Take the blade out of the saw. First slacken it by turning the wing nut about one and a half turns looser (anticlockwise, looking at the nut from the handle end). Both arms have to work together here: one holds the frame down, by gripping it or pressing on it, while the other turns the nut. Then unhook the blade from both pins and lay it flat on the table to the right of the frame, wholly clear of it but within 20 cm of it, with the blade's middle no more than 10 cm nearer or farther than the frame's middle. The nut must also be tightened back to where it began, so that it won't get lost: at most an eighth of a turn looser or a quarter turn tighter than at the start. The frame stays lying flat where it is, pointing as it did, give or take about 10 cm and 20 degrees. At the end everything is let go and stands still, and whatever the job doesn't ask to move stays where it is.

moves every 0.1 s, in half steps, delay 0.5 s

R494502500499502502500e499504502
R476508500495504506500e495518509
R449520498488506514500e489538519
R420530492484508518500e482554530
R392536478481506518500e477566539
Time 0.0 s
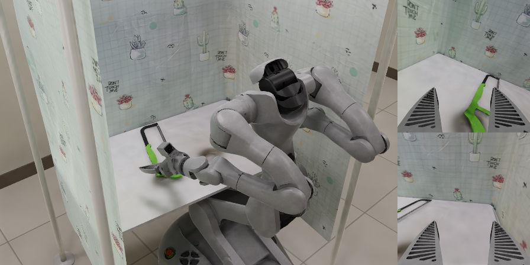C534 R555769690441539571576499564119e642724555 L452771606440541569562470572119e572722492

R366540456478500516500e474574549
R350540432479494509500e470578559
R344536408482486500500e467578566
R349532388487478494500e466576573
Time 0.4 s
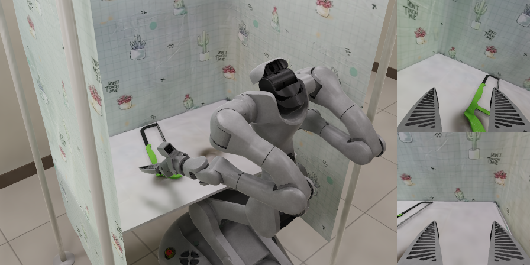C534 R548772689441539571579508561119e640729557 L452771606440541569562470572119e572722492

R366526379496474486500e467568578
R393524382506472481500e469560579
R421520395513472479500e470552577
R448518413518474479500e473542571
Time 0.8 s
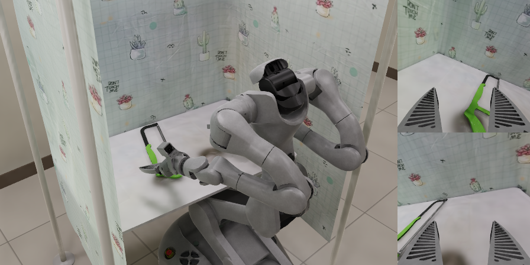C534 R521781676437545563577525559119e635742566 L452771606440541569562470572119e572722492

R468514436520478480500e478532563
R483512459519482484500e482524548
R490506481513490491500e489514531
R497504495507496495500e494506513
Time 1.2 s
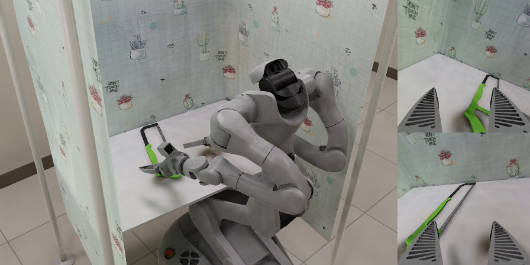C534 R494788647432555548566518573119e629755582 L452771606440541569562470572119e572722492

hold
hold
hold
hold
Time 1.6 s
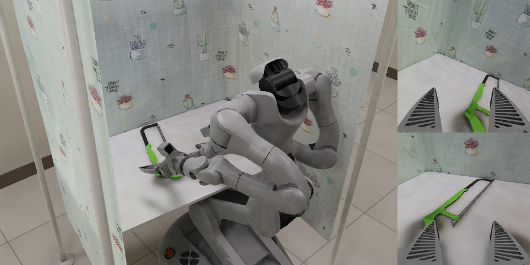C534 R490791636432557547558502581119e626760591 L452771606440541569562470572119e572722492

R500500500500500500460 L501506508499508502460
R500500500500500500460 L503510515496516505460
R500500500500500500460 L505516525495524506460e426528454
R500500500500500500469e500486463 L505520534495530506460e407532449
R500500500500500500479e500484457 L507522538492534506460
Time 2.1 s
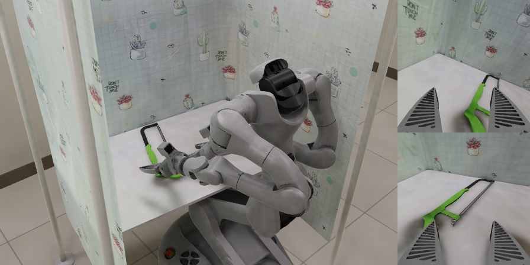C534 R490791636433557547558501582119e625760592 L452771606440541569562470572119e571723491

R504504495 L507520538493534508460
R502500504 L506520536493534508473
R502498504 L505522534493532508494
R500498503e499486467 L504520535493532508500
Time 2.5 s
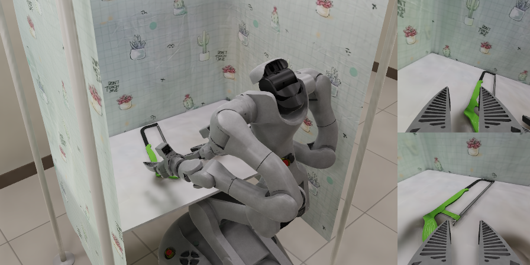C534 R489790637432556547557500582047e625760591 L452774610449541576573475563042e561727486

Re499486465 L504520532493532508500
R501504496 L502520534493532508500
L501520533492532506500
L499520531491532508500
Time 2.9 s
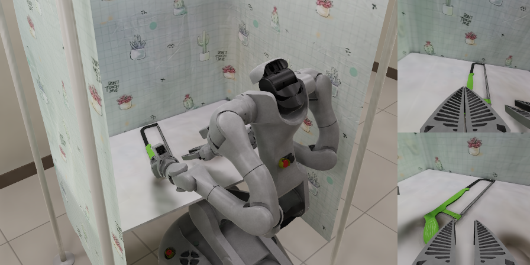C534 R490791636432557546557501582043e625759587 L454778617466543583587482545000e543733481

L499520531492532509500
L501520530492532509500
Re500492484 L498518530494532510500
Re500492484 L497518531494532510500
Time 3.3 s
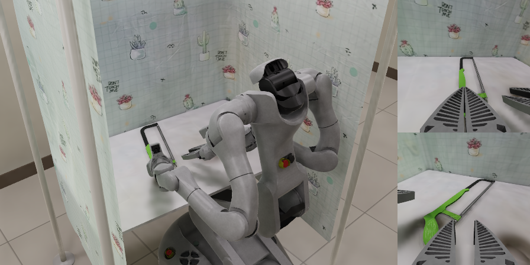C534 R490791636432557547557501582043e625757584 L456783624483547587596488525000e525736481

L496518529494530510500
L493508520496520507500
L493506518496516507500
L497508516495516506500
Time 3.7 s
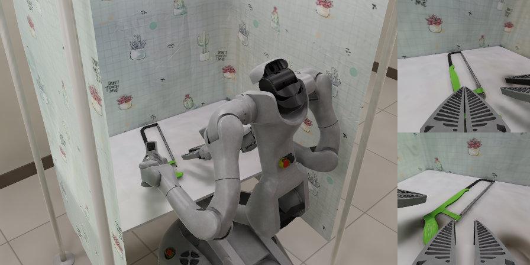C534 R490790637432557547557501582043e625757583 L458788630501551586600493503000e506736483

L495506515498516506500
L494504513498514506500
L495504509499508504500
L495502509499506504500
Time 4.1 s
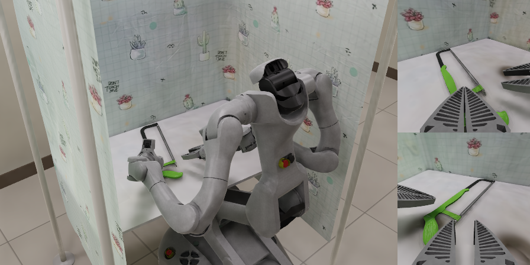C534 R490791636432557547557501582043e625756582 L459792635513554583599497487000e492735488

L499506510497508503500
L496504510497510503500
L495504509499510504500
L495502506500506503500
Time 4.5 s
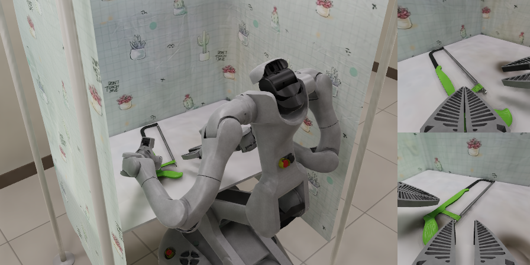C534 R490791636432557547557501582043e625756582 L459793637519556580598499478000e485733491

L497498503
hold
hold
hold
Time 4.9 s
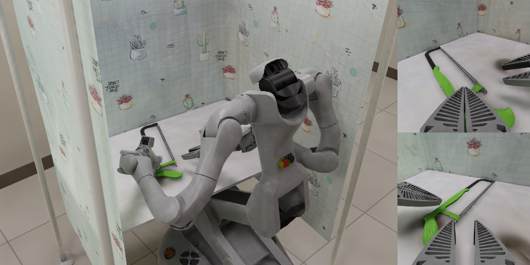C534 R490791636432557547557501582043e625756582 L460795639523558578596500472000e482733494

R496506499 L496516505
R490510499 L492532509
R482512500500496500500 L490532505
R476512500 L492526503
R477514499500496503500 L496520502
R477512496 L496514502
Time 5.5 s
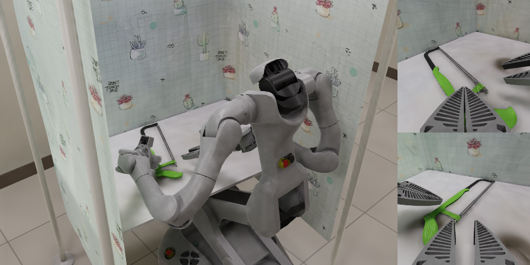C534 R490792636433558546557501582043e624756582 L460796639524558578596500471000e480733495

R483508498 L497508500
R484504497499498502500 L497508497
R484502497 L495510496
R487502500499498502500 L497512495
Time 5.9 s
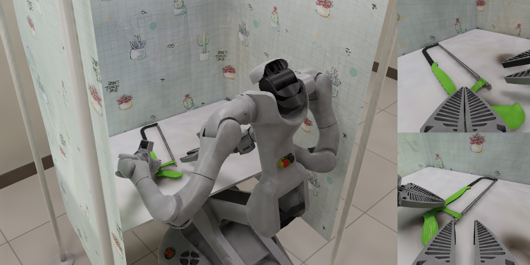C534 R487795636432558545556500583043e623757583 L459801640524558578596500471000e480734497

R490500499 L500512494
R493496499 L499516492
R494496498 L499518489
R496496499 L499518489
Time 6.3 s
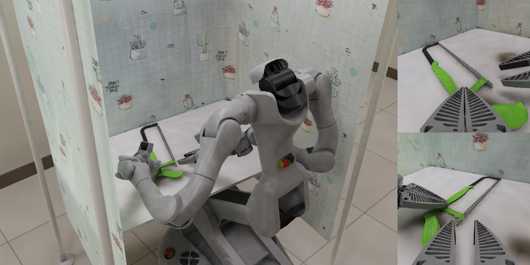C534 R485797636432558545555500584043e622758584 L459802640524558578596501471000e480735497

R496496499 L499518489
R494496498 L499518489
R496496499 L499518489
L499518489
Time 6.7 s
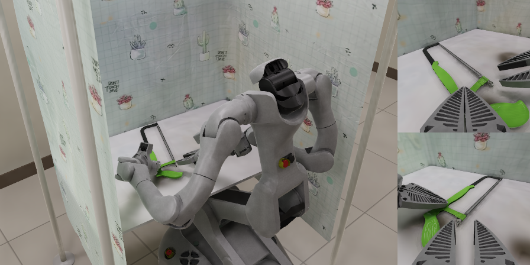C534 R484798636431558544554500584043e621758585 L458803640524556579596501470000e480735497

L499518489
L499518489
L499518489
L499518489
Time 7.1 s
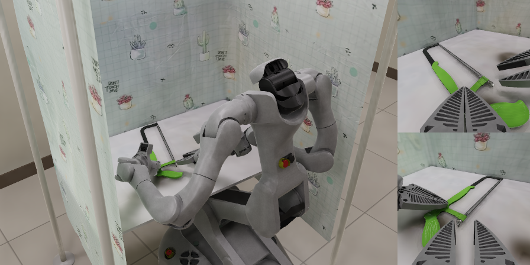C534 R483798636431558544554501584043e621759585 L458803640524556579595502470000e481735497

R502500507 L499518489
R503500515 L499518489
R506504524 L499518489
R509510523 L498518490
R504512520 L498518490
R500512518 L499518489
R495508512 L499518489
R492504506 L498518490
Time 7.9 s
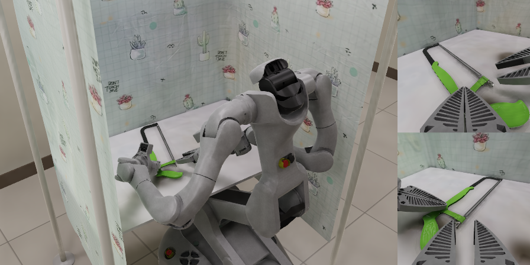C534 R483797638431557544554502584043e621759586 L458803640524556579595502470000e481735497

R490500502 L498518490
R491498498 L499518489
R493500496 L499518489
R493502496 L498518490
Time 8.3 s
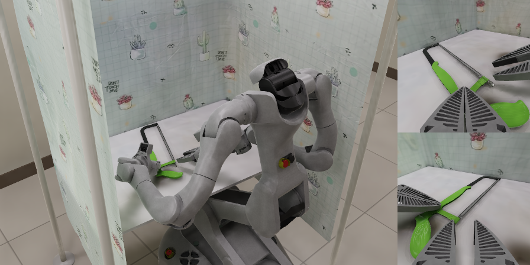C534 R484799642431557544554501584043e620760587 L458803640524556579595502470000e481735497

R494502498 L499518489
R494502498 L499518489
R497502497 L498518490
R497504497 L498518490
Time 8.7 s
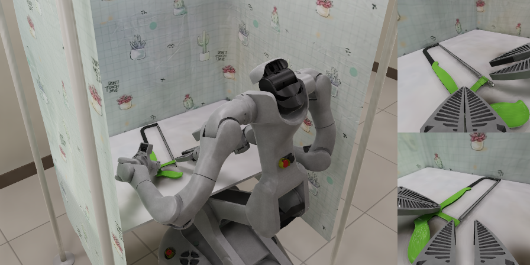C534 R482799642430557544554502584043e619760588 L458803640524556579595502470000e481735497

R497506497 L499518489
R496506499 L499518489
R496506499 L498518490
R497506500 L498518490
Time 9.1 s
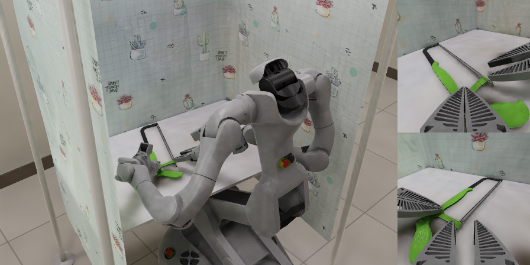C534 R480798642430557544554502584043e617760588 L458803640524556579595502470000e481735497

R498508499 L499518489
R500510497 L499518489
R501512498 L498518490
R503514497 L498518490
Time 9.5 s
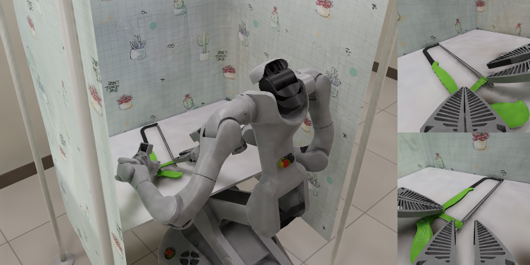C534 R479799641430557543554502584043e616760588 L458803640524556579595502470000e481735497

R505518494 L499518489
R508522491 L499518489
R512524489 L498518490
R515524486 L498518490
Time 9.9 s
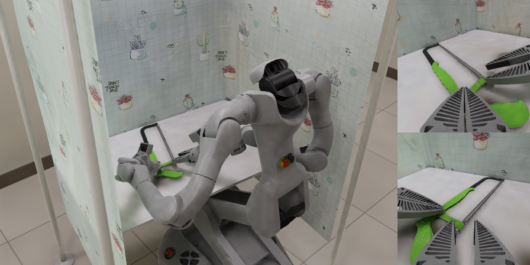C534 R478800641430557544554502584043e616760588 L458803640524556579595502470000e481735497

R517522486 L498518490
R518522489500498494500 L498518490
R512514486500498494500 L496518489
R506506484500498494500 L495518490
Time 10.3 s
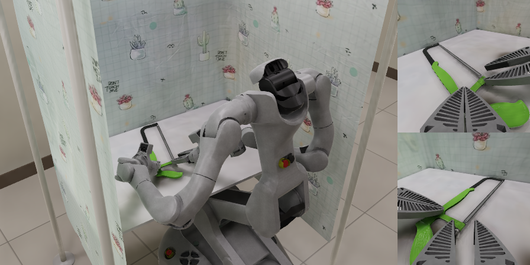C534 R478800641430556544555503584043e617760588 L459802640524556579595502470000e481735497

R511496478500498494500 L495518490
R515490473 L494518492
R521484481 L494518492
R526484491 L495518490
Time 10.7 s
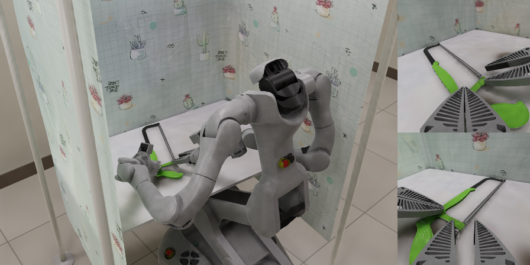C534 R479800640430555545555503584043e618760587 L459802640524556579595501470000e481735497

R520494496 L495518490
R511502499 L495518490
R506504500 L495518490
R506504500 L495518490
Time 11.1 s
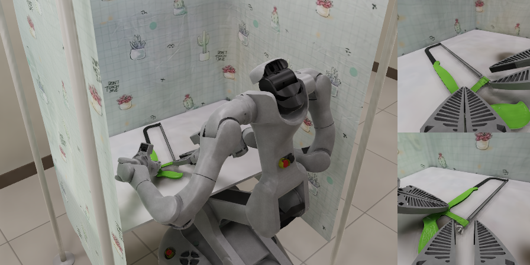C534 R480798636430557543554502584043e619759586 L459803640524556579595501470000e481735497

R506504500 L495518490
R507504501 L495518490
R504502501 L495518490
L495518490
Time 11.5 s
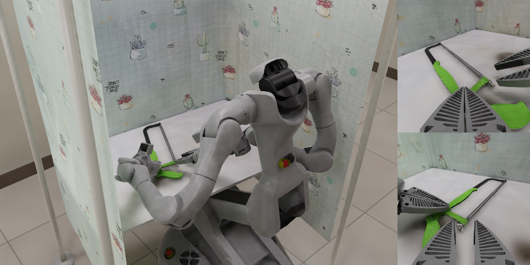C534 R482797635430557543554502584043e620759585 L459803640524556579595501470000e481735497

L495518490
L495518490
L495518490
R502504507 L495518490
R501506514 L495518490
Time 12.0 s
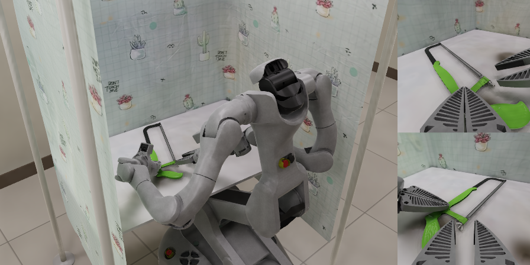C534 R483797636431557544554501584043e621759585 L459803640524556579595501470000e481735497

R496508520 L495518490
R490510521 L495518490
R487508515 L495518490
R485502508 L495518490
R486498501 L495518490
R487496500 L495518490
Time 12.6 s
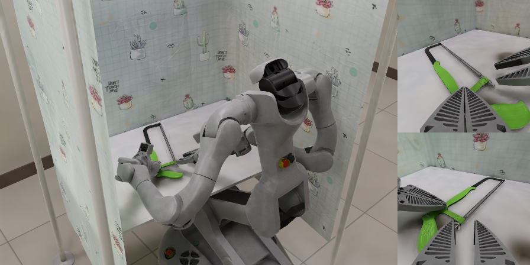C534 R483798638431557544554501584043e620759585 L459803640524556579595501470000e481735497

R490496496 L495518490
R491498498 L495518490
R493502496 L495518490
R494504498 L495518490
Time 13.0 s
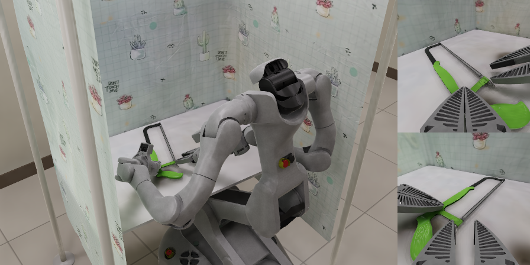C534 R482799640431558544554500584043e619760587 L459803640524556579595501470000e481735497

R494506498 L495518490
R493510496 L495518490
R495514496 L495518490
R495516496 L495518490
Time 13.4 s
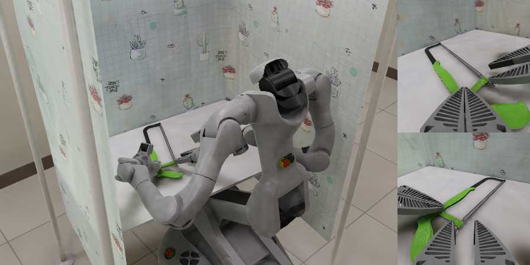C534 R481800640431558544554500584043e618760587 L459803640524556579595501470000e481735497

R497516495 L495518490
R499518492 L495518490
R504516490 L495518490
R506514490 L495518490
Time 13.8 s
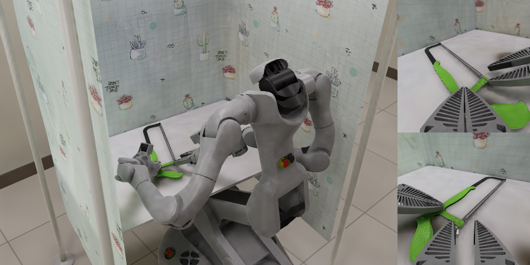C534 R480801640431557544554501584043e618760587 L459803640524556579595501470000e481735497

R508514491 L495518490
R508510494 L495518490
R505504491 L495518490
R500496487 L495518490
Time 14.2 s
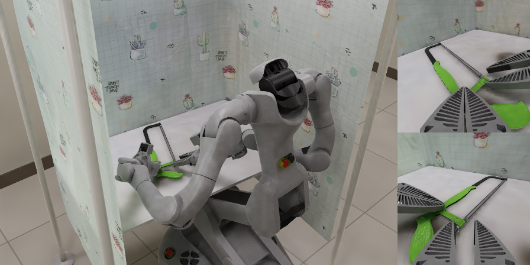C534 R479802639430556544555502584043e619760587 L459803640524556579595501470000e481735497

R503484484 L495518490
R507474482 L495518490
R518474489 L495518490
R524476494 L495518490
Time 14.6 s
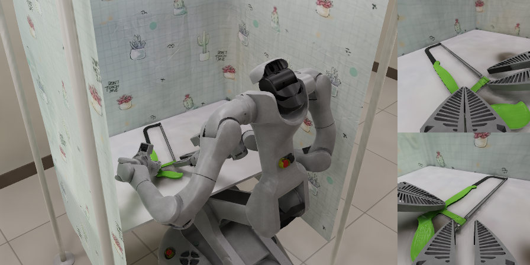C534 R480803638430557544554502584044e619760587 L459803640524556579595501470000e481735497

R515488497 L495518490
R505498497 L495518490
L495518490
L495518490
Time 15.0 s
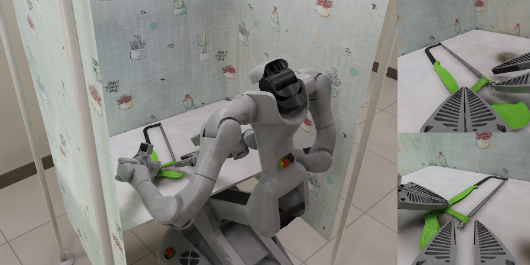C534 R482799635431557544554501584044e620759585 L459803640524556579595501470000e481735497

L495518490
L495518490
L495518490
L495518490
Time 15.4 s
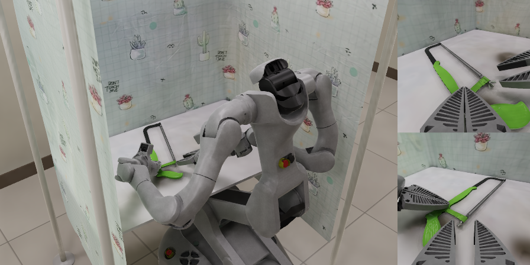C534 R484797635431557544554501584044e622758585 L459803640524556579595501470000e481735497

R506500508 L495518490
R510500516 L495518490
R512508523 L495518490
R510516522 L495518490
R506520521 L495518490
R501520520 L495518490
R498518511 L495518490
R492514503 L495518490
R487504500 L495518490
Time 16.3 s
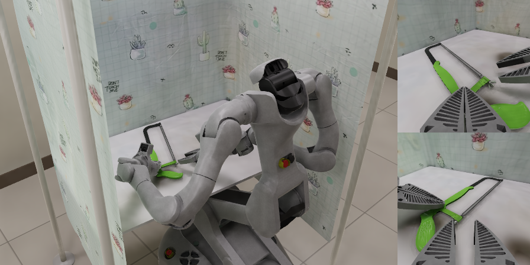C534 R486799639431558544554500584044e623758586 L459803640524556579595501470000e481735497

R484492500 L495518490
R483486498 L495518490
R484488494 L495518490
R485490495 L495518490
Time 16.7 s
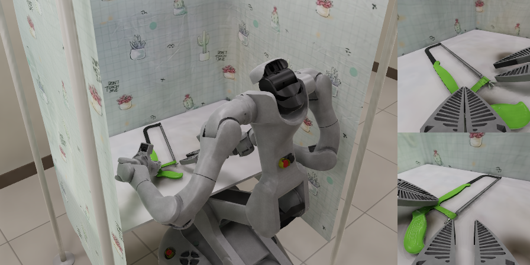C534 R487802641431558544554500584044e624759588 L459803640524556579595501470000e481735497

R487492497 L495518490
R487492497 L495518490
R487492497 L495518490
R487494497 L495518490
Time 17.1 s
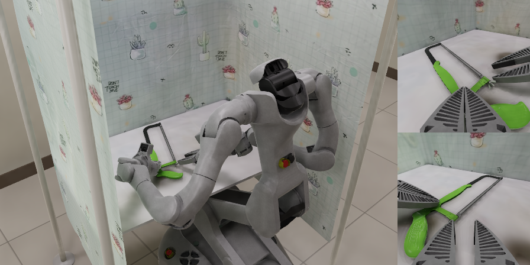C534 R485801641431557544554501584044e622759587 L459803640524556579595501470000e481735497

R487496497 L495518490
R489496498 L495518490
R490496499 L495518490
R491498498 L495518490
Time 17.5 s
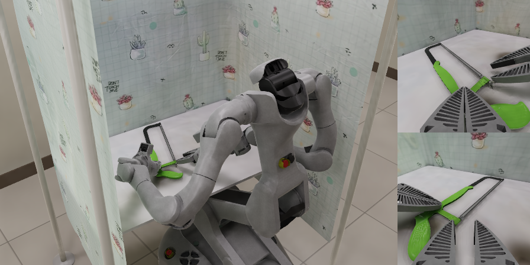C534 R483800640431558544554501584044e620760587 L459803640524556579595501470000e481735497

R493498499 L495518490
R494500500 L495518490
R494502500 L495518490
R494508500 L495518490
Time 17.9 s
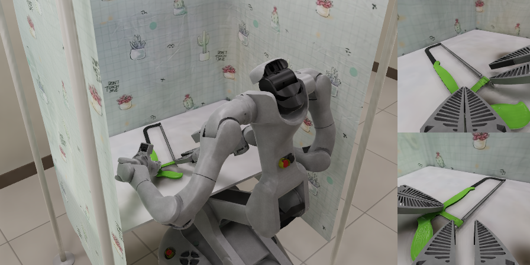C534 R481799640431558544554501584044e619760587 L459803640524556579595501470000e481735497

R494510500 L495518490
R496512499 L495518490
R496514499 L495518490
R497516497 L495518490
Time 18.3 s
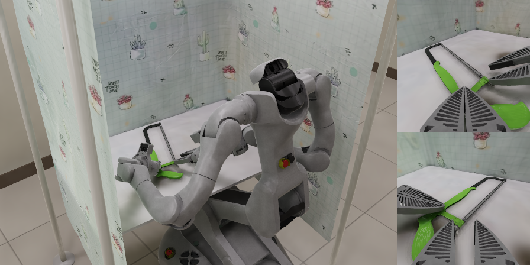C534 R481800639431558544554501584044e618760587 L459803640524556579595501470000e481735497

R500518494 L495518490
R502512494 L495518490
R507510492 L495518490
R508510494 L495518490
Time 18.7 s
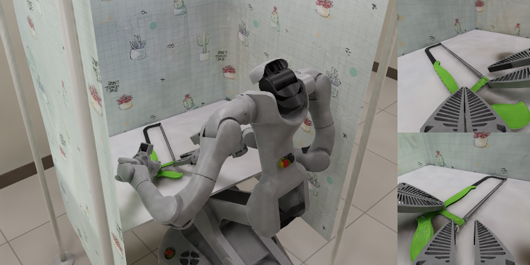C534 R480802639431557544554501584044e618760587 L459803640524556579595501470000e481735497

R508510494 L495518490
R502500494 L495518490
R497488492 L495518490
R500478487 L495518490
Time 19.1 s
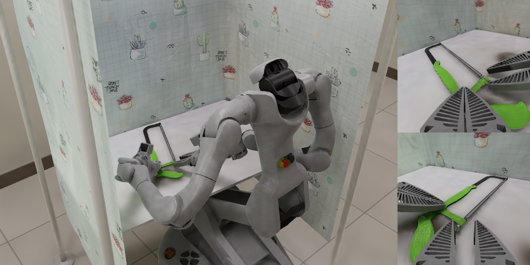C534 R480803639430556544554502584044e619760587 L459803640524556579595501470000e481735497

R506474484 L495518490
R516474487 L495518490
R524476494 L495518490
R515486497 L495518490
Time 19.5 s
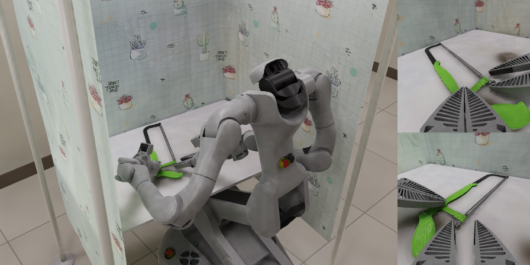C534 R481803637431558544554501584044e620759586 L459803640524556579595501470000e481735497

R506498500 L495518490
L495518490
L495518490
L495518490
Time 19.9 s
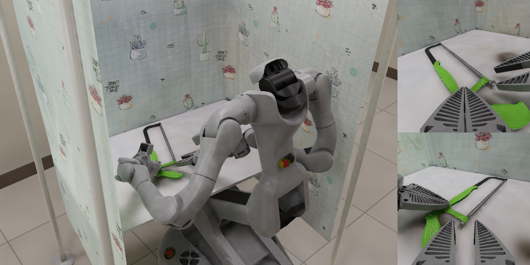C534 R483798635431557544554501584044e621759585 L459803640524556579595501470000e481735497

L495518490
L495518490
L495518490
R503500508 L495518490
R508498515 L495518490
R511506520 L495518490
R511516520 L495518490
R507520519 L495518490
R503520518 L495518490
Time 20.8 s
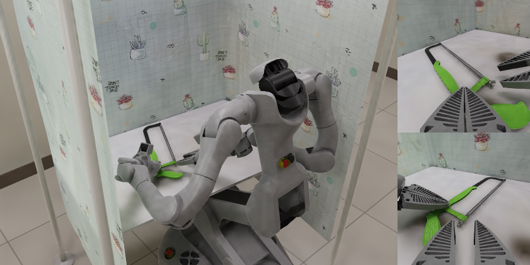C534 R484797636431557544554501584044e622758585 L459803640524556579595501470000e481735497

R496520510 L495518490
R492516503 L495518490
R487504500 L495518490
R486492498 L495518490
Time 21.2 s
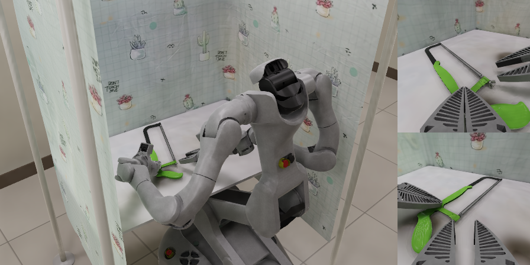C534 R487799640431557544554501584044e624759587 L459803640524556579595501470000e481735497

R484488494 L495518490
R485488493 L495518490
R487490494 L495518490
R487490494 L495518490
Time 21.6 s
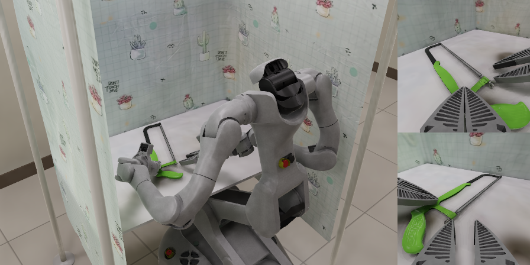C534 R487803642431558544554501584044e624759588 L459803640524556579595501470000e481735497

R488492495 L495518490
R489494498 L495518490
R487494497 L495518490
R487494497 L495518490
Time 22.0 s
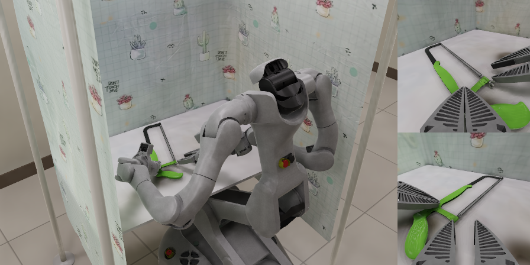C534 R484801641431557544554501584044e622760587 L459803640524556579595501470000e481735497

R490496496 L495518490
R491496498 L495518490
R493498496 L495518490
R493498496 L495518490
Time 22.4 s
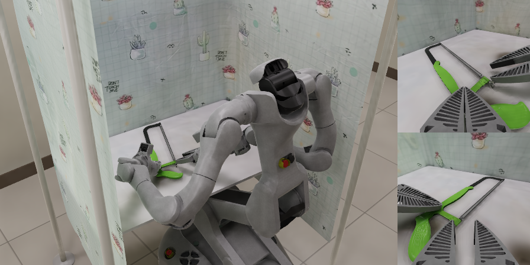C534 R482800641431558544554501584044e620760587 L459803640524556579595501470000e481735497

R494502498 L495518490
R496504499 L495518490
R496506499 L495518490
R494508498 L495518490
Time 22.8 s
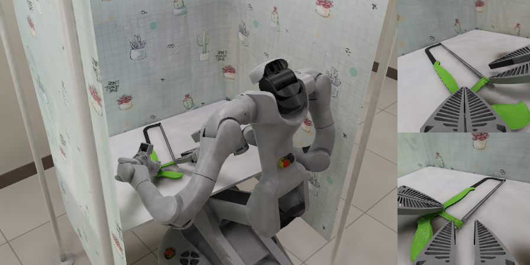C534 R481799640431558544554501584044e618760587 L459803640524556579595501470000e481735497

R494514498 L495518490
R497516497 L495518490
R498516496 L495518490
R500518494 L495518490
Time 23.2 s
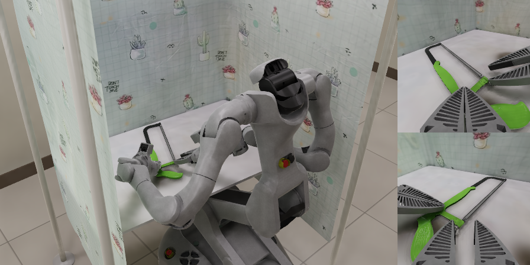C534 R480800640431558544554501584044e618760587 L459803640524556579595501470000e481735497

R504514493 L495518490
R508510491 L495518490
R509510492 L495518490
R509510492 L495518490
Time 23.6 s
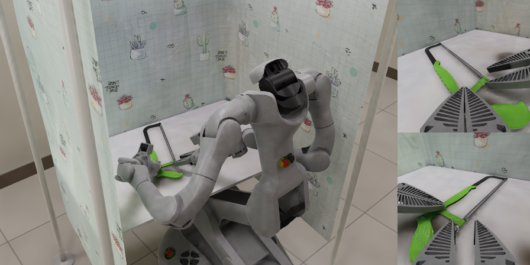C534 R480802639430557544554502584044e618760587 L459803640524556579595501470000e481735497

R505502491 L495518490
R497490492 L495518490
R500478487 L495518490
R507472482 L495518490
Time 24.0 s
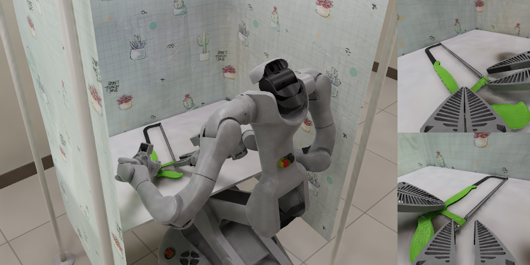C534 R480803639430556544554502584044e619760587 L459803640524556579595501470000e481735497

R521474494 L495518490
R532476506 L495518490
R528494519 L495518490
R519512521 L495518490
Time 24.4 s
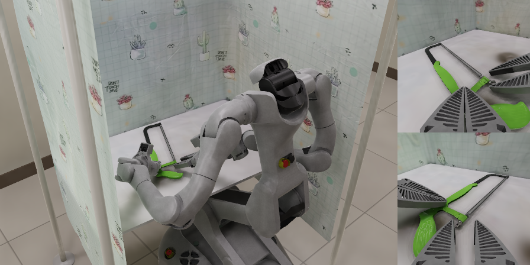C534 R481802637431557544554501584044e620759586 L459803640524556579595501470000e481735497

R510520519 L495518490
R503518518 L495518490
R496518510 L495518490
R492516503 L495518490
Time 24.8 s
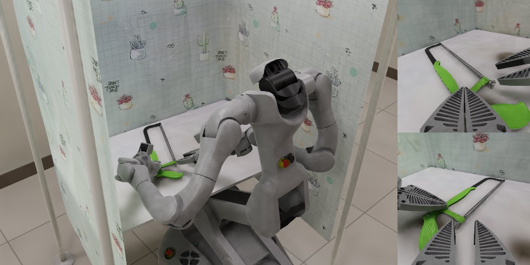C534 R485797637431557544554501584044e622759585 L459803640524556579595501470000e481735497

R487504500 L495518490
R486492498 L495518490
R484488494 L495518490
R485488493 L495518490
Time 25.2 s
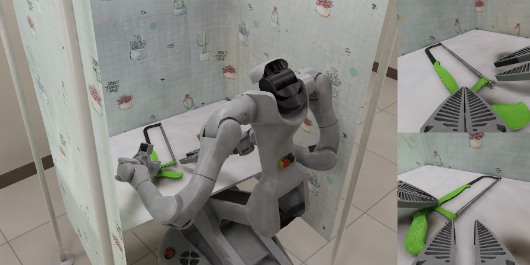C534 R487802642431558544554501584044e624759587 L459803640524556579595501470000e481735497

R482488493 L495518490
R480488493 L495518490
R484492497 L495518490
R490494496 L495518490
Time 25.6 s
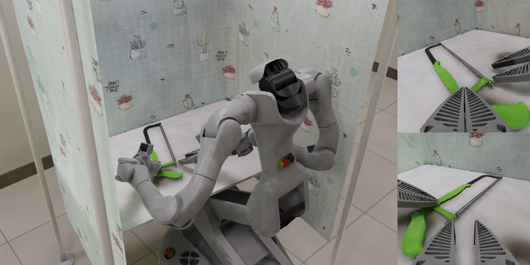C534 R485801642431557544554501584044e623759588 L459803640524556579595501470000e481735497

R498492496 L495518490
R504490493 L495518490
R503490487 L495518490
R504494483 L495518490
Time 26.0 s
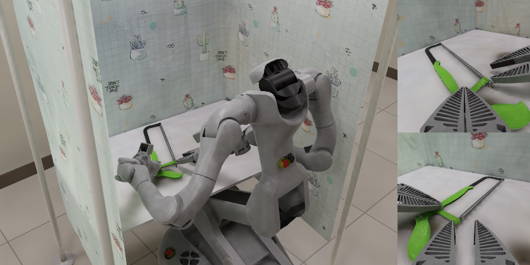C534 R482800641431558544554501584044e620760587 L459803640524556579595501470000e481735497

R503496484 L495518490
R502498491 L495518490
R502498491 L495518490
R504498490 L495518490
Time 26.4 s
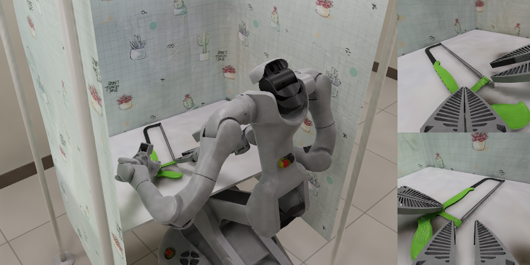C534 R482798639431557544554501584044e620759587 L459803640524556579595501470000e481735497

R505498488 L495518490
R504496490 L495518490
R502496491 L495518490
R501498496 L495518490
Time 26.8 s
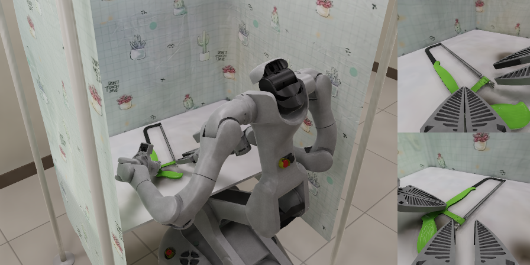C534 R483798637431557544554501584044e621759585 L459803640524556579595501470000e481735497

L495518490
L495518490
L495518490
L495518490
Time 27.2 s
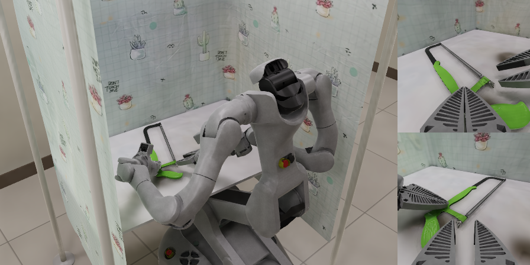C534 R484798635431558543554501584044e621758585 L459803640524556579595501470000e481735497

L495518490
L495518490
L495518490
R493492520500500500485 L495518490
R484486539500500500485 L495518490
R476484556500498500494 L495518490
R472484563 L495518490
R477486551 L495518490
R475492550 L495518490
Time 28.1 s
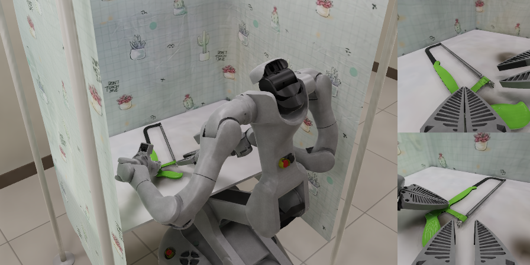C534 R484797636431558544554501584035e620759586 L459803640524556579595501470000e481735497

R473500559 L495518490
R477500549 L495518490
R477498549 L495518490
R473502559 L495518490
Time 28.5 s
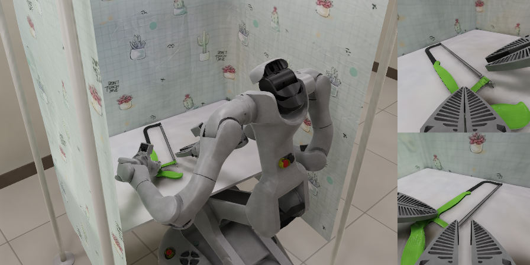C534 R481795647431558544554500584028e614761589 L459803640524556579595501470000e481735497

R477500549 L495518490
R475500547499504502500 L495518490
R472502557499508502500 L495518490
R474498549499508504500e470502529 L495518490
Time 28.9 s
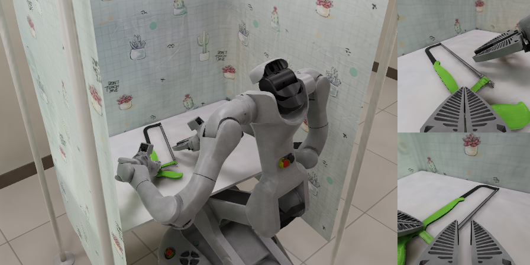C534 R476795659431557544554501584028e607764596 L459803640524556579595501470000e481735497

R471496549499516507500e464498511 L495518490
R471500567500528506500 L495518490
R476498553498524506500 L495518490
R472496550498524506500 L495518490
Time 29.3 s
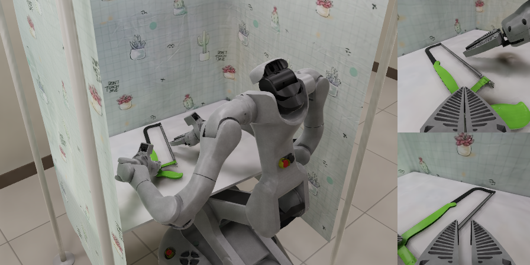C534 R472796670433558546556500583028e600765601 L459803640524556579595501470000e481735497

R470500562499528507500 L495518490
R470498550499522507500 L495518490
R475498544499524507500e451484505 L495518490
R479498543499528507500e448480505 L495518490
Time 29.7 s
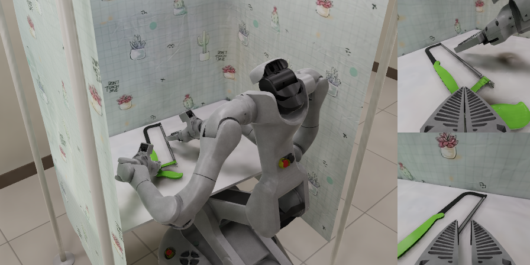C534 R467797680437555555567503574028e591763601 L459803640524556579595501470000e481735497

R479496527498522506500 L495518490
R483502514496526507500 L495518490
R490510512498534509500 L495518490
R493514505498538509500 L495518490
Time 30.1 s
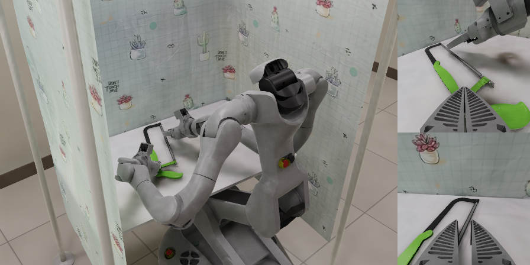C534 R462798691447553566580505560028e581760600 L459803640524556579595501470000e481735497

R494512500498534509500 L495518490
R491506498498520506500e465480507 L495518490
R494504500500508503500e487496515 L495518490
R495504503 L495518490
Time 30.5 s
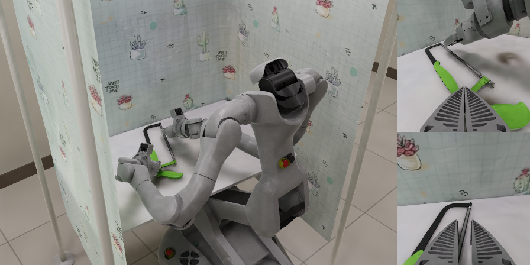C534 R460799695459552575590509542028e572755598 L459803640524556579595501470000e481735497

R497510503 L495518490
R496508499 L495518490
R496508499 L495518490
R496508499 L495518490
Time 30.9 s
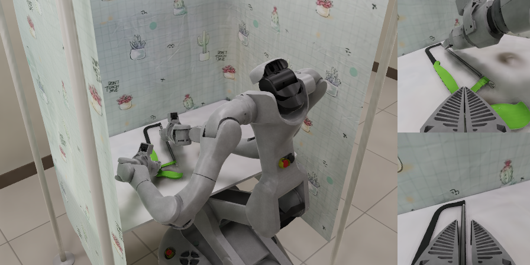C534 R459801695470551581595513527028e565750597 L459803640524556579595501470000e481735497

R494506500 L495518490
R496502502 L495518490
L495518490
L495518490
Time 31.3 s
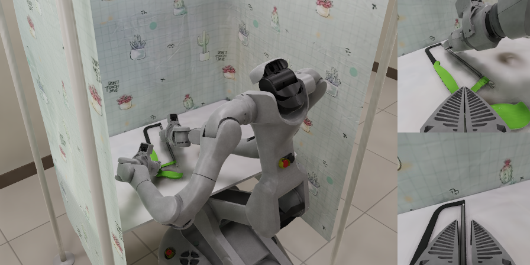C534 R460803695471550581596512527028e565751598 L459803640524556579595501470000e481735497

R496502499 L495518490
L495518490
L495518490
L495518490
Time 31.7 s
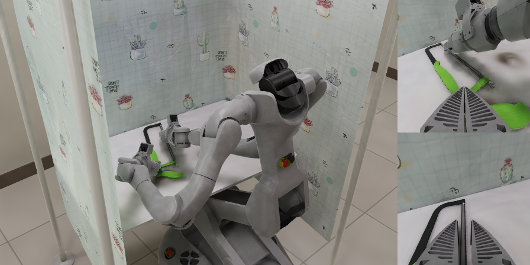C534 R460803695471550581596512527028e565751598 L459803640524556579595501470000e481735497

L495518490
R500500500500500500478 L495518490
R500500500500500500478 L495518490
R500500500500500500493 L495518490
L495518490
L495518490
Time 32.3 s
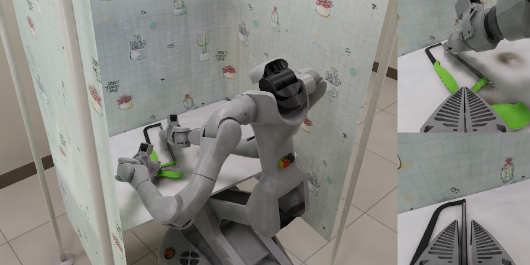C534 R459804695470551581595513527028e565751598 L459803640524556579595501470000e481735497

L495518490
L495518490
R501500498497500500490 L495518490
R501498498 L495518490
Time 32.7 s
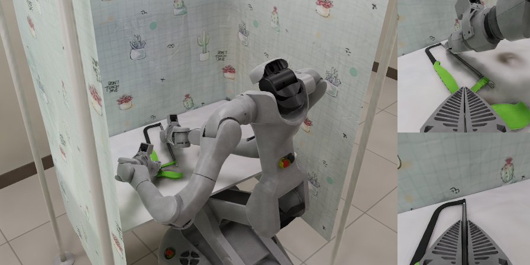C534 R459804695470551581595513527010e565751598 L459803640524556579595501470000e481735497

R500498497496500499490 L495518490
R501498498 L495518490
R501496498 L495518490
R502496501 L495518490
R500496503 L495518490
R500494503 L495518490
R499490504e501504511 L495518490
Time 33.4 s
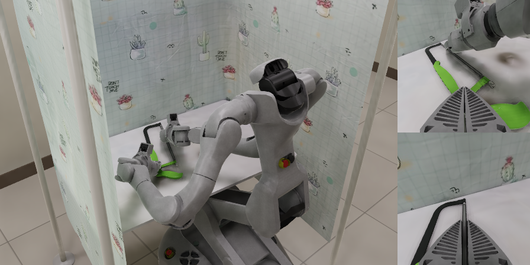C534 R459803695470552580595513527010e564750598 L459803640524556579595501470000e481735497

R500486506e501504511 L495518490
R499480507 L495518490
R499476502503500500490 L495518490
R500472497504500501490 L495518490
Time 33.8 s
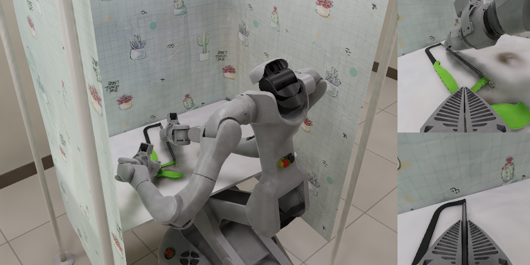C534 R459802696470552580595513527010e564750599 L459803640524556579595501470000e481735497

R501480498 L495518490
R503494500 L495518490
L495518490
L495518490
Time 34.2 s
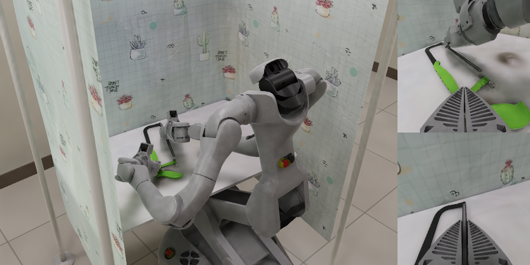C534 R459800697470553580595514526010e564751600 L459803640524556579595501470000e481735497

L495518490
L495518490
L495518490
L495518490
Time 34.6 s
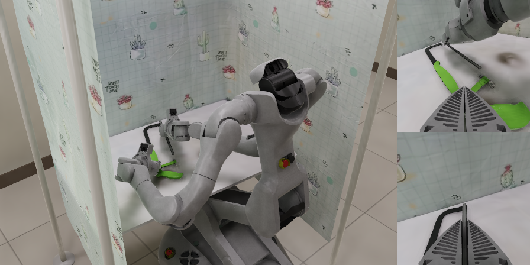C534 R458797697470551581595514527010e565751599 L459803640524556579595501470000e481735497

L495518490
L495518490
R526496504 L495518490
R552494508500496500490 L495518490
R565504514 L495518490
R562514514 L495518490
R549516513498498499490 L495518490
R541518511 L495518490
R532520509e523504483 L495518490
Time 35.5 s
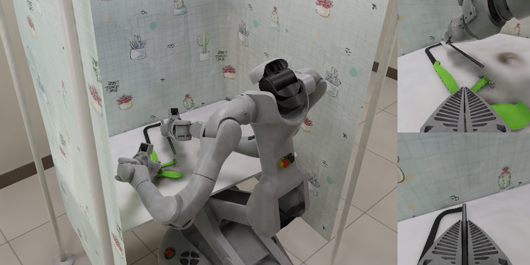C534 R464795698470550581595514527010e568753598 L459803640524556579595501470000e481735497

R525520508499498502490e517500480 L495518490
R519516503 L495518490
R514510502 L495518490
R510512504 L495518490
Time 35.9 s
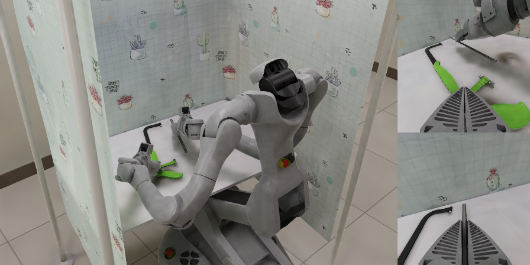C534 R474797700469550580595513529010e577757596 L459803640524556579595501470000e481735497

R506514505 L495518490
R506512505 L495518490
R505512504 L495518490
R505510504 L495518490
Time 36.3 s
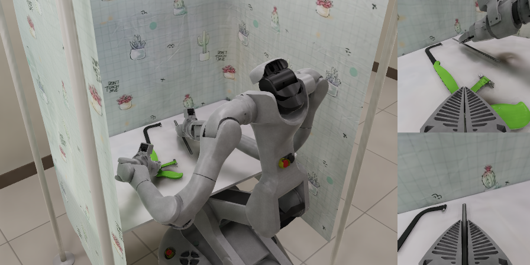C534 R477799701467551580594514530010e580758594 L459803640524556579595501470000e481735497

R503510503 L495518490
R502510504 L495518490
R500508503 L495518490
R500504503 L495518490
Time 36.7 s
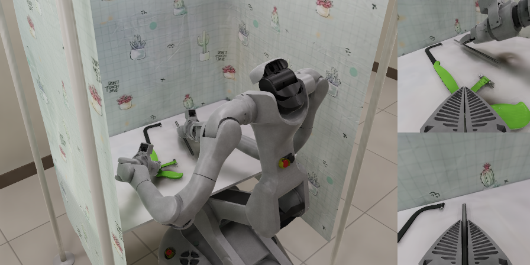C534 R478801701467551580594513530010e581758594 L459803640524556579595501470000e481735497

L495518490
L495518490
L495518490
L495518490
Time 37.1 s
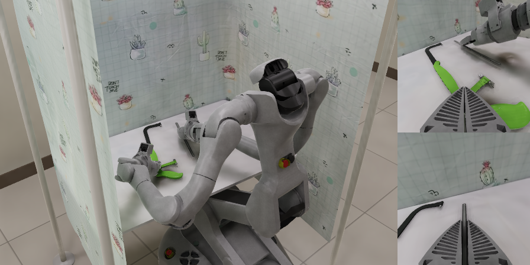C534 R479803701468551580594513530010e582758594 L459803640524556579595501470000e481735497

L495518490
L495518490
R500500500500498500518 L495518490
R500500500500498500517 L495518490
R500502500498500499515 L495518490
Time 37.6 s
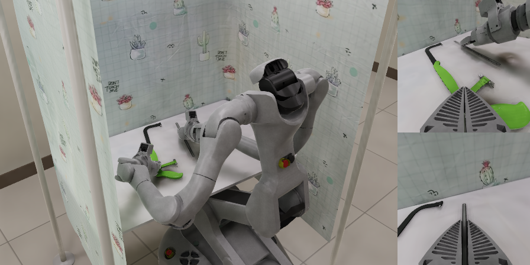C534 R479803702468551580595513530010e582759595 L459803640524556579595501470000e481735497

L495518490
L495518490
L495518490
L495518490
R502488501500500500519 L495518490
R500478500500500500519 L495518490
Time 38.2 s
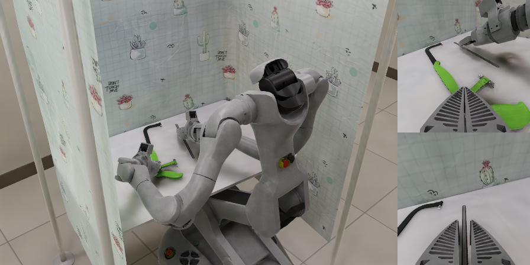C534 R479804702467551580594513530025e582759595 L459803640524556579595501470000e481735497

R498468496501484496510 L495518490
R496462489502468494500 L495518490
R502476470502462491500 L495518490
R504494453502462491500 L495518490
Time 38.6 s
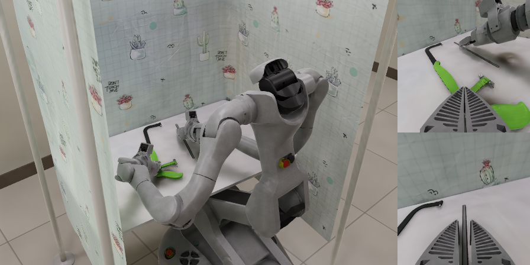C534 R479803702467551579594513530034e583759595 L459803640524556579595501470000e481735497

R502500436502466491500e555512500 L495518490
R502500428502468491500e549508495 L495518490
R501500438501476493500 L495518490
R506500441501476493500 L495518490
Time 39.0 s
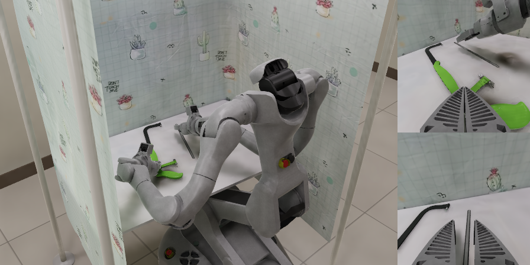C534 R478796699455552573588510547042e588761597 L459803640524556579595501470000e481735497

R503500429500470494500 L495518490
R504500437501476496500 L495518490
R504502437502476494500 L495518490
R503502426501470493500 L495518490
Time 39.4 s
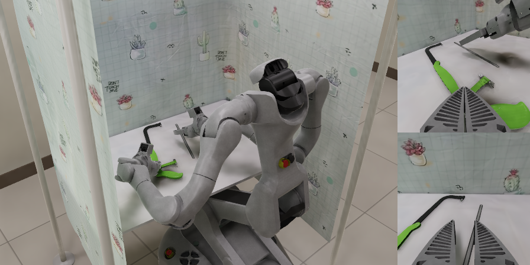C534 R478796687443554562576506564042e598764598 L459803640524556579595501470000e481735497

R505502439501474493500 L495518490
R508500441500488497500 L495518490
R508498430 L495518490
R510500443 L495518490
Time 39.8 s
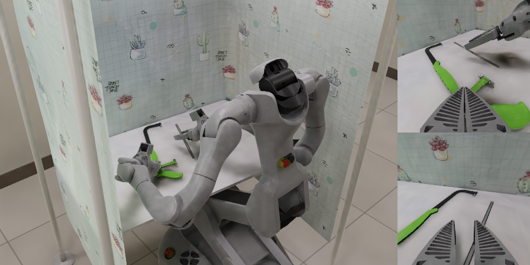C534 R479795676436555553565503576043e605765600 L459803640524556579595501470000e481735497

R509498444e524494481 L495518490
R511498435e527492478 L495518490
R507500446 L495518490
R508502454 L495518490
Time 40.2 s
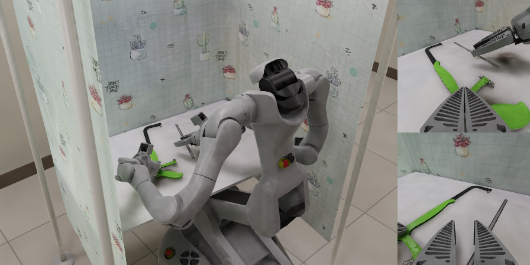C534 R480795663431557544555501584043e611765601 L459803640524556579595501470000e481735497

R508504454 L495518490
R508506457 L495518490
R507506467 L495518490
R506504478 L495518490
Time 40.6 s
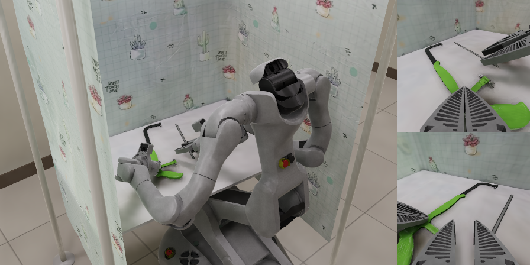C534 R482795650431557544554501584043e616763596 L459803640524556579595501470000e481735497

R504506483e507490477 L495518490
R504506483e508490475 L495518490
R501506474 L495518490
R500504482 L495518490
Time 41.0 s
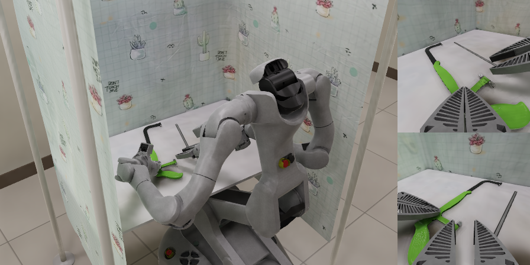C534 R483795641431557544555502584043e619762592 L459803640524556579595501470000e481735497

R500502487 L495518490
R501502490 L495518490
R502502489 L495518490
R502502489 L495518490
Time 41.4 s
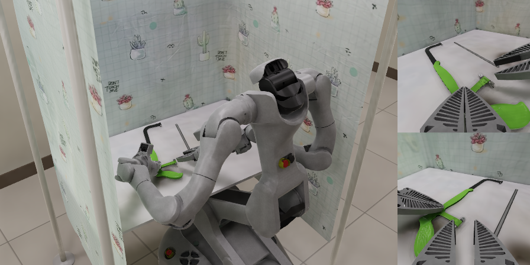C534 R484796638431557544555501584043e621760589 L459803640524556579595501470000e481735497

R501502493e503492481 L495518490
Re500494484 L495518490
R501500496 L495518490
L495518490
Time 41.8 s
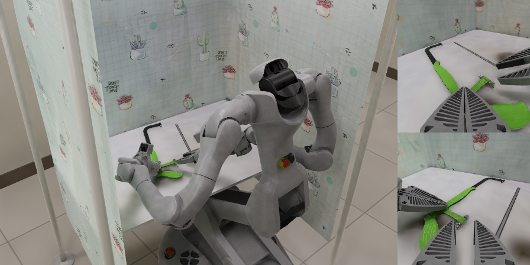C534 R484797636431557544555502584043e621760588 L459803640524556579595501470000e481735497

L495518490
L495518490
L495518490
L495518490
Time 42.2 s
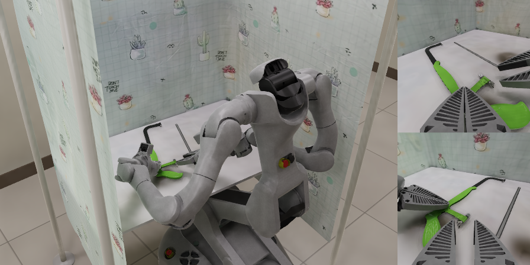C534 R484797635431557544555501584043e621759586 L459803640524556579595501470000e481735497

L495518490
R486500504 L495518490
R472502508 L495518490
R470504514 L495518490
R476508516 L495518490
R481512513 L495518490
R485516511 L495518490
R492512506 L495518490
R497510503 L495518490
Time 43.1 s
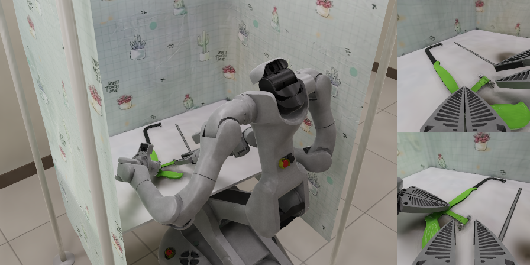C534 R480798636431557545555501583043e619759586 L459803640524556579595501470000e481735497

R502504501 L495518490
R504498501 L495518490
R508496499 L495518490
R511500496 L495518490
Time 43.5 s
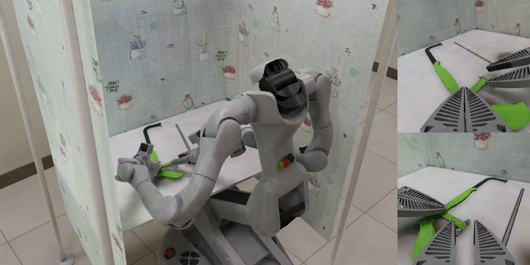C534 R478800639431557545555501583043e616760588 L459803640524556579595501470000e481735497

R511502496 L495518490
R511502496 L495518490
R511502496 L495518490
R508504497 L495518490
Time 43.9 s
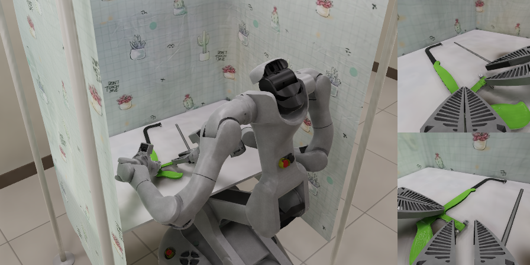C534 R479799640431556545555501583043e617761588 L459803640524556579595501470000e481735497

R508504497 L495518490
R510504495 L495518490
R510506495 L495518490
R510506495 L495518490
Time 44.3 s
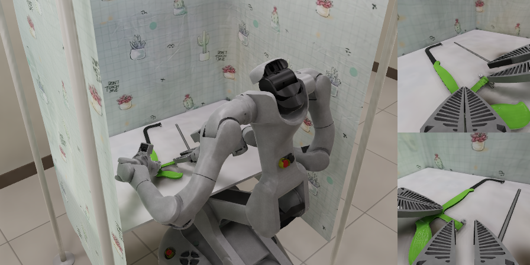C534 R481799641431557545555501583043e618760588 L459803640524556579595501470000e481735497

R508506497 L495518490
R507506495 L495518490
R504506495 L495518490
R504508495 L495518490
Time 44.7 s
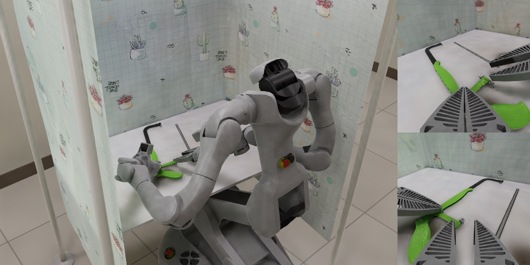C534 R482799641431557545555501583043e620760588 L459803640524556579595501470000e481735497

R504510495 L495518490
R504510495 L495518490
R502512494 L495518490
R501514493 L495518490
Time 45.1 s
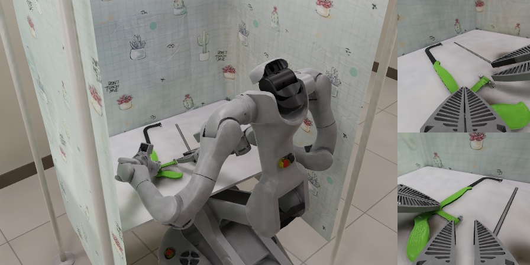C534 R484800641431557545555501583043e621760588 L459803640524556579595501470000e481735497

R499516492 L495518490
R499516492 L495518490
R499514492 L495518490
R498510490 L495518490
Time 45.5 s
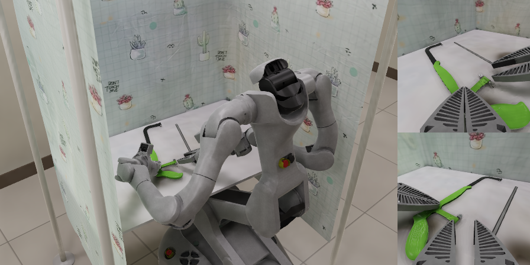C534 R484801641431557545555501583043e623760589 L459803640524556579595501470000e481735497

R498506490 L495518490
R498504490 L495518490
R506498490 L495518490
R515492489 L495518490
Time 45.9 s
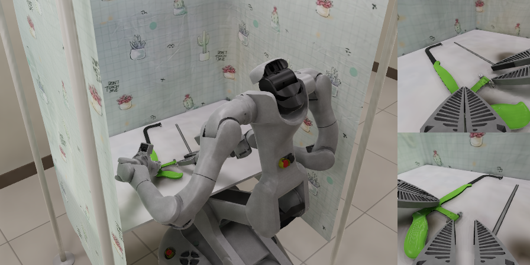C534 R485803641431557545555501583043e623760589 L459803640524556579595501470000e481735497

R512480484 L495518490
R506474478 L495518490
R493474478 L495518490
R483476477 L495518490
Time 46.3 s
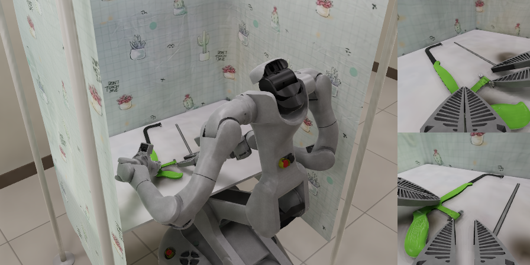C534 R485804640431557544555502584043e624759588 L459803640524556579595501470000e481735497

R486486485 L495518490
R494494498 L495518490
L495518490
L495518490
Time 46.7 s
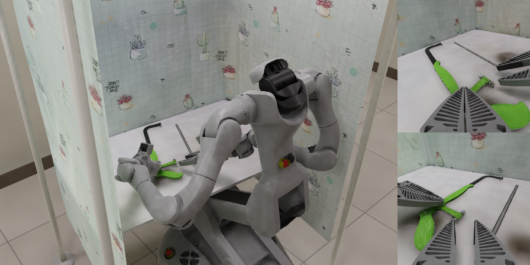C534 R486799636431557544555502584043e624759587 L459803640524556579595501470000e481735497

L495518490
L495518490
L495518490
L495518490
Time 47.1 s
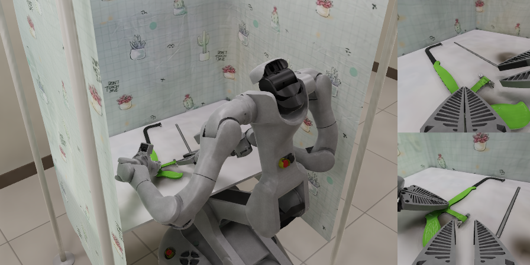C534 R484797635431557544555502584043e622759586 L459803640524556579595501470000e481735497

L495518490
R489502504500496500500 L495518490
R481504510500492500500 L495518490
R485504511 L495518490
R489506509 L495518490
R488510508 L495518490
R486508507 L495518490
R489504504 L495518490
R493504505 L495518490
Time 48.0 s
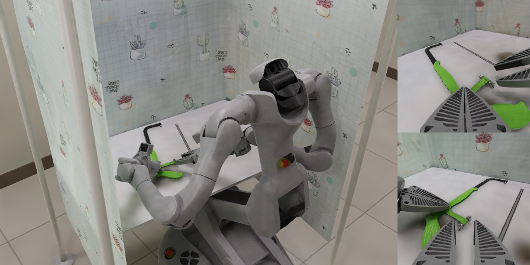C534 R482797636430557542552501585043e620760588 L459803640524556579595501470000e481735497

R492506506 L495518490
R492506506 L495518490
R493504505 L495518490
R496502505 L495518490
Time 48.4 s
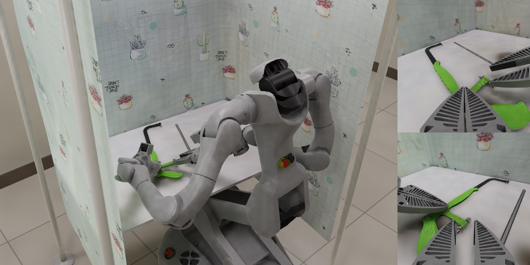C534 R480799638430557542552501585043e618761589 L459803640524556579595501470000e481735497

R499504504 L495518490
R499502504 L495518490
L495518490
L495518490
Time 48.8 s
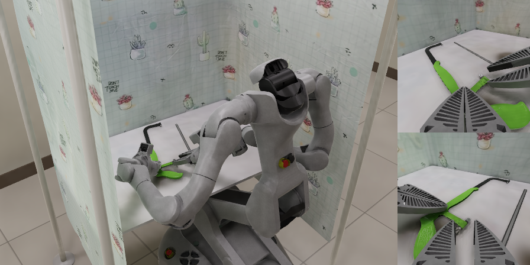C534 R479800639430557542552500585043e618761590 L459803640524556579595501470000e481735497

L495518490
L495518490
L495518490
L495518490
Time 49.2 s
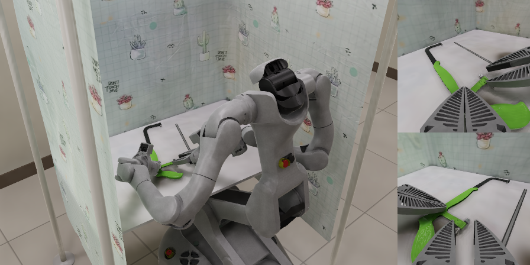C534 R479801639430557542552501585043e618761590 L459803640524556579595501470000e481735497

L495518490
R503500500 L495518490
R504500501 L495518490
R507498501 L495518490
R509498502 L495518490
R511502502 L495518490
R513504500 L495518490
R513504500 L495518490
R510502501 L495518490
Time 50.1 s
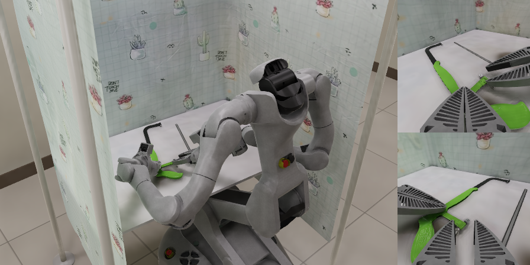C534 R479800640429557542552501585043e618761590 L459803640524556579595501470000e481735497

R510500501 L495518490
R508500499 L495518490
R510502498 L495518490
R510502498 L495518490
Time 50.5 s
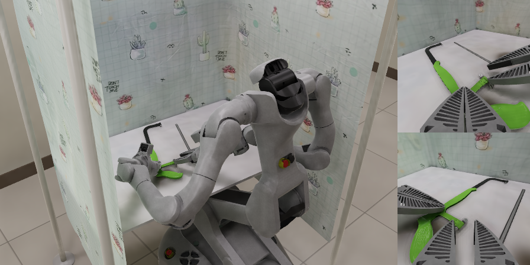C534 R481800640429557542552501585043e619761590 L459803640524556579595501470000e481735497

R511504496 L495518490
R510506495 L495518490
R508508497 L495518490
R508510497 L495518490
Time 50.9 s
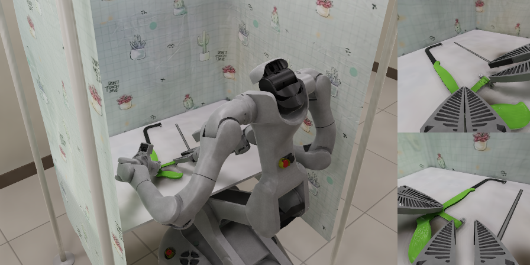C534 R482799641429556542552501585043e621761591 L459803640524556579595501470000e481735497

R508512497 L495518490
R507514498 L495518490
R507516498 L495518490
R505516497 L495518490
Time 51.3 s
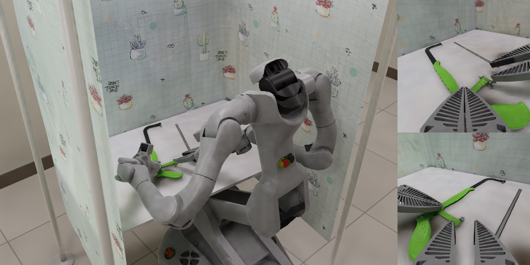C534 R483799641429557542552501585043e622761591 L459803640524556579595501470000e481735497

R504516493 L495518490
R502518491 L495518490
R502514491 L495518490
R501510490 L495518490
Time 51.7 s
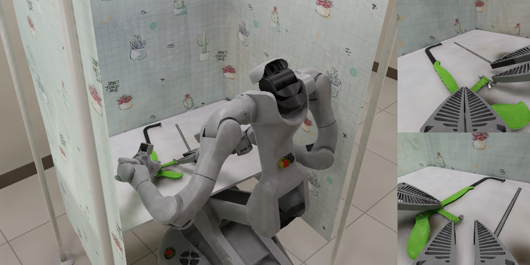C534 R484801641429557542552501585043e623760591 L459803640524556579595501470000e481735497

R499506492 L495518490
R501504493 L495518490
R509498489 L495518490
R516494487 L495518490
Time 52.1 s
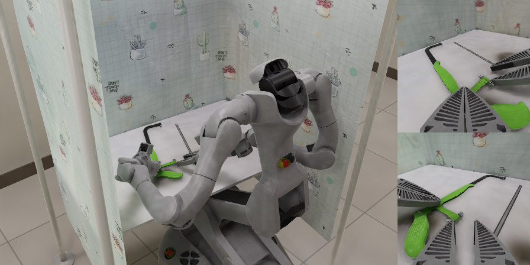C534 R484803641429557542552501585043e624760591 L459803640524556579595501470000e481735497

R514484483 L495518490
R508476478 L495518490
R496474478 L495518490
R484474481 L495518490
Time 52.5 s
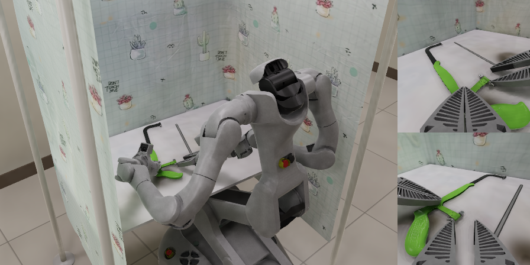C534 R484804640429557542552502585043e624760591 L459803640524556579595501470000e481735497

R489484491 L495518490
R497492500 L495518490
L495518490
L495518490
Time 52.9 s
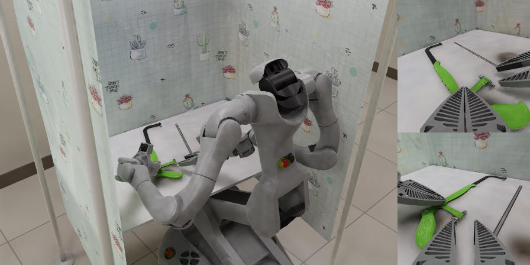C534 R485800636429557542552502586043e625759589 L459803640524556579595501470000e481735497

L495518490
L495518490
L495518490
L495518490
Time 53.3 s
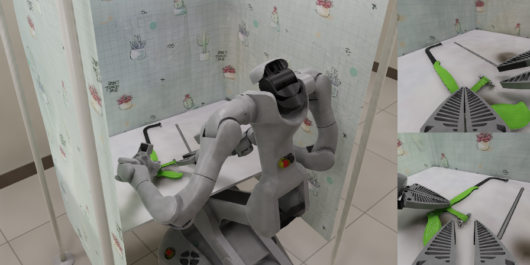C534 R484798635429557542552502585043e623759588 L459803640524556579595501470000e481735497

R490500505 L495518490
R481500510 L495518490
R478506513 L495518490
R477510512 L495518490
R478514510 L495518490
R480514511 L495518490
R487512509 L495518490
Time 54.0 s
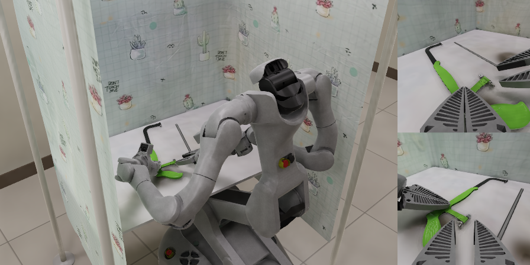C534 R482797635429557542552501585043e621760588 L459803640524556579595501470000e481735497

R491510508 L495518490
R498506506 L495518490
R502504504 L495518490
R506500502 L495518490
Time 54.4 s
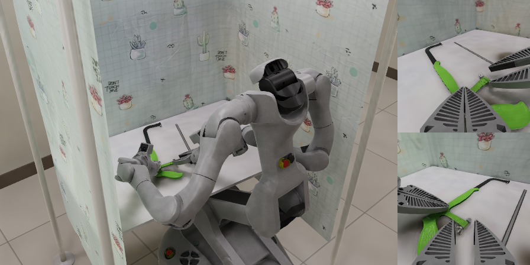C534 R479800638430557542552500585043e617761589 L459803640524556579595501470000e481735497

R509496502 L495518490
R510498501 L495518490
R513502498 L495518490
R513504498 L495518490
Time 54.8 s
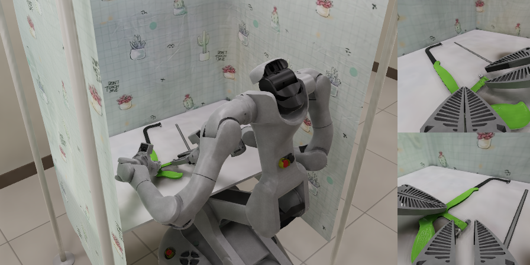C534 R478801639430557542552501585043e617761590 L459803640524556579595501470000e481735497

R511506499 L495518490
R510506498 L495518490
R510506498 L495518490
R508506499 L495518490
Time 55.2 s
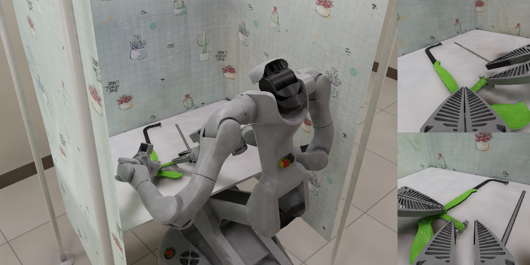C534 R479799640429556543552501585043e618761590 L459803640524556579595501470000e481735497

R508504499 L495518490
R508502497 L495518490
R508504497 L495518490
R508506497 L495518490
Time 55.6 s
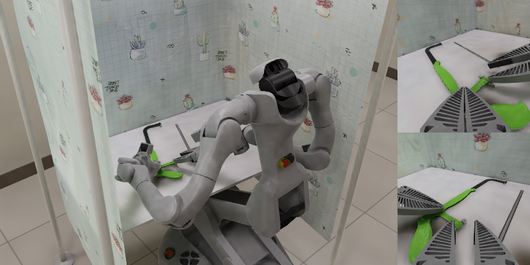C534 R481799641429557543552501585043e619761590 L459803640524556579595501470000e481735497

R508508497 L495518490
R508510497 L495518490
R507510498 L495518490
R504510498 L495518490
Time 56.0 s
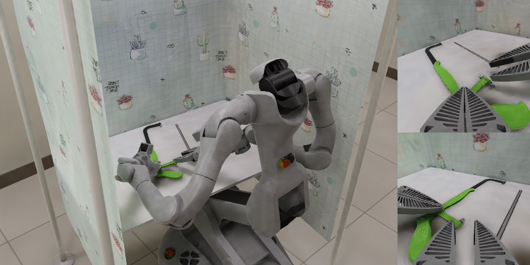C534 R482799641429557543552501585043e621761590 L459803640524556579595501470000e481735497

R504510498 L495518490
R504514495 L495518490
R504516495 L495518490
R502518494 L495518490
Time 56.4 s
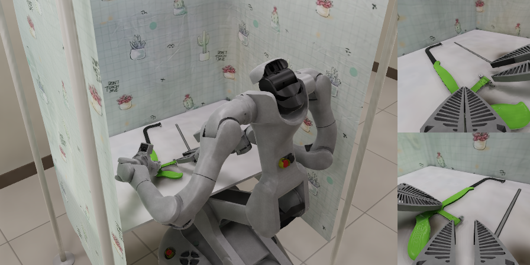C534 R484800641430557543552500585043e622761590 L459803640524556579595501470000e481735497

R501518493 L495518490
R501514493 L495518490
R499510492 L495518490
R498506493 L495518490
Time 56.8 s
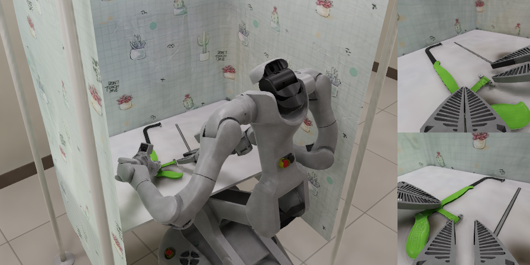C534 R484801641430557543552501585043e623760591 L459803640524556579595501470000e481735497

R500504494 L495518490
R507498492 L495518490
R513492491 L495518490
R512482486 L495518490
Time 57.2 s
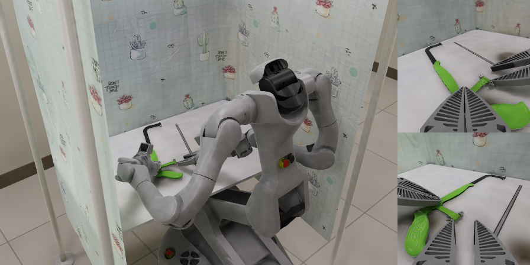C534 R484803640430557542552501585043e624760591 L459803640524556579595501470000e481735497

R507476480 L495518490
R494476479 L495518490
R484476481 L495518490
R488484490 L495518490
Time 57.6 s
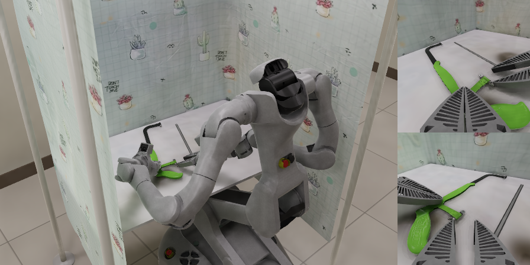C534 R485802639429557542552502585043e624760590 L459803640524556579595501470000e481735497

R496494499 L495518490
L495518490
L495518490
L495518490
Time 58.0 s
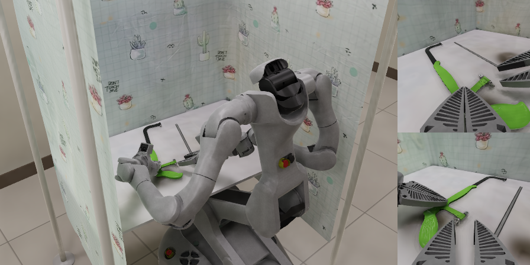C534 R484798635430557542552501586043e624759588 L459803640524556579595501470000e481735497

L495518490
L495518490
L495518490
R489502501 L495518490
R480504501 L495518490
R475504505 L495518490
R475506505 L495518490
R482502503 L495518490
R486502504 L495518490
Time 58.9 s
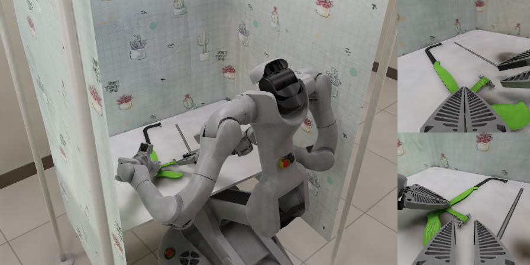C534 R483797635430557542552501585043e622759587 L459803640524556579595501470000e481735497

R488506508 L495518490
R488508508 L495518490
R490506505 L495518490
R493506505 L495518490
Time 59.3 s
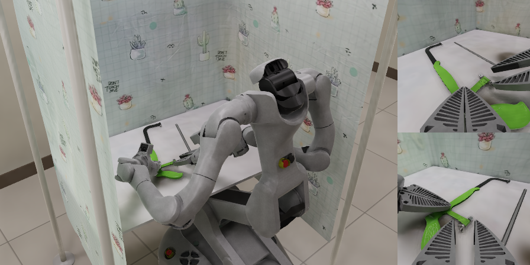C534 R479799636430557542552501585043e618760588 L459803640524556579595501470000e481735497

R495506506 L495518490
R496506505 L495518490
R497506503 L495518490
R497508503 L495518490
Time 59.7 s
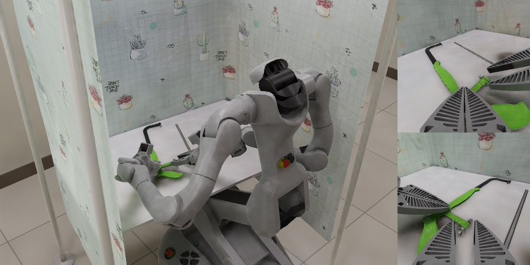C534 R478800637430557542552500585043e617761589 L459803640524556579595501470000e481735497

R499506502 L495518490
L495518490
L495518490
L495518490
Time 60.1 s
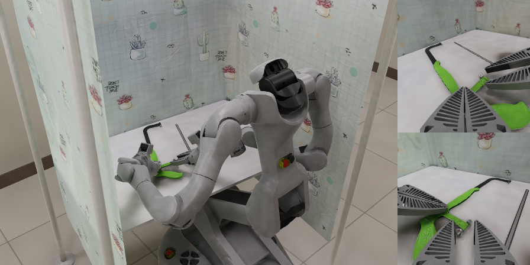C534 R477801639430557542552501585043e616761589 L459803640524556579595501470000e481735497

L495518490
L495518490
L495518490
L495518490
R504500501 L495518490
R509500505 L495518490
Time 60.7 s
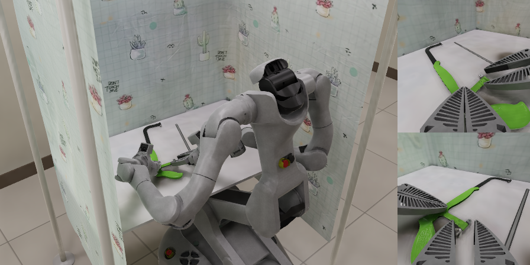C534 R477802639430557542552501585043e616761590 L459803640524556579595501470000e481735497

R510500506 L495518490
R513500506 L495518490
R515500507 L495518490
R515500507 L495518490
R515500505 L495518490
R513500500 L495518490
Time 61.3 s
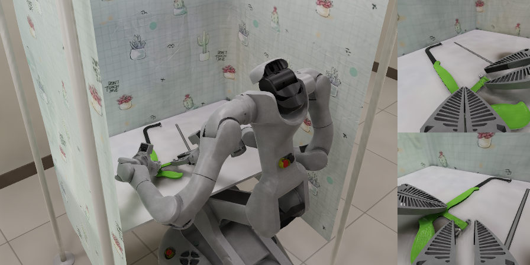C534 R478801639429557541551502586043e617761590 L459803640524556579595501470000e481735497

R511500502 L495518490
R511500502 L495518490
R510500501 L495518490
R508498499 L495518490
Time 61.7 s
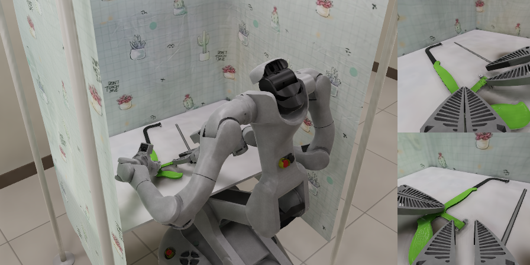C534 R479800640429557542552502586044e619761591 L459803640524556579595501470000e481735497

R508498499 L495518490
R511498499 L495518490
R511500499 L495518490
R510504498 L495518490
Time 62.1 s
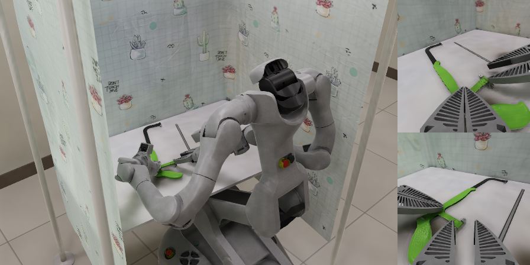C534 R481800641429557542552502585044e620761591 L459803640524556579595501470000e481735497

R511508499 L495518490
R511510499 L495518490
R511512499 L495518490
R508512499 L495518490
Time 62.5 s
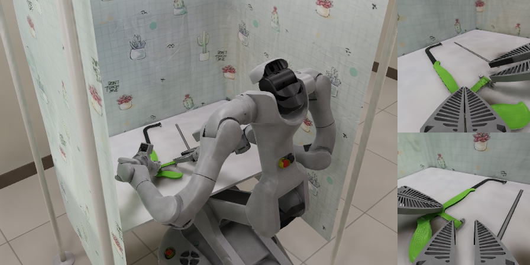C534 R482799641429557542552502586044e621761590 L459803640524556579595501470000e481735497

R507514498 L495518490
R505516497 L495518490
R502516494 L495518490
R501516493 L495518490
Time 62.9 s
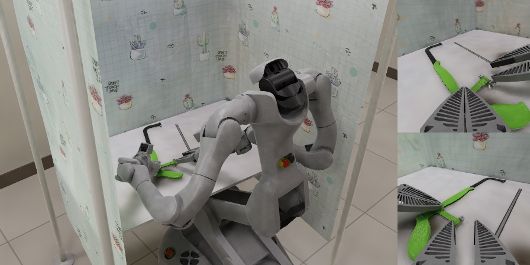C534 R483800641429557542552501585044e622761591 L459803640524556579595501470000e481735497

R501512490 L495518490
R501510490 L495518490
R499506489 L495518490
R499504492 L495518490
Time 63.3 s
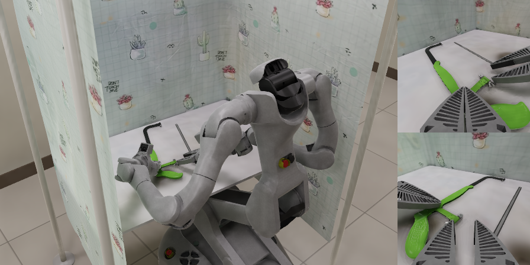C534 R484802641429557542552501585044e623760591 L459803640524556579595501470000e481735497

R509500489 L496518489
R516496487 L498518490
R513484482 L498518490
R508476478 L496518489
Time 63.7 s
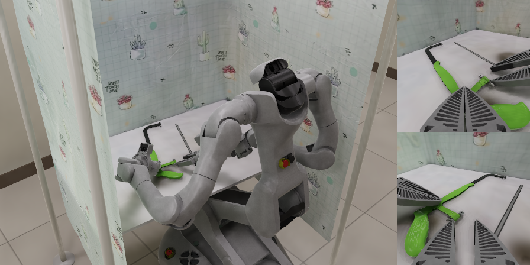C534 R484803641429557542552501585044e624760591 L459803640524556579595501470000e481735497

R496472480 L496518489
R486472480 L496518489
R488480490 L496518489
R496490499 L498518490
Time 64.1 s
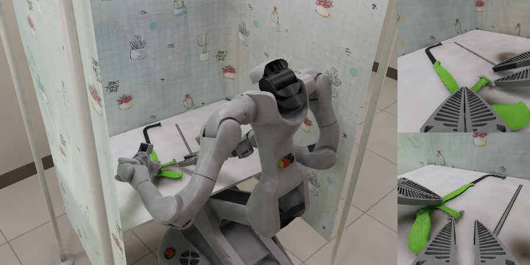C534 R485802638429557542552502586044e625760590 L459803640524556579595501470000e481735497

R500496503 L496518489
L496518489
L496518489
L496518489
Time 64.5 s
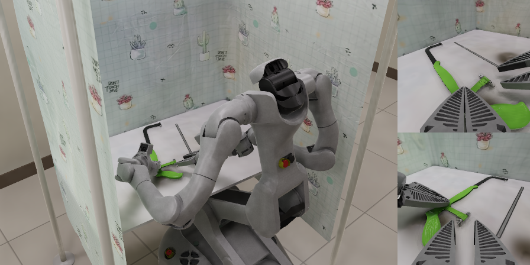C534 R484798635429557541552502586044e623759588 L459803640524556579595501470000e481735497

L498518490
L498518490
L496518489
R492502501 L496518489
R480502501 L496518489
R475506505 L496518489
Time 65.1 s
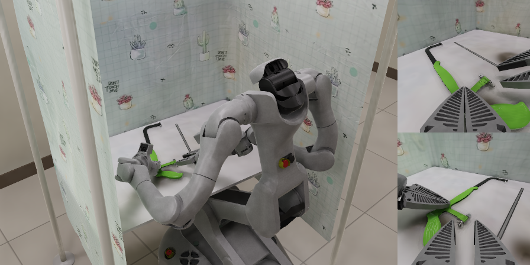C534 R484797635429557542552501585044e622759587 L459803640524556579595501470000e481735497

R475508508 L496518489
R486506504 L498518490
R489506506 L498518490
R489510509 L496518489
R489508509 L496518489
R492506506 L496518489
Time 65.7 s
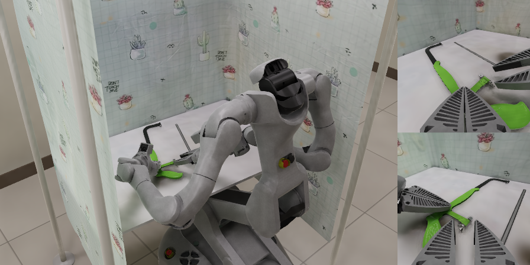C534 R480798636430557542552501585044e619760588 L459803640524556579595501470000e481735497

R492508506 L496518489
R495508506 L498518490
R496506505 L498518490
R497506503 L496518489
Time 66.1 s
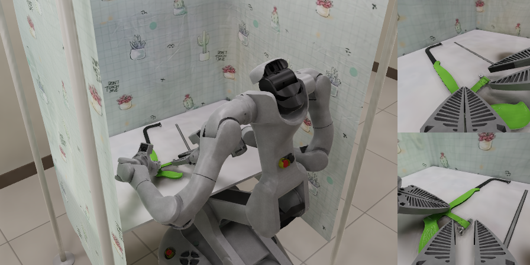C534 R478799637430557542552500585044e617761588 L459803640524556579595501470000e481735497

R499510504 L496518489
R499508504 L496518489
R499504502 L496518489
L498518490
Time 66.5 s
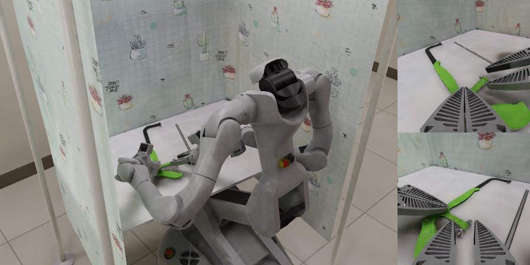C534 R477800638430557542552501585044e616761589 L459803640524556579595501470000e481735497

L496518489
L496518489
L498518490
L496518489
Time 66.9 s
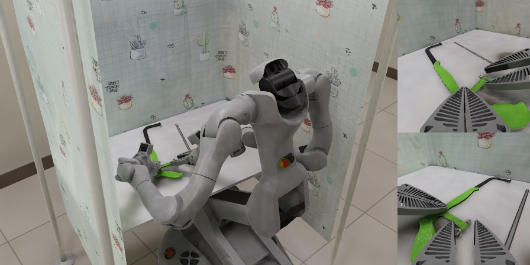C534 R477801639430557542552501585044e616761590 L459803640524556579595501470000e481735497

L496518489
R506500502 L498518490
R510502506 L496518489
R512500505 L496518489
R513500506 L496518489
R513500506 L496518489
R515500505 L496518489
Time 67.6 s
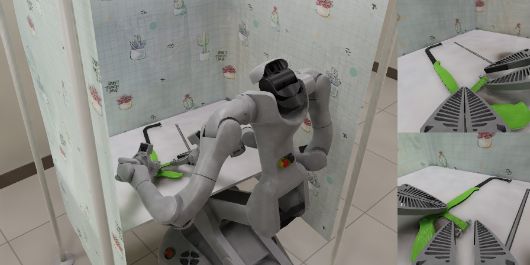C534 R477802639429557542552501585044e616761590 L459803640524556579595501470000e481735497

R516502503 L498518490
R513502503 L498518490
R511502502 L496518489
R513500500 L496518489
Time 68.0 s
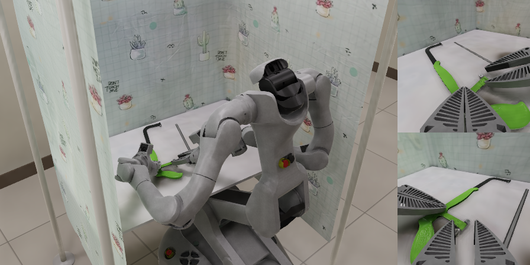C534 R478801640429557542552502586044e618761590 L459803640524556579595501470000e481735497

R511500499 L496518489
R508498499 L496518489
R508498499 L498518490
R510498498 L498518490
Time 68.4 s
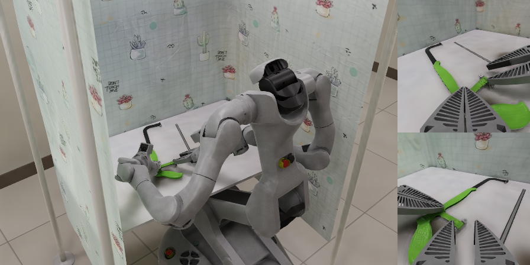C534 R480800641429557542552502585044e619761591 L459803640524556579595501470000e481735497

R510502498 L496518489
R511504499 L496518489
R511508499 L496518489
R511510496 L496518489
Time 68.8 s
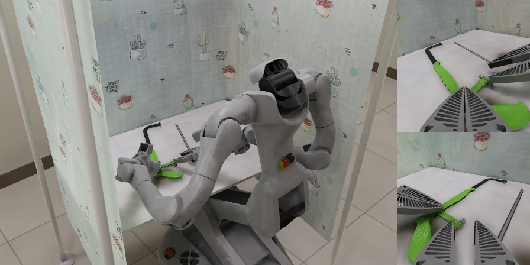C534 R481799641429557542552502585044e620761590 L459803640524556579595501470000e481735497

R510512498 L496518489
R510514498 L496518489
R508516497 L498518490
R505514497 L496518489
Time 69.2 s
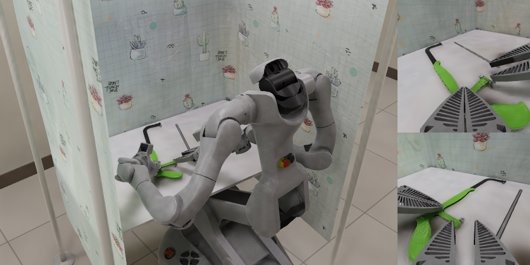C534 R482799641429557542552501585044e621761590 L459803640524556579595501470000e481735497

R504516495 L496518489
R502516494 L498518490
R499512492 L498518490
R499510489 L496518489
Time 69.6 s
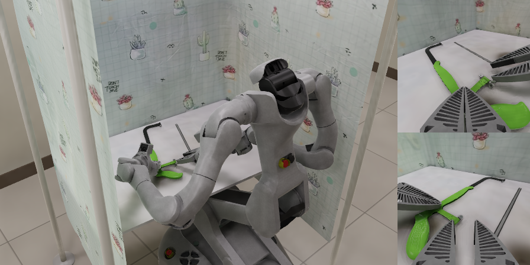C534 R484801641429557542552501585044e623760591 L459803640524556579595501470000e481735497

R499506489 L496518489
R499504489 L498518490
R508500488 L498518490
R516496485 L498518490
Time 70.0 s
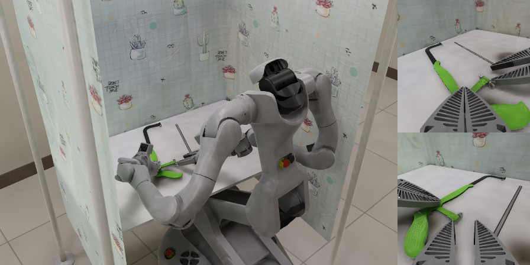C534 R484803641429557542552501585044e624760591 L459803640524556579595501470000e481735497

R513484479 L498518490
R507476477 L498518490
R496472480 L498518490
R486472480 L498518490
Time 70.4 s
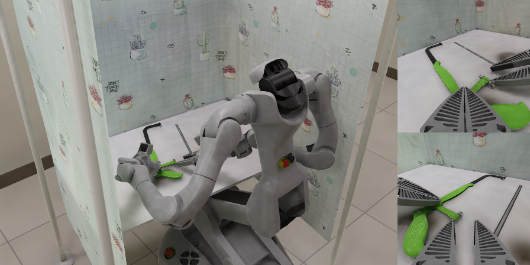C534 R484804641430557543552501585044e624760590 L459803640524556579595502470000e481735497

R488482490 L498518490
R496490499 L498518490
R502496501 L498518490
L498518490
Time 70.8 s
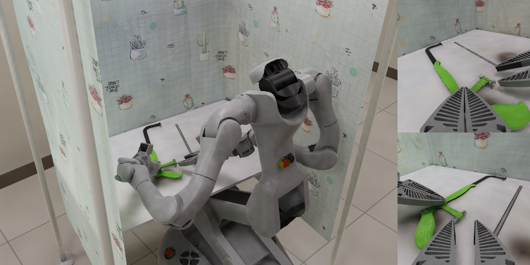C534 R485800636429557541552502586044e625759589 L459803640524556579595502470000e481735497

L498518490
L498518490
L498518490
L498518490
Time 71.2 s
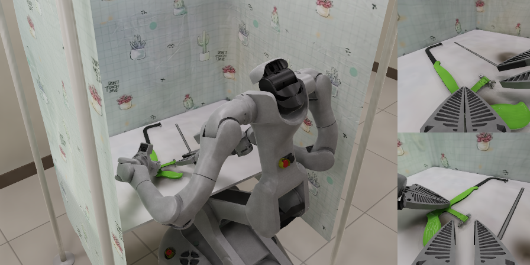C534 R483797635429557542552502586044e622759587 L459803640524556579595502470000e481735497

L498518490
R492502506 L498518490
R484504510 L498518490
R481508513 L498518490
R484510513 L498518490
R488508511 L498518490
R492506509 L498518490
R493506508 L498518490
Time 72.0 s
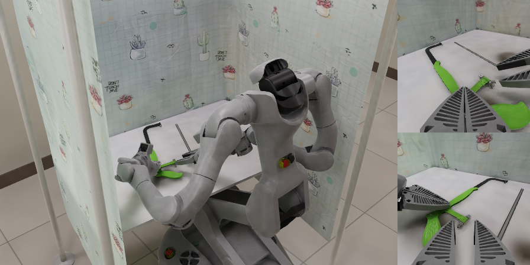C534 R482797636430557542552501585044e621760588 L459803640524556579595502470000e481735497

R496508507 L498518490
R496506505 L498518490
R499504504 L498518490
R500504506 L498518490
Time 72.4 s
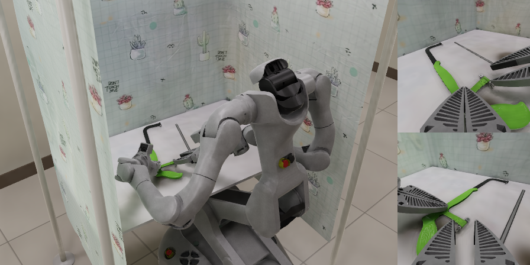C534 R480799638430557542552501585044e619761589 L459803640524556579595502470000e481735497

R502504504 L498518490
L498518490
L498518490
L498518490
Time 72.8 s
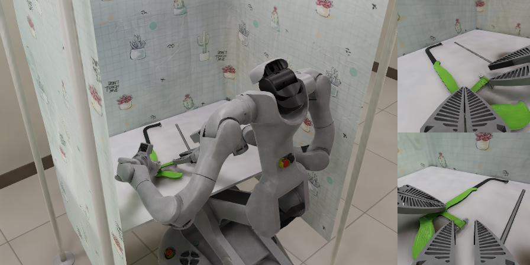C534 R480799639430557542552501585044e618761589 L459803640524556579595502470000e481735497

L498518490
L498518490
L498518490
L498518490
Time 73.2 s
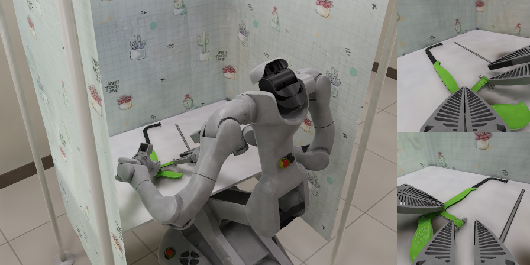C534 R480800640430557542552501585044e619761590 L459803640524556579595502470000e481735497

R502500501 L498518490
R504500501 L498518490
R507500501 L498518490
R507500501 L498518490
R506500502 L498518490
R506500502 L498518490
R509498502 L498518490
R510498501 L498518490
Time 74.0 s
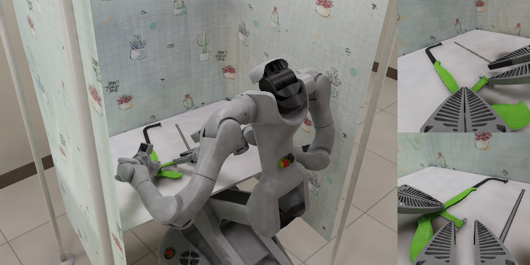C534 R481800640429557542552501585044e619761590 L459803640524556579595502470000e481735497

R508502499 L498518490
R507506498 L498518490
R507506498 L498518490
R507508501 L498518490
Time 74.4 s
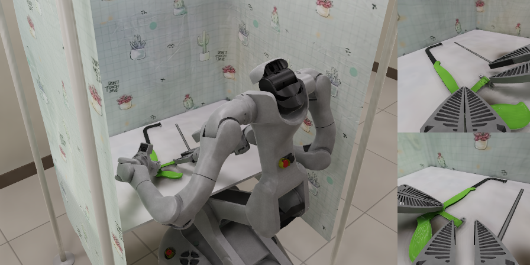C534 R482799641429557542552501585044e620761590 L459803640524556579595502470000e481735497

R507510501 L498518490
R506510500 L498518490
R504512498 L498518490
R503514500 L498518490
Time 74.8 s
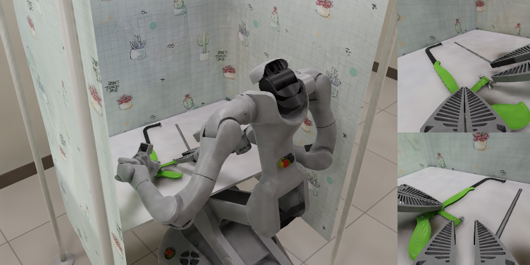C534 R483799641429557542552501585044e621761590 L459803640524556579595502470000e481735497

R503516497 L498518490
R501516496 L498518490
R500512494 L498518490
R500508494 L498518490
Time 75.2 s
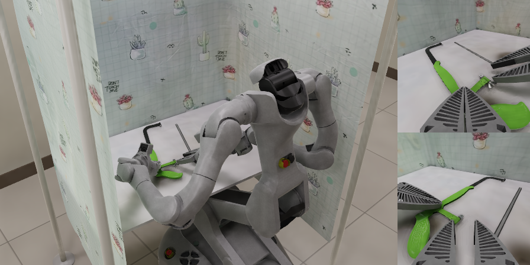C534 R484801641429557542552502585044e623760590 L459803640524556579595502470000e481735497

R500504494 L498518490
R500502494 L498518490
R507496492 L498518490
R515492489 L498518490
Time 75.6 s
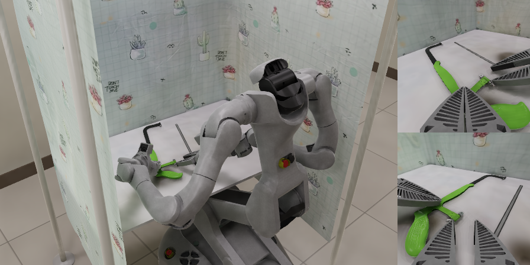C534 R484803641429557542552502585044e624760590 L459803640524556579595502470000e481735497

R512482486 L498518490
R507474482 L498518490
R494472482 L498518490
R486474483 L498518490
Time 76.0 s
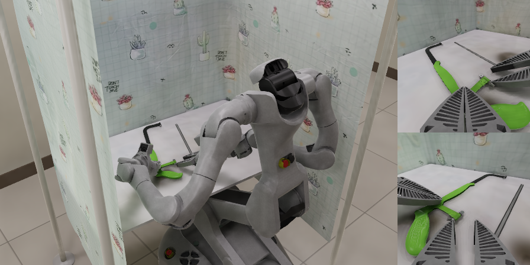C534 R484804640429557542552502585044e624760590 L459803640524556579595502470000e481735497

R488482492 L498518490
R494490500 L498518490
R499496504 L498518490
L498518490
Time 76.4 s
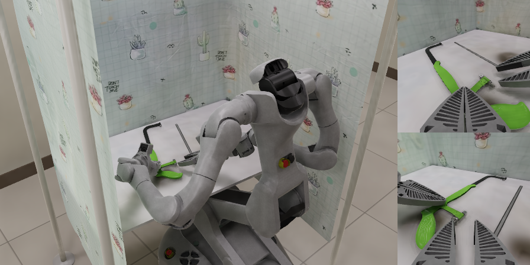C534 R485800636429557542552502586044e625759589 L459803640524556579595502470000e481735497

L498518490
L498518490
L498518490
L498518490
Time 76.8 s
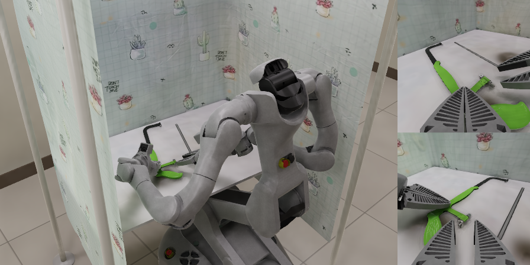C534 R483797635429557541552502586044e622759587 L459803640524556579595502470000e481735497

L498518490
R499496502 L498514493
R497492503 L498510496
R496486505500498500500 L500504497
R495482506500496500500 L500500500
R492480506500494500500 L500490500
R492480506 L498480499
R491480508500496500500 L498468499500500500540
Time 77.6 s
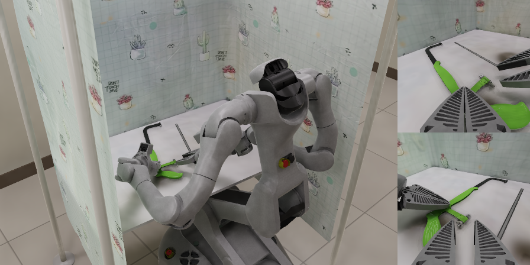C534 R483797635430557542552501585044e622759587 L459803640524556579595501470000e481735497

R490482505 L503464500498500499540
R493484505499496502500 L504462498498500499540
R495488503 L504462498500500500535
R495492503 L504470498498500499525
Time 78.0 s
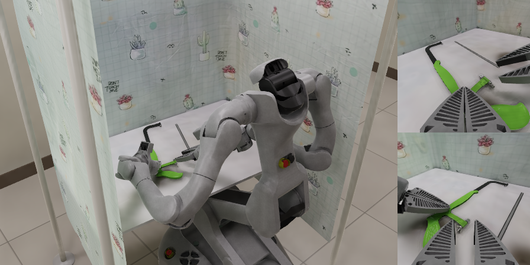C534 R482793637429557541550500587044e619760589 L458801640523558578596501471000e480734496

R496494502 L504478498500500497511
R497496500497498500500 L501484498
R498496499e495506515 L503484500
R496496499e497506516 L504486498
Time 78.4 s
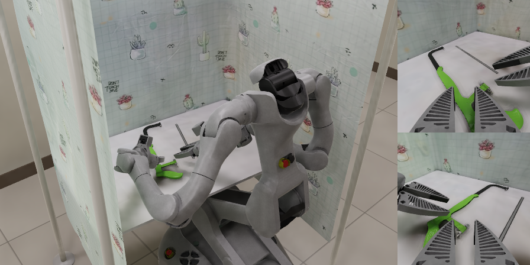C534 R481789638428557539548500588044e617761590 L458793640523558578596502471059e479732496

R498498506 L503488497
R500500503501498498500 L501490498
R502500501 L503490500
R500498503 L503488500
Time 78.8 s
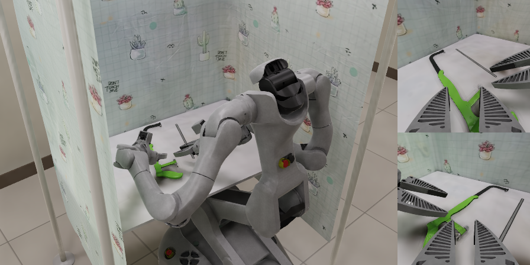C534 R481788638427557538547502588044e615762591 L458789640523558578596501471069e479731495

L503488500
L501494498
hold
hold
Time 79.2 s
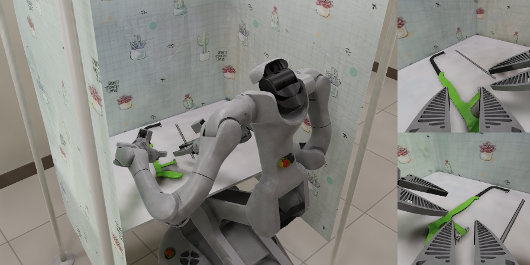C534 R480787638427557538546500589044e615762592 L458787640523558578596501471069e479731495

hold
hold
hold
hold
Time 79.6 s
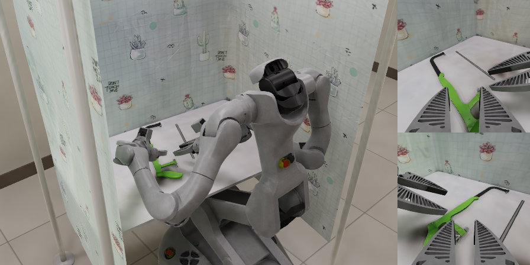C534 R480787639427557538546500589044e614762593 L459785640523558578596501471069e479730495

hold
hold
hold
hold
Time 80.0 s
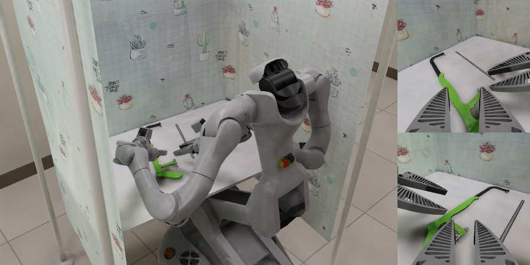C534 R480787639427557538546501589044e614762593 L459785640523558578596501471069e479730495

hold
hold
hold
hold
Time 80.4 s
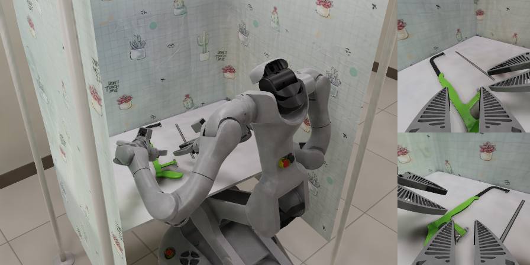C534 R480787639427557538546501589044e614762593 L459785640523558578596501471069e479730495

done
